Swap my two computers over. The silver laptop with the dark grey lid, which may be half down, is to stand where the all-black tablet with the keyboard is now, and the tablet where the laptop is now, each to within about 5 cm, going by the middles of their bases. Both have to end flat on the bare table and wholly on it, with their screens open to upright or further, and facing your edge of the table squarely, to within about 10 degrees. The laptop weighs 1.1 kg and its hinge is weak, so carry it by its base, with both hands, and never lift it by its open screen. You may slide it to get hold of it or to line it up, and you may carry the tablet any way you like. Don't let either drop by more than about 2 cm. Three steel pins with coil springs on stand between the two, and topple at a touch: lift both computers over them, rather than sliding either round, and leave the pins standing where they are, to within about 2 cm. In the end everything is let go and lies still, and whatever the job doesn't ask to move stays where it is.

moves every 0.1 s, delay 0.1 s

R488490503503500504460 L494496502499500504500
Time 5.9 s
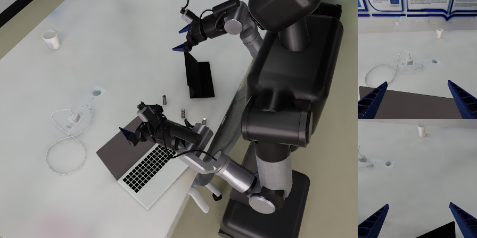C558 R499723490420555524528498596104e600722455 L457725394421524556556495582103e568721324

R477480505506500508460 L488491505499501508500
R471476504506500510470e496496516 L486490507499501509500e484500491
R481485503504500507490e502495522 L491494505499501506500e486498489
R481485503505500506500 L492494506499502506500
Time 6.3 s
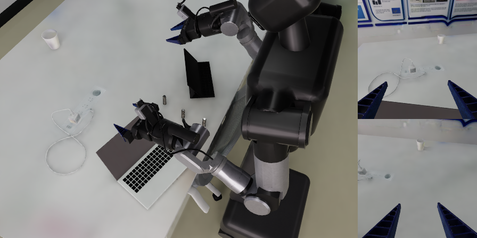C558 R491716492415544528529495596062e598721458 L452722396419517556557502582103e564721323

R476480504506500508500 L488492507499501508500
R471475503507500510500e492494517 L486490507498501509500
R482485503504500506500e499493522 L492494505499501506500e488499496
R482484498506498506500 L493493506498502507500e487498492
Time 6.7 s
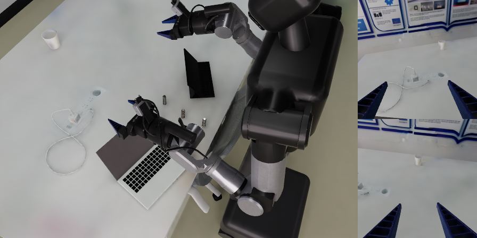C558 R482708494411532532530491595061e596720463 L448718398418509557557509581103e560721323

R478477496507497509500 L493491510498504509500
R476475494507497510500e493496510 L492489511498504509500
R477475494508497510500e494495512 L493490511497504509500
R477474491509496510500 L494488512497504511500
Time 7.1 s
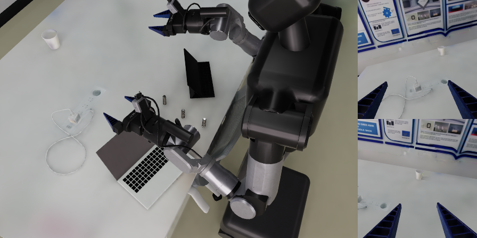C558 R474699493407518531529485595061e594718467 L445714402420500560559518578103e554720320

R479476491507496509500 L494490511498504510500
R480476488508495509500 L496491512498506509500
R479475484509493510500 L497490513496507510500
R484481486507494508500e495495510 L499492511497505509500
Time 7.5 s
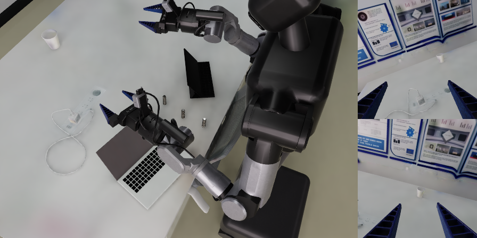C558 R465688488403501526525477594061e591717469 L443709406425491566561529573103e547719318

R486483484508494507500e496494512 L501493512497506509500
R485480477510492508500 L502493514495508510500
R488485481507493506500 L501494511496506507500
R489487481508492506500 L503495511496507507500
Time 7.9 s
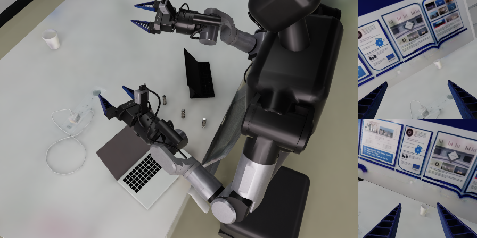C558 R459680481402487515518469593061e589715473 L443706411433485573563541566103e540716314

R488483475510490508500 L505493513495509510500
R491488481507493506500 L502495510497507507500
R494495479508492504500 L504499509496508506500
R495497470511488504500 L507501510493510508500
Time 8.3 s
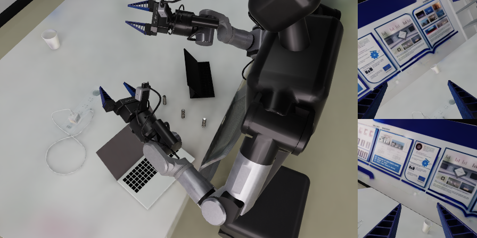C558 R455675472403477502511460591061e587712477 L444703415443482580564551557103e532711311

R495497464513486504500 L508501510491511509500
R495498464513485504500 L509501511491512508500
R498504466512485503500 L509503508491512508500
R500510469512486501500 L509505505490512507500
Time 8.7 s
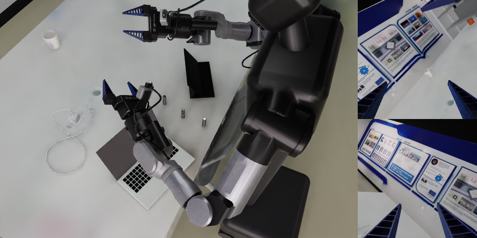C558 R454673460406473481498447585061e586707484 L447703419457485589565563542103e523703306

R504517472513485499500 L508509500489511506500
R507521474513485498500 L507509497488511505500
R508525476513486496500 L506511495488511504500
R509525475512485496500 L506510495488511505500
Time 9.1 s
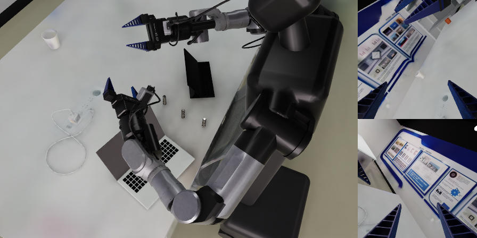C558 R456681447413481454479432570061e584695495 L451706419475498597564574518103e512688302

R511528483512486495500 L504513490487510503500
R514533490512487493500 L503513486487509502500
R516534496512488491500 L500513482487507502500
R516534499512489491500 L500513480487506501500
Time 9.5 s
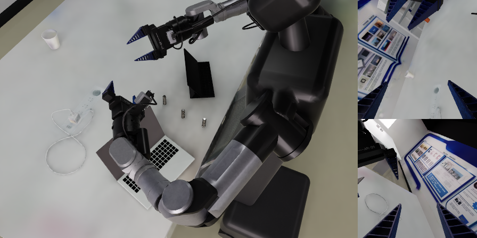C558 R461692440423497436460424552061e581682502 L453711414489514598562578496103e506676301

R511523501509493494500 L499509485491504500500
R511524501508493494500 L499509486491505500500
R515529500509491492500 L500512482488506500500
R511523503508493494500 L498508484491504501500
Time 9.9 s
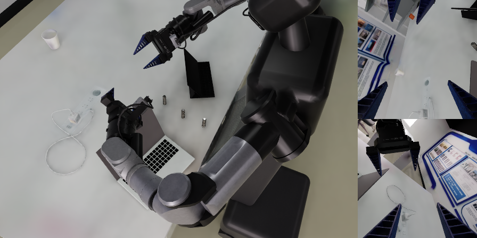C558 R467704439432514427446424536061e579672505 L453715408496529596561577479103e504667300

R513520508507494493500 L498507483491503500500
R517524513508494491500 L498510477489503499500
R515522514508496492500 L495507478491502500500
R516521515507496492500 L496508477491501499500
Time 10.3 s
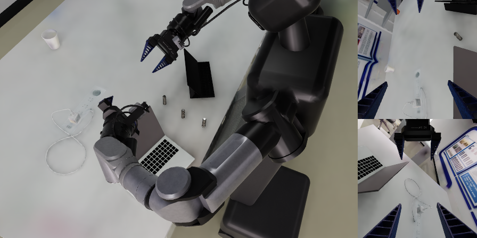C558 R473713443442529424435428523061e577665506 L452719400501542591560573466103e503661300

R519522517508495490500 L496509473489501498500
R518522519508496490500 L495508474490501498500
R518520519508496491500 L495508475490501498500
R520523520508496490500 L496509472489502498500
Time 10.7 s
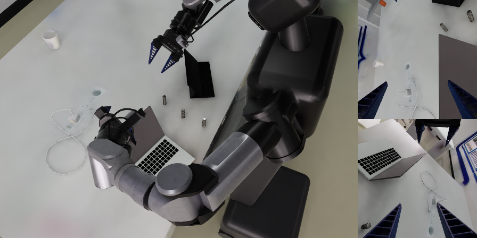C558 R481722449451544424424436511061e577659507 L451722390504554584561566455103e502657300

R518521520507497491500 L495508473490501499500
R519518521507497490500 L495508473491500498500
R521516524508498489500 L496509470490500498500
R520514524507498490500 L495509471490499498500
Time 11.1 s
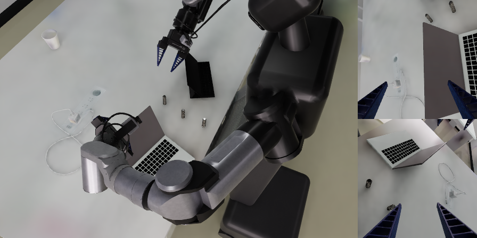C558 R489731457463558427415447501061e576655507 L449726379507565576561557445103e502654301

R521511525506499490500 L496509471491498497500
R522509527507500489500 L497509469491498497500
R523508529507500489500 L497510467490498497500
R514505517504500494500 L498506480494498498500
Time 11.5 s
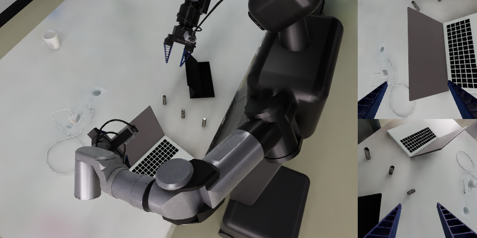C558 R499735466474569433408461496061e576651507 L448729367508574566564547440103e502652301

R514505518504501494500 L497506480494498498500
R520506523506500491500 L497508473492498498500
R522507527506500490500 L497509471491498498500
R514504518504500493500e503503501 L499506481494498498500
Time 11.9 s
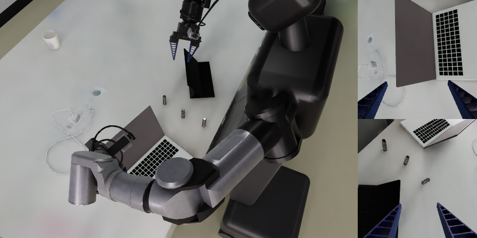C558 R507738475482576438404472493061e577649507 L447733358509581559567539437103e502652301

R511504515503500494500e504505502 L498504484495498498500
R510503513503501495500 L499505483495499498500
R510504513503501495500 L499505485496499499500
R510502510502500496500 L499504488497499499500
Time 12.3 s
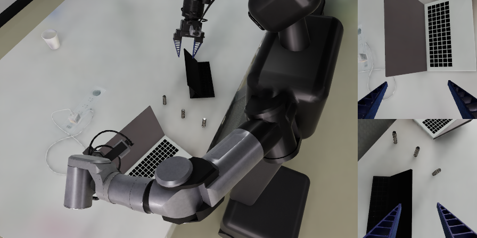C558 R512740481489580441402481493061e577649507 L446734351509584553569533435103e502651301

R507502509502500497500 L499503490497499499500
R505502507502500497500 L499503492497499499500
R504501506 L500503494
R504501505501500498500e503505501 L500503494498500499500
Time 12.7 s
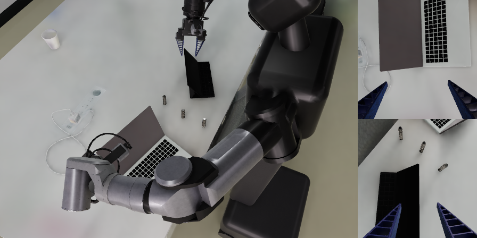C558 R515741484493582443401486492061e577649507 L446735347510586550570530435103e502652301

R505501506e503505502 L501503494
R503501504501500499500 L501502495498500499500
R503501505501500498500 L500502495
R502500503 L500502497
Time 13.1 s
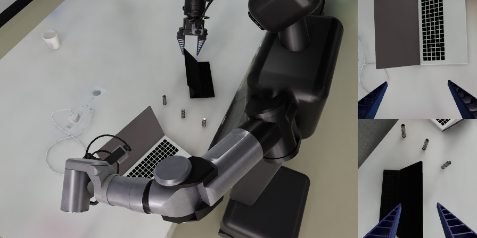C558 R516741486495583444401489492061e578650507 L446736345510587548570527435103e501652302

hold
hold
hold
R500515500
R500530500500501500500
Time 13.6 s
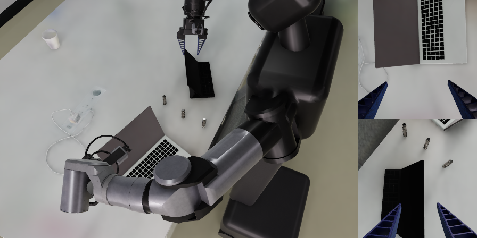C558 R516742486496583445401489492061e577651507 L446736345510587548571527435103e501652302

R502530500
R501529501500502500500
R500529501
R501523500
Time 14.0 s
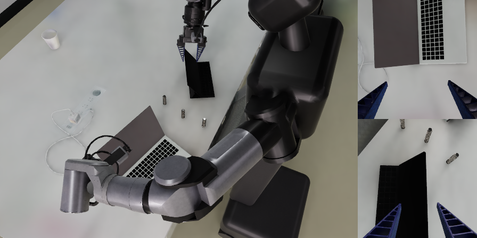C558 R516752486495583445401489493061e575656506 L446736345511587547571527435103e501652302

R500519501
R499517501500501500500
R500516500
R499513500
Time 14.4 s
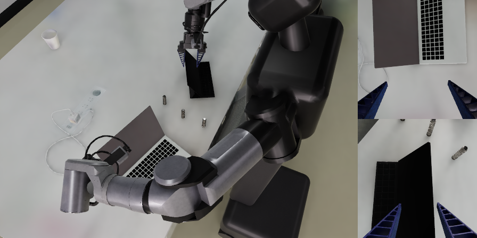C558 R517762486495583445401490494061e573663505 L446736345511587547571527434103e501652302

R499508500
R499506501
R499506500
R500507500
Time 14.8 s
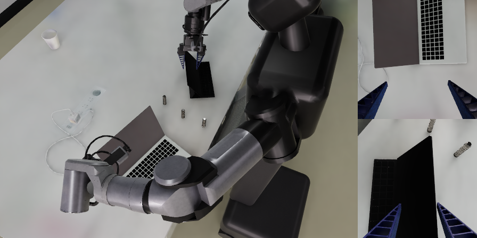C558 R517765486495583445401490494061e572665504 L446736345511587547571527434103e501652302

R499506500
R499506500
R499506499
R500504500
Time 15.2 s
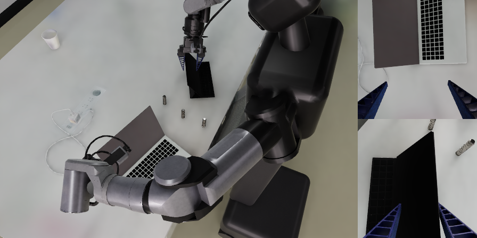C558 R517768486495583445401490494061e571667503 L446736345511587547571527434103e501652302

hold
hold
hold
hold
R499500500500501500460
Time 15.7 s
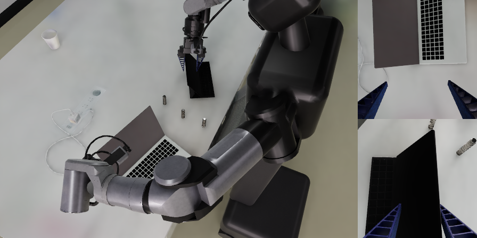C558 R517769486495583445401490494061e571668503 L446736345511587547571527434103e501652302

R499500500500501500460
R500500500500500500460
R501501500501500500462
R501501500501500500462
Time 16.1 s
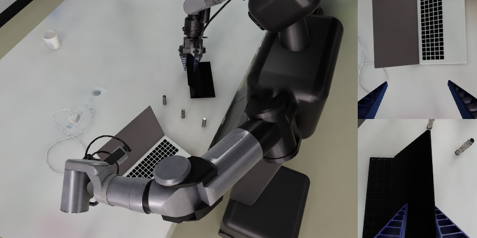C558 R516768486494583445401489495040e571668503 L446736345511587547571527434103e501652302

R501501500500500500462
hold
hold
hold
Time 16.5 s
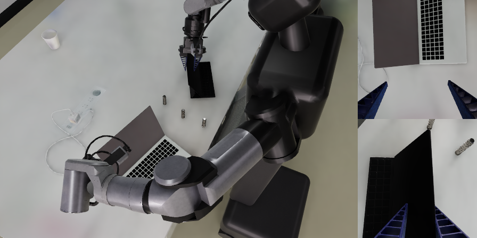C558 R516768486494583445401489495039e571667503 L446736345511587547571527434103e501652302

hold
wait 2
R501482500
R501462500
R497450499500500501469
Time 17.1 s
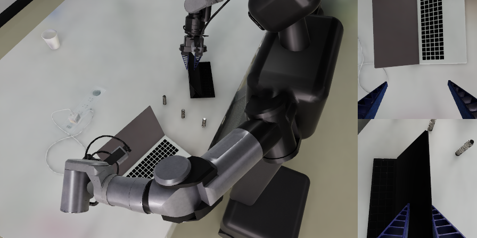C558 R518764487494583445401490496026e573664504 L446736345511587547571527434103e501652302

R495448497500499501481
R493454496500501501491
R492459495499504500495
R488469493498508500495
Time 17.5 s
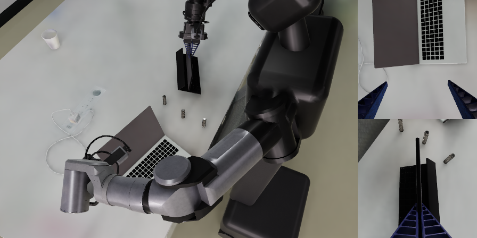C558 R516746487493584446400490498007e577652507 L446736345511587547571527434103e501652302

R483475493498511500494
R478484491498514500495
R475489490498517499494
R474494488497518499494
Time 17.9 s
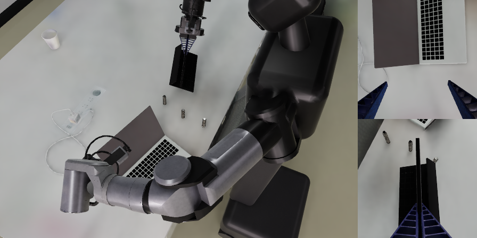C558 R510739484485583446402492516007e578648507 L446736345511587547571527434103e501652302

R473495487497518499494e497502499
R473496488497519499494
R471495487497519500494
R472495487497518499494
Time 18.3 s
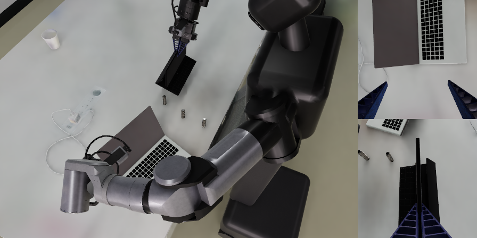C558 R501738481474582449408496540007e577648507 L446736345511587547571527434103e501652302

R473495488497518499494
R472495489498519499494
R472495488498518499494
R472495487498518500494e489498494
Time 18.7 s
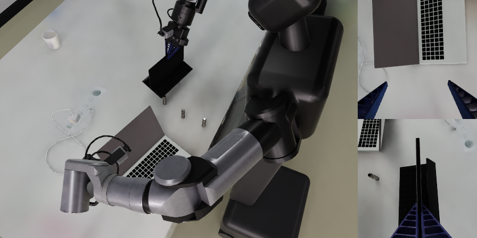C558 R489738477461581456426501567007e573646505 L446736345511587547571527434103e501652302

R473496489498518500494e489498494
R472494487497518500494
R471494487497518499494
R472494489498519500494
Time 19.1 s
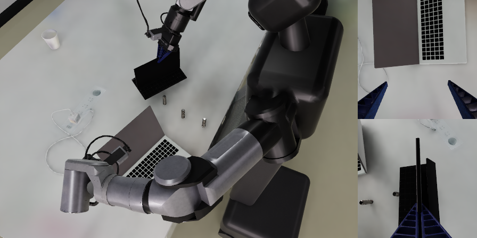C558 R478738472452581465447505585007e567645501 L446736345511587547571527434103e501652302

R472494490498519500494e481492484
R472494488498518500494e480493482
R472494485497518500495
R471492485498518500495
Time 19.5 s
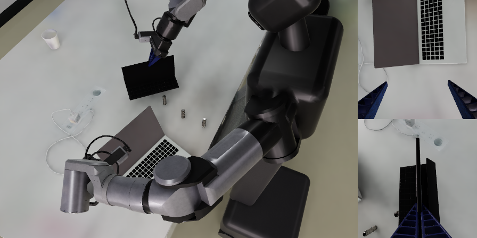C558 R469739468446581477473510596007e558642494 L446736345511587547571527434103e501652302

R472493486499518500494
R473493484499518500494
R474494482498519499494
R474495482498518500494
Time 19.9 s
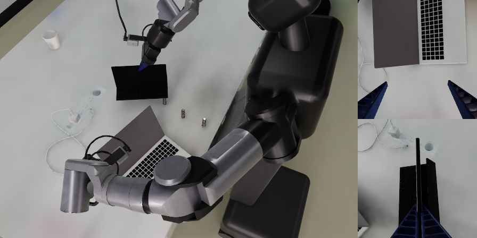C558 R459739462444582490501512599007e548640482 L446736345511587547571527434103e501652302

R474496483498517500494
R478504488499514500494
R480510489499512501494
R486521493499509501494e491530489
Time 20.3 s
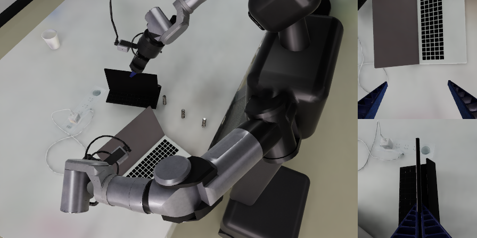C558 R451741456445583501523514596007e541644471 L446736345511587547571527434103e501652302

R490528495499506501494e494535493
R495517498498504500495
R496513498
R494513501
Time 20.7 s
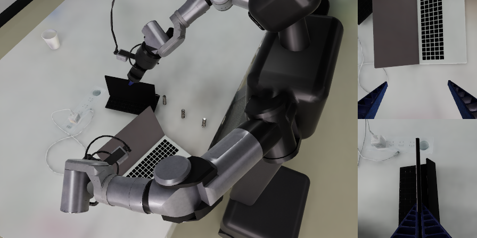C558 R449751454445584504530515594007e538655468 L446736345511587547571527434103e501652302

R497518500e502523501
R497513501e503522504
R497509500
R499509499
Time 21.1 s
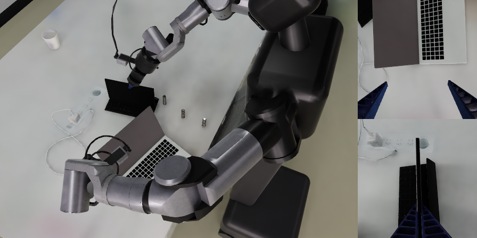C558 R448757454445583504530515594007e539662467 L446736345511587547571527434103e501652302

R499507499
R499505499e503513503
R500505500e504515504
R501506500
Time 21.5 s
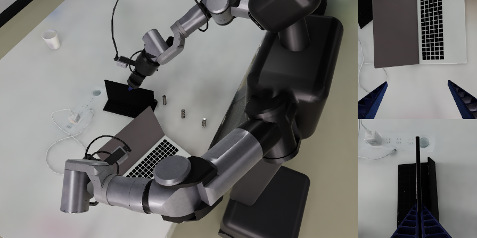C558 R447760454444583504530515594007e539666467 L446736345511587547571527434103e501652302

R502508500
R503510500
R500500500500500500494
R500500500
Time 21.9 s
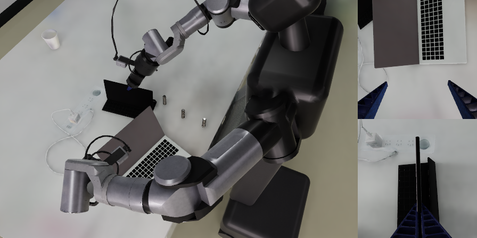C558 R446760454443582504530516594007e540668467 L446736345511587547571527434103e501652302

R500496500
R500496500
R500496500
R498497500
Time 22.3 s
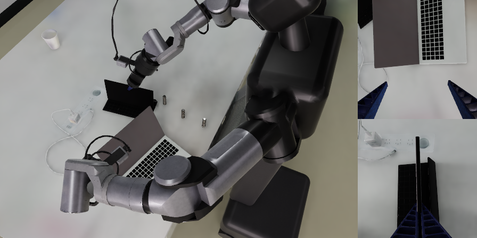C558 R447760454444583504530515594007e540667468 L446736345511587547571527434103e501652302

R498497500
R498497500
R498497500500500501523 L500500500500500500460
R498497500500500501523 L500500500500500500460
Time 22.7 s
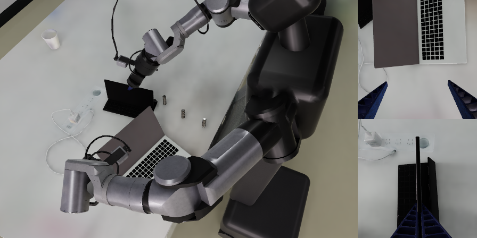C558 R447759454444583504530515594009e540667468 L446736345511587547571527434097e501652302

R499498500500500500517 L500500500500500500460
R501501499 L500500500500500500460
L500500500500500500469
R500500500 L500500500500500500485
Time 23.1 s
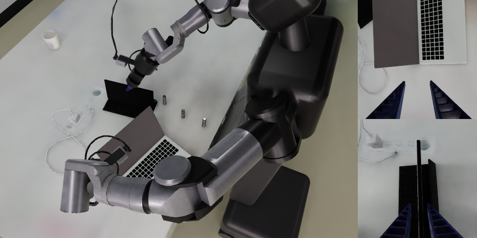C558 R446759454443582504530516594028e540667468 L446736345511587547571527434037e501652302

hold
hold
hold
R500485500
R500470500
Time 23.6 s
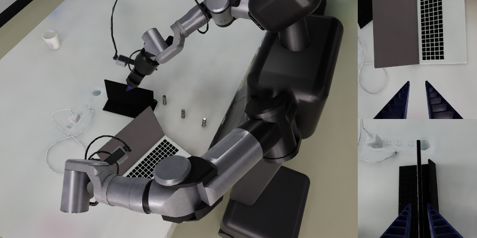C558 R446758454444583505530515594028e540666468 L446736345511587547571527434029e501652302

R498463499
R506467493501496500500 L501501499
R513468490501494500500 L501502499
R521475484502490499500e511484522 L502503499501499501500
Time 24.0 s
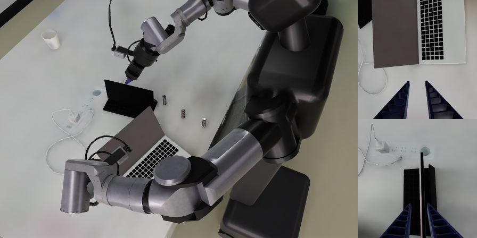C558 R448745453444582504528515595028e541657473 L446737344511587547571527434029e501652302

R527483481504488499500e512491522 L502504498
R519493485501492499500 L502502498
R520498485501491499500 L501502499501499501500
R526501483503489499500 L501503498
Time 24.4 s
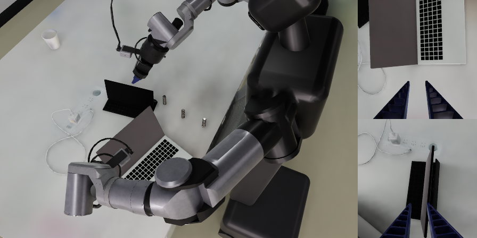C558 R456739448444583499515511598028e545653480 L447738344510587548571528435029e502652301

R528502481504488498500e508506512 L502503498501499501500
R528502481503488498500e508510512 L502503499
R530503479503488499500 L503503498501499501500
R529503480503488499500 L502503498502499501500
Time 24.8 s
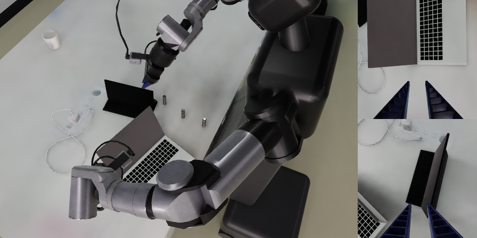C558 R466739441446584495499505600028e548654484 L448740343508587549571529437029e503652299

R531504481503487498500e507511509 L502503497502499501500
R531503482504487498500e508515509 L502504497501498501500
R530503480502488498500 L502503498
R527503478503488499500 L503503498501499501500
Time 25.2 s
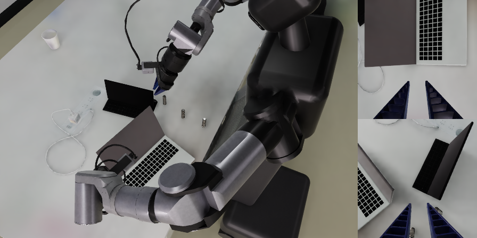C558 R478740433450586490481501598028e550658487 L449742342506586551572531438029e505652297

R528504478504487499500e502514500 L503504497502499502500
R528505477504487498500e501518499 L503505497
R525506475502489498500 L503505497501498501500
R523506472503488499500 L503505497502498502500
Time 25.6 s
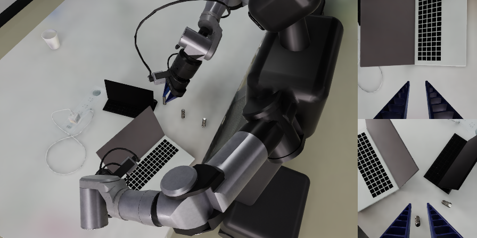C558 R489742424453587486465496594028e550662487 L450744341504585552572534440029e506652296

R524507473503488499500 L504506496
R521508472503488499500e494518488 L504507496501498501500
R519509471504488499500e493521484 L503507497502498502500
R520510468503489498500 L505508496502498502500
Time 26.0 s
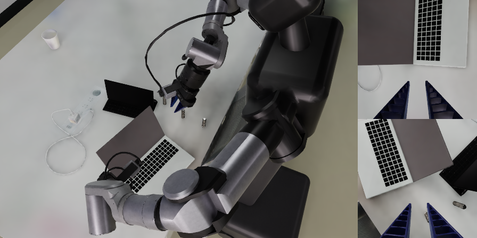C558 R497745413457589483449492586028e547666482 L452747340501584554573536442029e508652294

R517513470503489499500 L505512496502498502500
R515519473503490499500 L504515496
R511517481502493499500 L504514497501499501500
R509522485502495499500 L502518499
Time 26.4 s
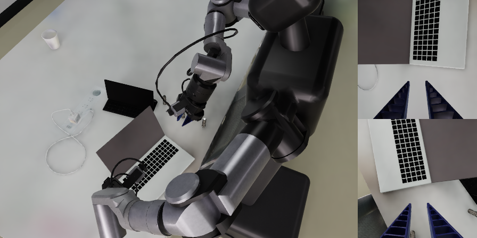C558 R504750401461590480437490577028e544671474 L454753338498583556573539444029e509654293

R508529486502495499500 L502524499501498501500
R507524490501496499500e503520491 L501519499
R503526497e507523496 L500521498
R501530499 L498524500
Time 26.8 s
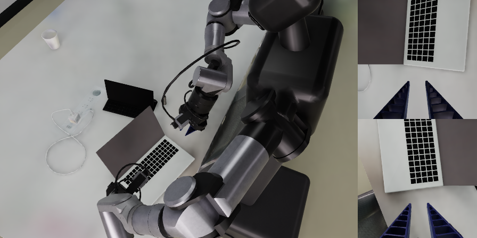C558 R506760396463591479433489573028e543677469 L455761337497582557574540446029e509659293

R503531499 L500524500
R502517500 L498512499
R502514501 L497510499
R500515500 L497511500
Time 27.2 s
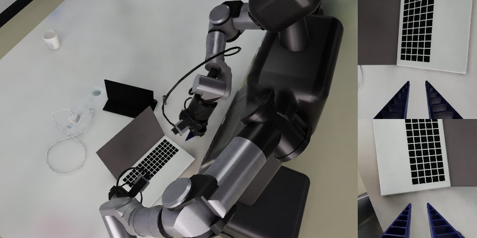C558 R506769396463591479433489573028e546684468 L455769337497582557574540446029e508665295

R502517501e508515498 L500512501
R501513501e508514499 L499509500
R501510500 L499507500
R500507499 L498506500
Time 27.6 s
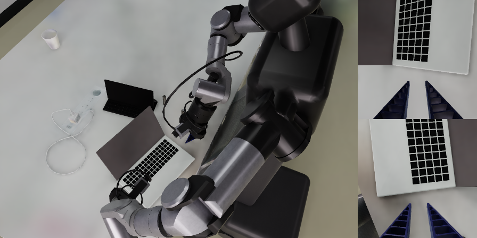C558 R506774396463591480433489573028e548688467 L455773337497582557574540446029e508669296

R500507500 L499505501
R501507501 L499504501
R501507500 L499504500
R501507500 L499504500
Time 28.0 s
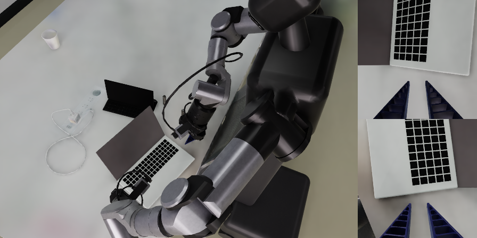C558 R506777396463591480433489573028e548689466 L455776337497582557574540446029e507671297

R501505500 L499503500
R501503500
hold
hold
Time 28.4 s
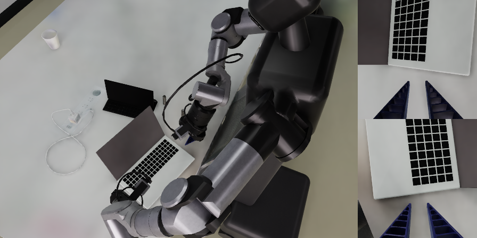C558 R506778396463591480433489573028e549690466 L455777337496582557574540446029e507673298

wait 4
R498509500 L501508503
R497518500 L502516505
R497517499 L504515505
R496511497 L503509503
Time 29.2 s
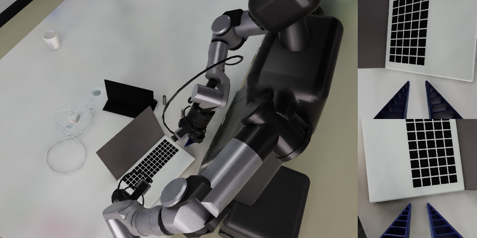C558 R506782395463591479433489573028e549692465 L455780339497582557574541446029e507675299

R496504495 L504504504
R497501496 L506502506
R497499496 L506500505
R496498494 L507500507
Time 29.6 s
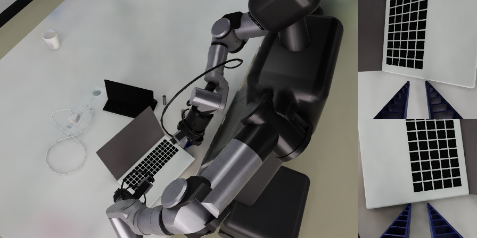C558 R504784394463591480433489573028e549693462 L456782340495582557574541447029e508676299

R495498492 L509500509
R500500500500500500500 L500500500500500500500
R500500500
hold
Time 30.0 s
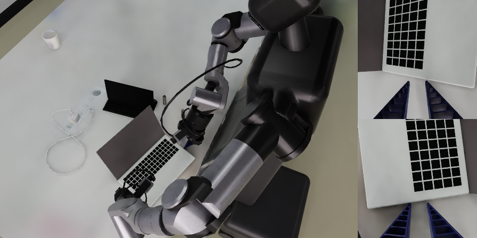C558 R505784395464591481433489573028e549692463 L456782341495583556574541447028e508675298

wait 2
R500498500 L500500501
R499496501 L501500500501501499500
R498496500 L502500502
R497496498 L502501503
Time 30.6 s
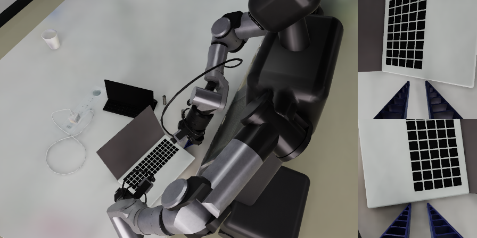C558 R505784395464591480433489573028e549692463 L457782340496582557574541446028e508675299

R497496496 L504500505
R496496495 L506500505
R495496494 L508500507
R495495492 L509500508
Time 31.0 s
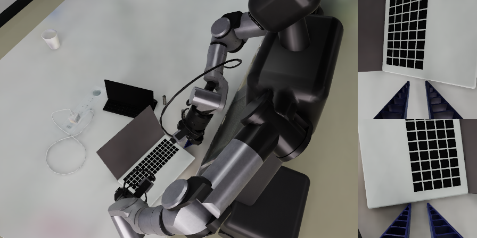C558 R505784395465592481433489573028e548692462 L456782341494583556574542447028e508675298

R494494491 L510500509
R493493490498499502500 L512500511502502498500
R495493492497497502500 L517500511502500497500
R497493495497496502500 L521500512502499497500
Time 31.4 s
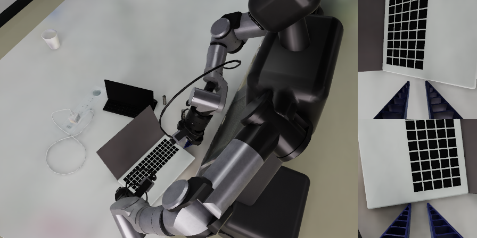C558 R505784395465592482433489573028e548692462 L456782341492583555574542447028e508673297

R499493497497495502500 L525500513503499497500
R500494498498495502500 L526500514503498497500
R500494497498495502500 L526500514503498496500
R500494497498495502500 L526500514504498496500
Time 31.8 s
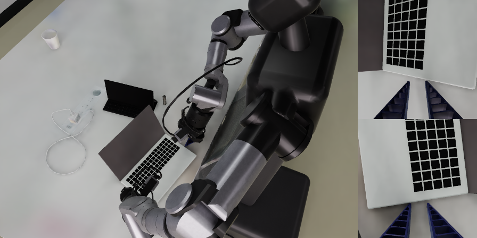C558 R506784397466592480429488570028e549691465 L461782340488583554576542451028e511670294

R501494497497495501500 L526500515504499496500
R501494497497495501500 L527500515503499496500
R501494497497495501500 L527500515503498496500
R502493497498495502500 L527500515503498496500
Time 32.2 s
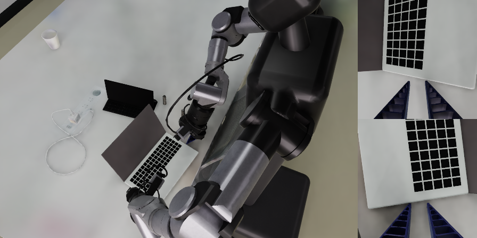C558 R507784400467592479426489566028e549690468 L465782341486583554578542455028e513668291

R502493496498495502500e504501508 L527500516504499496500
R502494496497495501500e504501508 L527499516504499497500
R501494496497496501500 L527499515503498497500
R501494496497495501500 L527499516503498496500
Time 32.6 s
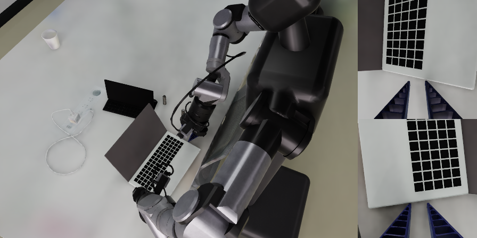C558 R510784403468592477422488561028e551689472 L470782341482583552581543460027e515666289

R502494495497494501500 L526499517504499496500
R502494496497495501500 L526499517504499496500
R502494495497495501500 L526499517504498497500
R503494495497495501500 L527499517504498497500
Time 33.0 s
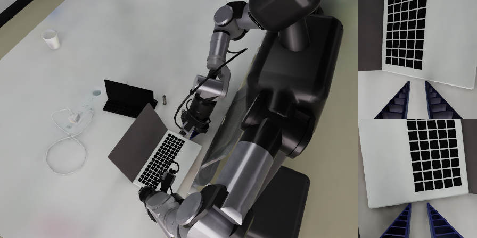C558 R511784405469592475418488557028e552688475 L475782342479583551583543464027e517665287

R503494495497495501500 L527499517504499496500
R503494495497495501500 L526498517504499496500
R503495497497497501500 L518498511504500497500
R503496500497498501500 L511497505504502497500
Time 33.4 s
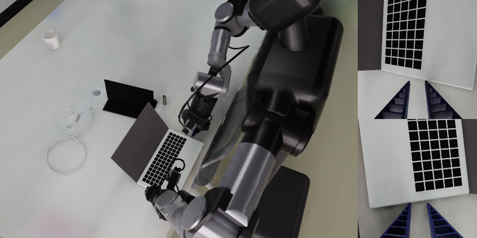C558 R513783408471592473416488553028e553687478 L480782342477583550585542469027e520665285

R503497502497498501500 L503497500504502498500
R504498504 L498498495
R503499504 L497499495
R505498502500498498500 L500499495496501493500
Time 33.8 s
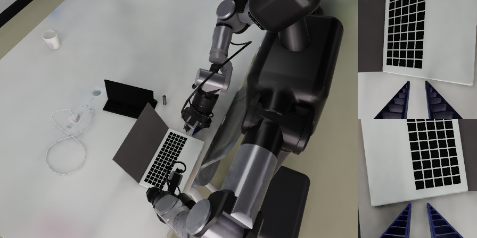C558 R514783409470591470415489551028e554686481 L482781342480582554585541469028e521664284

R507495498499497497500 L504498498493503487500
R503496499499498498500e502498503 L500497495494504491500
L499498495497503497500
R502498500499499499500 L501499494496502494500
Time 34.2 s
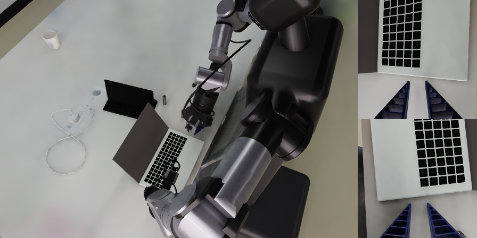C558 R516782409474591468413492549028e555684482 L483781341491586550589529465028e513659290

R503496501499498498500 L503498495494503489500
R503495500499497498500 L499497496494504491500
R503495499499497498500 L500498497494504491500
R504495499499497498500 L503499496493504489500
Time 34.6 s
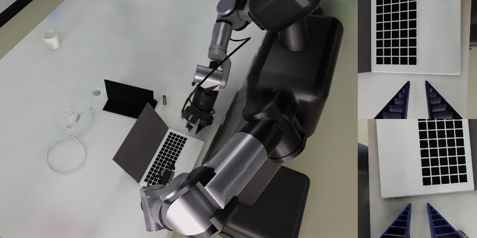C558 R517781409477591467411495546028e554683483 L484780340504590544591515460028e508657294

R504495499499497498500 L501498496494504490500
R502497500 L499499497497502495500e497504503
L499500497e502503498
hold
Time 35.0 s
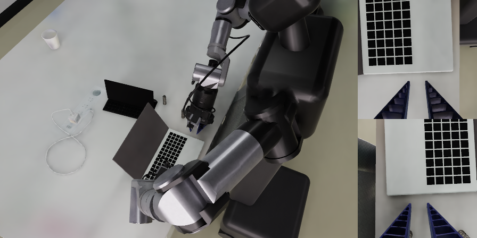C558 R518780408481592465410498544028e554681483 L485780339516591538590503456028e504657298

L500500498
hold
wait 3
R500504499500500500540 L502504499500499500540
R500508498500500500540 L504508499500498500540
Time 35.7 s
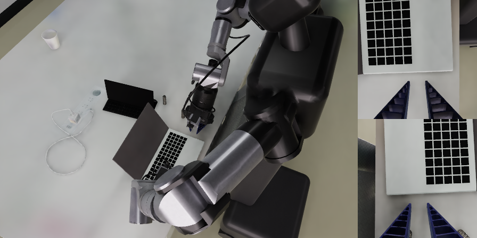C558 R518780409480592465410498544035e554682483 L485780339515591538590503457034e504657298

R500511498500500501540 L505510499500497501540
R500511499500501501525 L505510500500497501525
R500508497500502500513 L506507503500498500513
R499505496 L505505505e503507497
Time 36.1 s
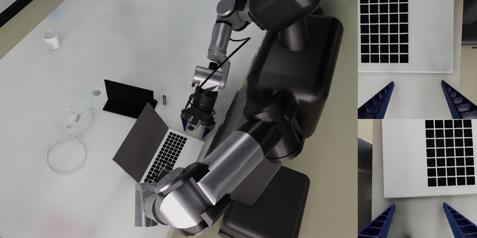C558 R518783408479591465410497544084e554684482 L486783338513592538592504460083e505659297

R498502495 L504502507e503506497
R497500496 L503500509
R497498495 L503499508
R496498495 L502499508
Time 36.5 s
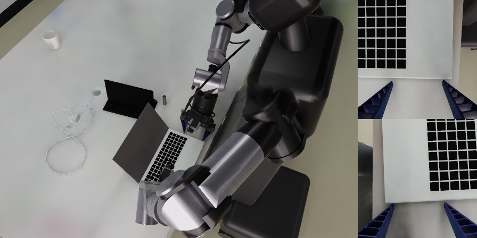C558 R518784406480591465410497544085e554685480 L487784340513592538592503461085e505660297

R495497492 L504499508
R494496490 L505499510
R494494490497501497500 L504498510500500496500
R494491490495501495500 L503496510499500492500
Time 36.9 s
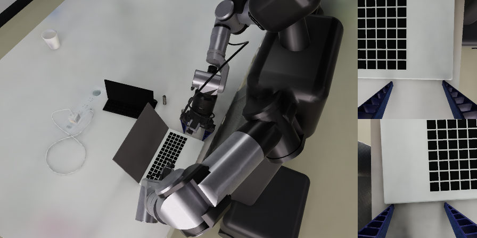C558 R518784406481593467411498545085e552685479 L487784340513592536592503461085e505660298

R493489491492500492500 L503494510498500489500
R493489491490500490500 L503493510498500487500e492511511
R491489493491502490500 L502493510497500486500e491514513
R491489493491502490500 L501494510497499486500
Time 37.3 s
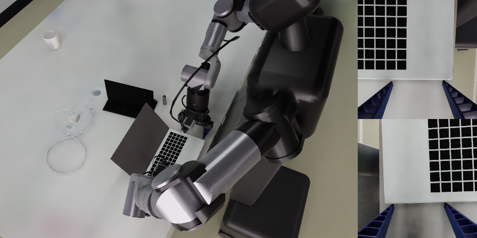C558 R519783406494592461411512543085e551682479 L488782340524592532592489461085e502661301

R491489493491502490500 L501493510497499486500
R492489492491503490500 L500493510498499486500
R492492490493498494500 L501496511499504491500
R491495489495494498500 L502499513501508495500
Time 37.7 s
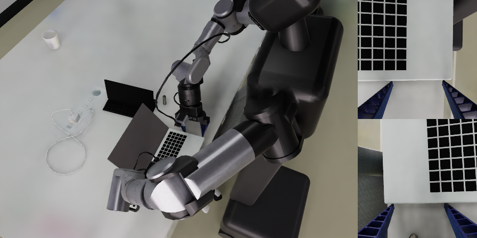C558 R518780406509587451414532541086e550683477 L488780340543587526587468462085e498668308

R492496490497495499500 L501499512501507497500
R493495491497497499500 L501498510501505498500
R494492490495499497500 L501496510500502495500
R495490489493502493500 L503494510499500490500
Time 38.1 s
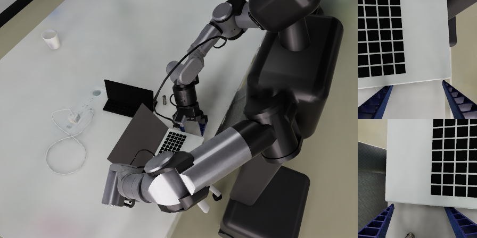C558 R518780406517585450413537534086e549685473 L488780341548585521582464457085e496670313

R494491486494511495500 L504495513500491492500
R493493484497518498500 L505497515500483497500
R494492486500510506500 L504496514503489504500
R497491489504501510500 L504494512505499510500
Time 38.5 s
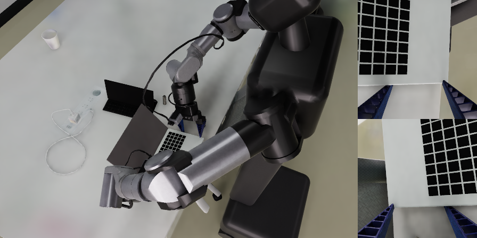C558 R516779404513583446422542546086e550686474 L488779342550583525586458470086e496671314

R498490489505498512500 L504493511505502512500
R497490490505498512500 L504492511506502511500
R498484490502498508500 L505487511505502506500
R497478489498498504500 L505482509503502501500
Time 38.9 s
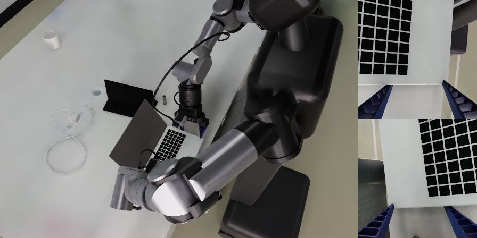C558 R516777404502589455417527549086e549680478 L488777342536589529591474468086e500662304

R495476490497499502500 L503480510
R495475490498500502500 L502480510
R494482490498500502500 L502487510
R495489490497499502500 L502493510
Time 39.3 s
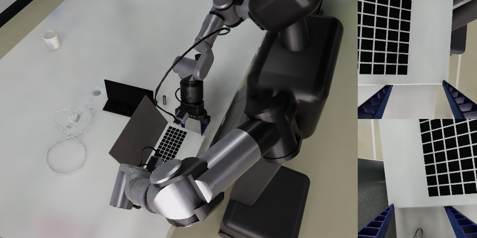C558 R517771404501589455417526549086e549676480 L489771342535589529591475468086e501658302

R495493491497499502500 L502496510
R494493490497500502500 L502497510
R494493490497500502500 L502497510
R494493490497500502500 L502497510
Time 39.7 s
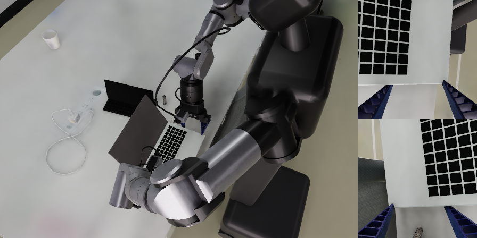C558 R517771404502589455416526548086e549675480 L489770342535589529591475468086e501657301

R494493490497500502500 L502497510
R494493490497500502500 L502497510
R494493490497500502500 L502497510
R494493490497500502500 L502497510
R494493490497500502500 L502497510
R494493490497500502500 L502497510
R494493490497500502500 L502497510
R495484492497500502500 L503488511
R496474494497500502500 L503478513
R498471500498500502500 L504475518
R499474504498500502500 L505478522
R502479511498500502500 L508481528
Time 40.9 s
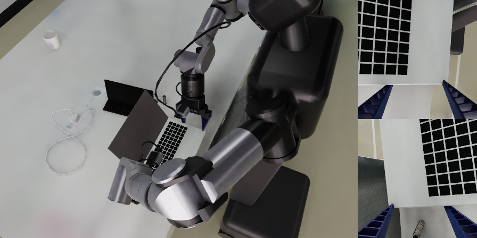C558 R517765406501589455417526549086e549672483 L489765343535589529591474468086e502653300

R503481515497500502500 L508483532
R505485521 L509487539502503500500
R507488524 L510490542502503501500
R504492514 L508493532502502501500
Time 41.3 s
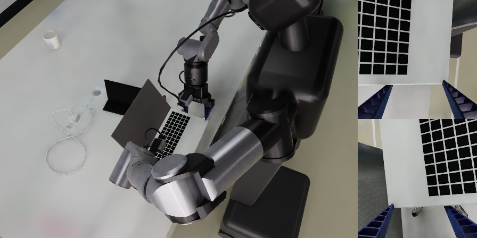C558 R521759417501589454417526549086e556667492 L493759354536589529591474468086e501651302

R504494514 L508496532502502500500
R505494520498501502500 L509497538
R505495522 L509496540503503500500
R505495520 L510496537502503500500
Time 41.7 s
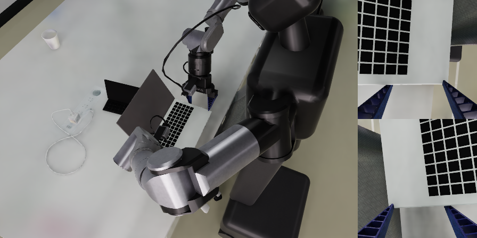C558 R525759428500589455417526550086e564665499 L496758365536589529591474467086e498651307

R506495523498500502500 L511496541502502500500
R505496522 L510496539503502501500
R505495521498501502500 L510496538502502501500
R505494524497501502500 L511496541502502500500
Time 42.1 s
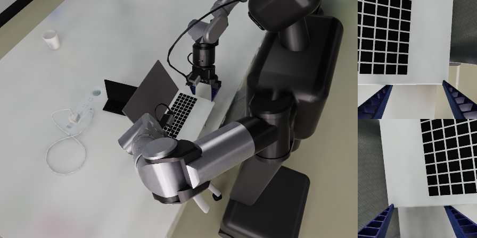C558 R529759438500589455417525550086e571663504 L499758376536589528590474466086e495653312

R504496522 L509495539503503500500e491509520
R503496521499501501500 L509496539503502500500e492509521
R503495525 L510496543503502500500
R503496523499502502500 L509494541503502501500
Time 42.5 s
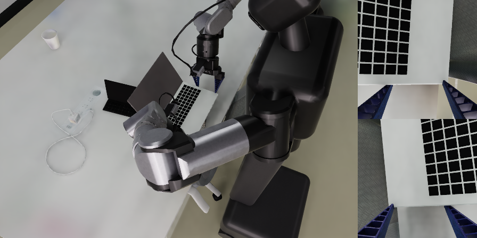C558 R534758451500589454418526551086e581660508 L503759389537589527589473464086e491656322

R502496523498502502500 L508494540503502501500
R503496525498501502500 L510495542503502501500
R502497523 L509495540503502501500
R502497523 L509495541503502501500
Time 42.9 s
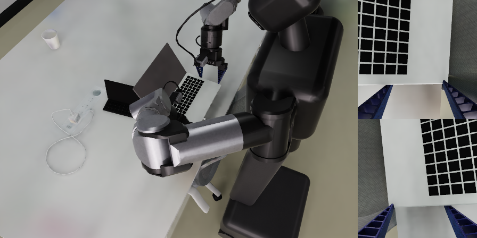C558 R538758463499589454419526552086e589658511 L506758402537589527589474463086e489658332

R503497525 L510496543503502500500
R503497522498502501500 L510495541503502500500
R503497522498502502500 L510493541503501500500
R504497526 L511493544503501500500
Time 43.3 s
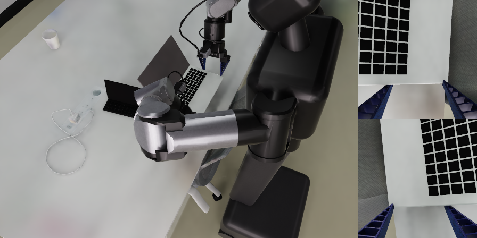C558 R542759475498589454419526553086e594656512 L510759414538589525589474462086e488660343

R503497524499502501500 L511493542504501500500
R502497523 L510493542503501500500
R503497525 L511494544503501500500
R504498524 L511492543504501500500
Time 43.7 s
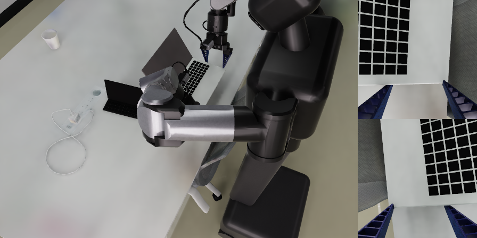C558 R545759485498589454420526554086e598655512 L513760424538589525588474461086e489662353

R503499522 L511494541504501500500
R503501525498502501500 L512496544503501500500
R501500519 L511494538503501499500
R500504516 L510498535503501499500
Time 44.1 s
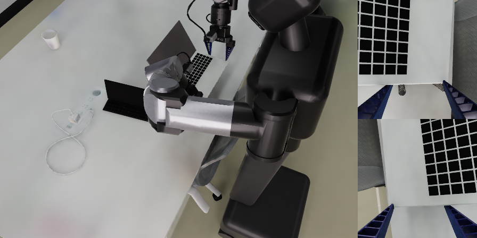C558 R550760499497589454421526555086e600656512 L517760439538589525588474460086e493666366

R500508517 L511504536503501500500
R502514517 L514509536504500499500
R499517512 L511512531503500499500
R496519504 L509516523
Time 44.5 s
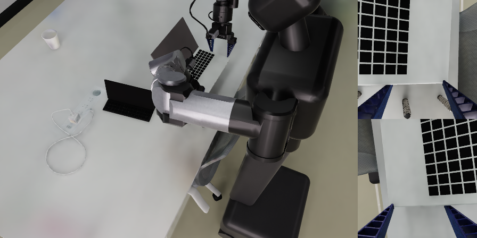C558 R553765508497589455421526555086e599660512 L519765448537589525587475459086e498671376

R496520500 L509516519503500499500
R494520496 L508517515503500499500
R493521495 L507518514503500499500
R492517493498501502500 L506514512503500499500
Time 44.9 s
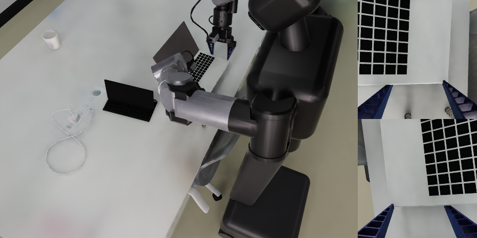C558 R555773512497589455421526555086e596667511 L520773452538589524587475458086e503677380

R492513492498501502500 L507510511503500499500
R492507493498500502500 L506505510503500499500
R492504493 L506502509503499499500
R492503493 L506501509
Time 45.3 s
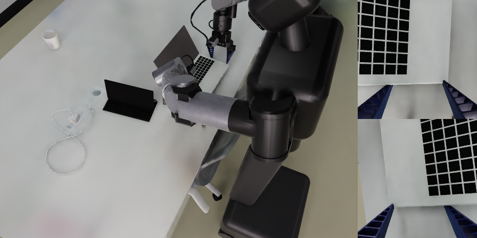C558 R555780512497589455421525556086e594672509 L520780452538589525587475458086e507682382

R494504493 L506502508
R496502496499500501500 L503501505501501500500
R497500499500500501500 L501499503501501501500
R499500501501500501500 L500498500500501502500
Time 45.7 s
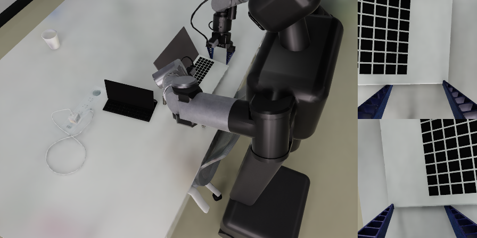C558 R555781512497589455421525556086e594673509 L520781452537589525588475459086e507683382

R501500503502499501500 L498498498500501502500
R503500504502499501500 L497499497499501503500
R504501506502499500500 L495501495499501503500
R505488506504500502500 L496488495501501505500
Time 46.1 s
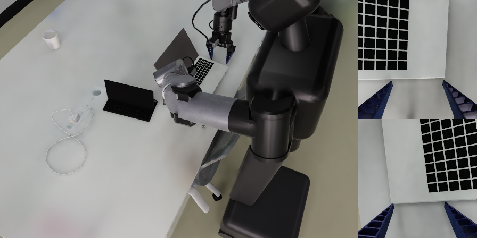C558 R555781514496590458420522556086e596671509 L520781451535591524588477458086e505680381

R503475505505500505500 L496474496502501507500
R503469502504499506500 L500466498503502508500
R502469499504499506500 L500467497504502508500
R501482500503500504500 L501481497502502504500
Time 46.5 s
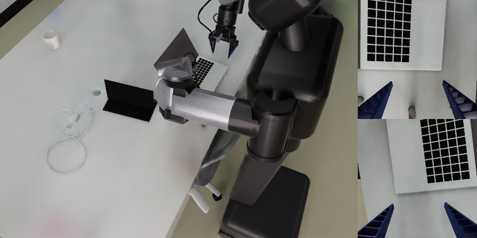C558 R556772516490593464419513557086e603662512 L518771449526593527590487458086e499671378

R501495498 L502494498
R501501498
R500500499
hold
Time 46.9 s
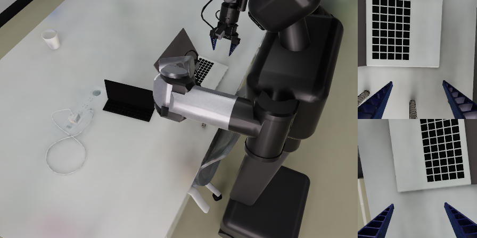C558 R557769516488593466418510557086e607657512 L518768449524593528590489457086e497666377

hold
hold
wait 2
R505478498 L497481498500500500469
R509455496 L493463496500500500469
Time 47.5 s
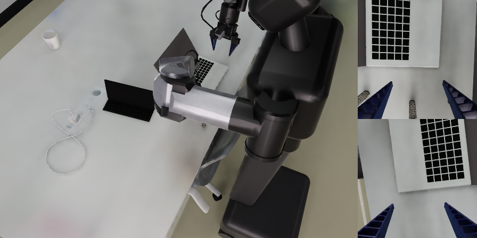C558 R557767516488593466419510557086e608656512 L518767448525593527589489457080e497665376

R507453496 L486458497501503503481
R505462494 L485464496500505504500
R505473495 L482472497499508506500
R503479497 L479476498499509507500
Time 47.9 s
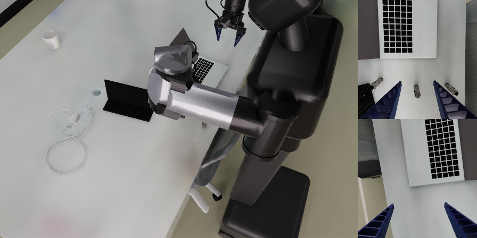C558 R560752515488593466419510557086e614645511 L514754446523594526588491453055e494656373

R501488497 L476482498499511509500
R500494499 L473486498499513510500
R500498499 L472489498498514511500
L471490499498514511500
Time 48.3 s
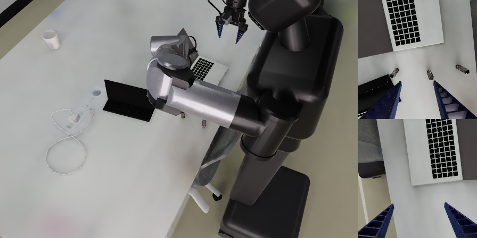C558 R561747514487593466419510557086e616642510 L505747445516597520579500439055e495651373

L472491499498515511500
L471491498498514512500
L472491498498514512500
L473492498497515512500
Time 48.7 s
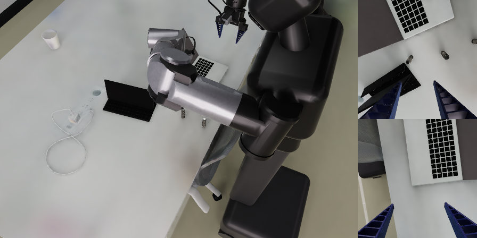C558 R561746514487593466419510557086e616641510 L492743444502599515561511421055e496648375

L473494498497515511500
L473494500498515511500
L473496501498514512500
L475498503498514512500
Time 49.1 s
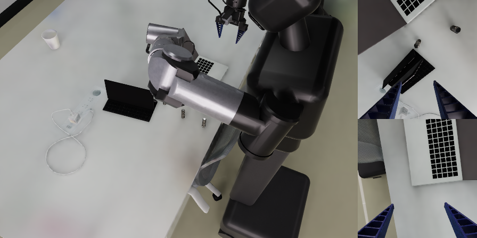C558 R561746514487593466419510557086e616641510 L481741444489599513540516410055e497646376

L476500505497515511500e501507503
L476501506497515511500e500509503
L478503507498514510500
L478503508499514511500
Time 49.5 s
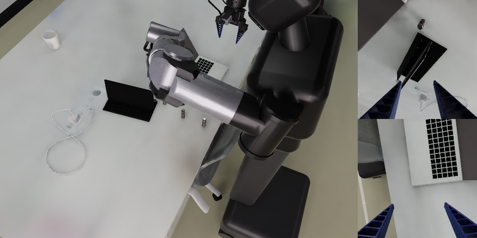C558 R561746514487593466419510557086e616641510 L473740445477597512519517403055e497647378

L477504506498514511500
L478504506497515511500
L486502503498509507500e498510497
L488502502499507506500e496511495
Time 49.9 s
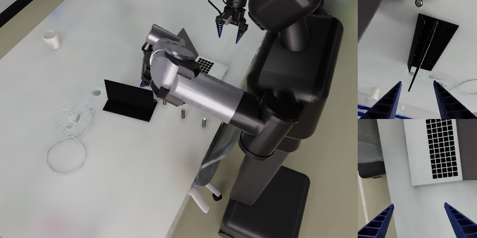C558 R561746514487593466419510557086e616641510 L464741449466592516495515401055e498649379

L487502504499508506500
L487502504499509506500
L491501502500505504500
L493501501499504503500
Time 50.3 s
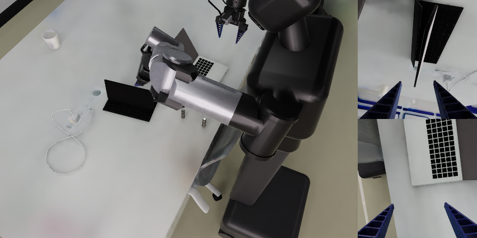C558 R561746514487593466419510557086e616641510 L458742451459589519482512402055e497652378

L492501501499505503500
L492501502499505504500e497510496
L493502501500504503500e497511495
L494501501500503502500
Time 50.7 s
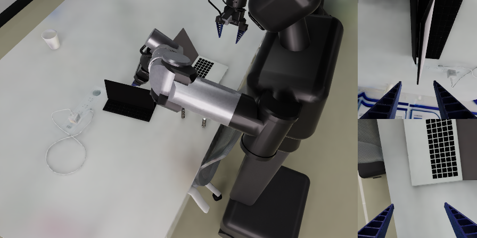C558 R561746514487593466419510557086e616641510 L456743451456588521475510404055e497654377

L492500502500503503500
L493500502500503503500
L496501501
hold
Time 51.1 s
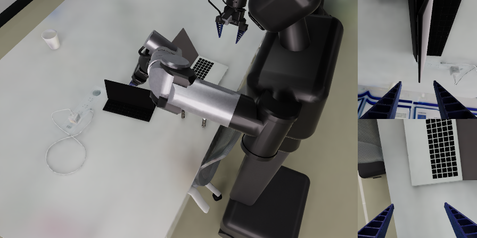C558 R561746514487593466419510557086e616641510 L454743452455586522471509405055e496655377

hold
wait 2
L496514500498501501500
L494525500497501501500
L495524498
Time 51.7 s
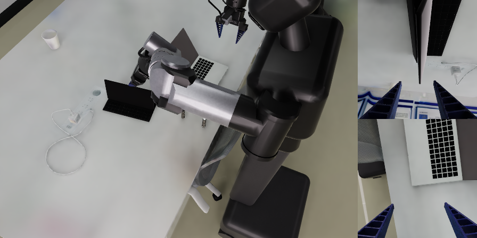C558 R561746514487593466419510557086e616641510 L453746452454586522469507405055e497657378

L494518498498499501500
L495516499
L497515500e504518502
L496511499e503517501
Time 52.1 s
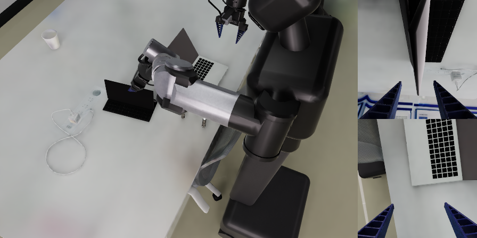C558 R561746514487593466419510557086e616641510 L451753452453586519470505405055e499663381

L499510500499499499500
L499508500
L500507500
L500507500
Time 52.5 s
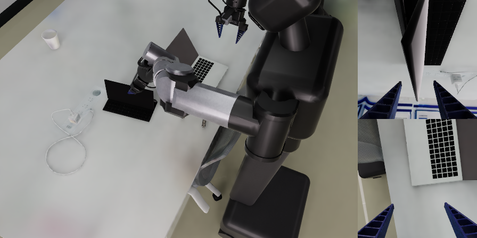C558 R561746514487593466419510557086e616641510 L450758452453587518470503405055e501668382

L500507500
L499506500
L499503500
hold
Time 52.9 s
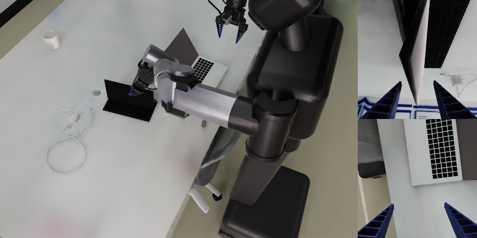C558 R561746514487593466419510557086e616641510 L450760452453587518470504405055e502670382

hold
hold
L500500500500500501460
L500500500500500501460
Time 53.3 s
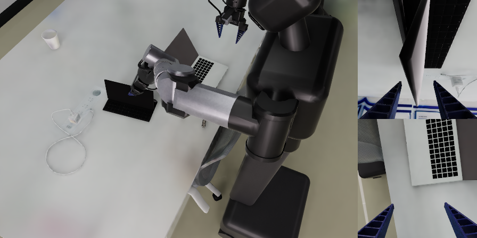C558 R561746514487593466419510557086e616641510 L450760452453586518470503405049e502670382

L501500500500500500460
L500499500500500500477
L500499500500500500489
L500500500500500500489
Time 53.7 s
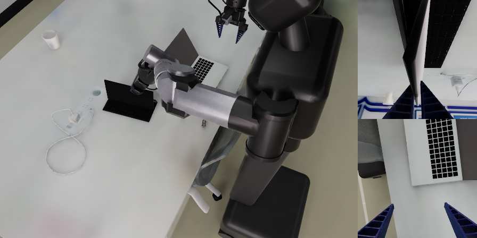C558 R561746514487593466419510557086e616641510 L450760452453586518470503405012e502670382

L500500500500500500489
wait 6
L500481500
L500461500
L499451502501499500491
L499453499501498501494
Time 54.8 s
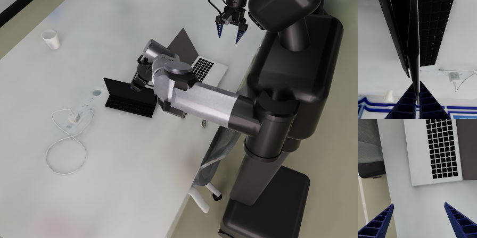C558 R561746514487593466419510557086e616641510 L451754451454587517470503405007e500665381

L500461492500495501494
L503467488499493500494
L505477480499489500494
L506482475499487501493
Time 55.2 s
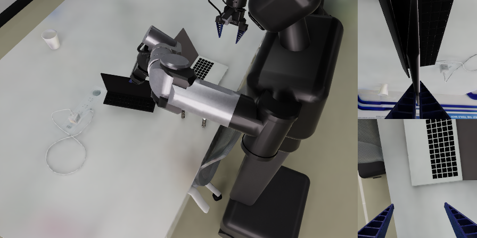C558 R561746514487593466419510557086e616641510 L452739446453588512479502402007e497655377

L508490469497485500493
L508494468497484500494
L504496479498489500493
L504496478498489500493
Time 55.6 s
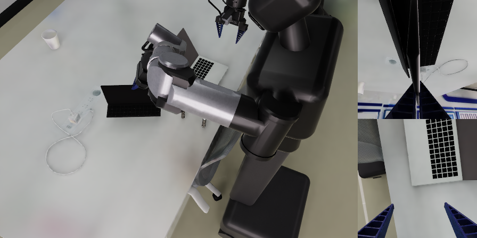C558 R561746514487593466419510557086e616641510 L456737434453588498500498400007e495651375

L506496471498485500493
L504496477498489501494e501486499
L504496478498490501494e502484500
L505494471498486501494
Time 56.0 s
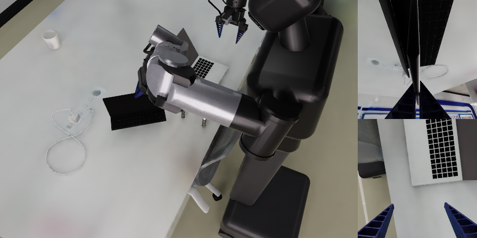C558 R561746514487593466419510557086e616641510 L460737424456589488517496402007e495649374

L503496476498489500494
L503496477498489500494
L507497471498485500494e501489498
L504497476497489501494e502488500
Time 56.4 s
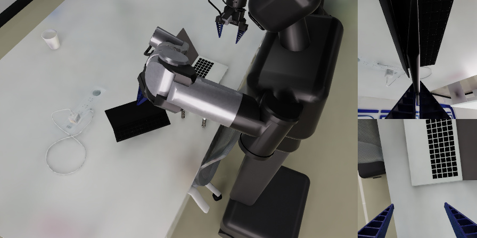C558 R561746514487593466419510557086e616641510 L463736413460589478535493407007e495646372

L502496478497490501494
L506496471498485500494
L505497475498489500494
L504498475497489501494
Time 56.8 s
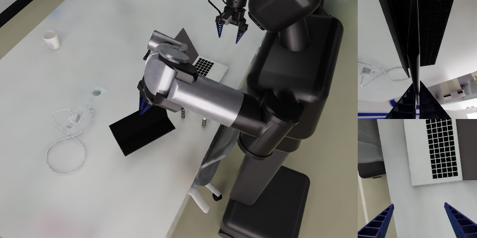C558 R561746514487593466419510557086e616641510 L466736403466588468551489415007e494643370

L508498470497485500494e499493495
L505498474497489500494e500492496
L503497477498489501494
L507497471498485500494
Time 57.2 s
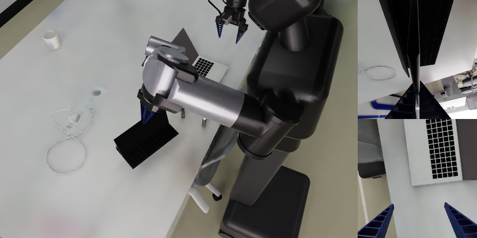C558 R561746514487593466419510557086e616641510 L470736393472588460565486425007e494641368

L505497474497489500494
L505499475497489500494
L508501470497485499494
L505500475497489499494
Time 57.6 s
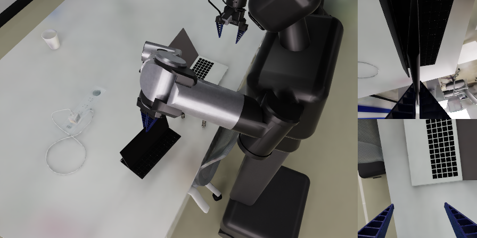C558 R561746514487593466419510557086e616641510 L472736385479587455575485436007e493641365

L503506481498492500494
L505513481498490500494
L505522479497491500494
L503528484498493500494
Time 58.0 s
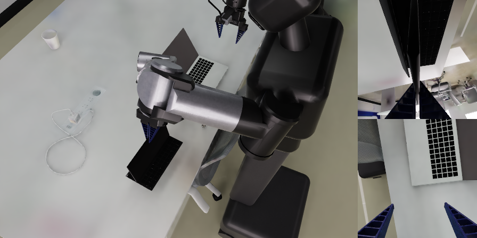C558 R561746514487593466419510557086e616641510 L475740375489586449585481451007e491644361

L500529491499497500494
L499525495
L498520498
L498510498
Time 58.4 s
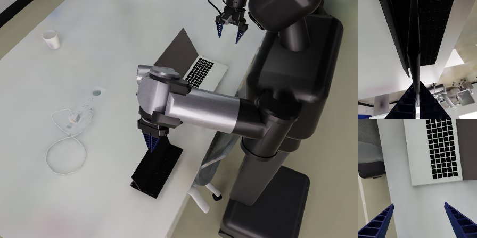C558 R561746514487593466419510557086e616641510 L476751372492585449587480454007e490650361

L497507498
L497509499e499514498
L498510499e499515498
L500508499
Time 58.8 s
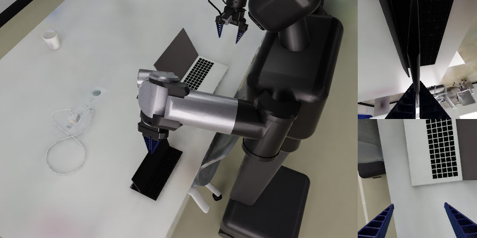C558 R561746514487593466419510557086e616641510 L476756371492585448587481454007e490655362

L498506500
L498506500
L498506499
L498507499
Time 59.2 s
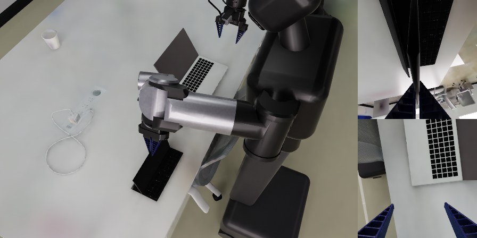C558 R561746514487593466419510557086e616641510 L476759372492585448587480454007e490658362

L498505499
L498502499
L498502499
L499502499
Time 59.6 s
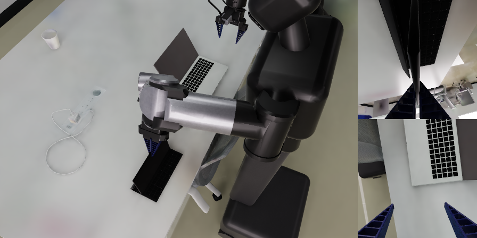C558 R561746514487593466419510557086e616641510 L476760372492585448587480455007e491659363

L499502499
L498502499
L498502499
L499502499
L499502499
L498502499
L498502499
L499502499
L499502499
L498502499500500501538
L498502499500500501538
L499501499500500500530
L500500500500500500510
hold
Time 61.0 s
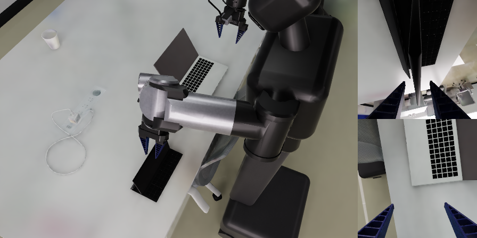C558 R561746514487593466419510557086e616641510 L476760371492585448587481455043e490658362

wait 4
L501483503
L503465507
L503457511
L504457510
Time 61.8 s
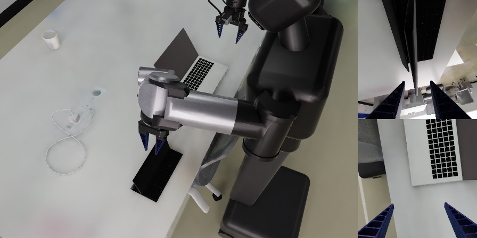C558 R561746514487593466419510557086e616641510 L477751373492585448587481455044e490654362

L502475506
L500492503
hold
hold
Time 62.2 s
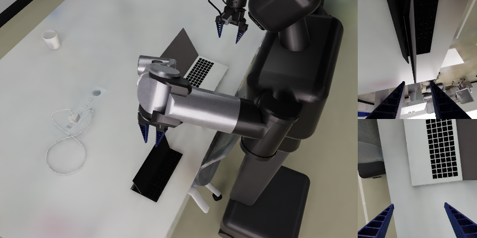C558 R561746514487593466419510557086e616641510 L477743375491585448587481455044e490648361

hold
hold
hold
hold
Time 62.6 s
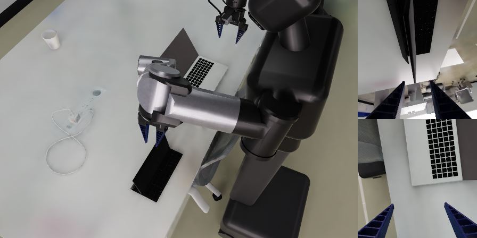C558 R561746514487593466419510557086e616641510 L477743375491585448587481455044e490648361

hold
hold
hold
hold
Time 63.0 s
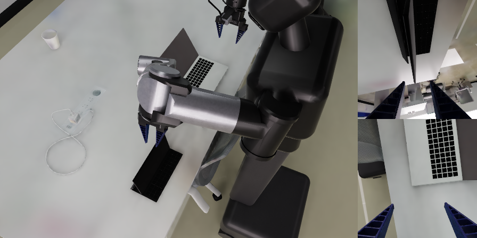C558 R561746514487593466419510557086e616641510 L477743375491585448587481455044e490648361

hold
hold
hold
hold
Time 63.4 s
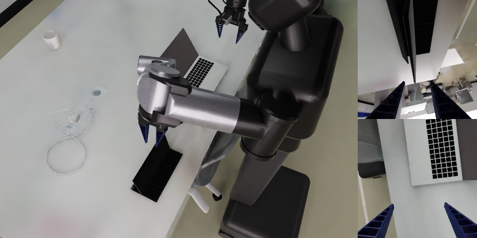C558 R561746514487593466419510557086e616641510 L477743375491585448587481455044e490648361

done
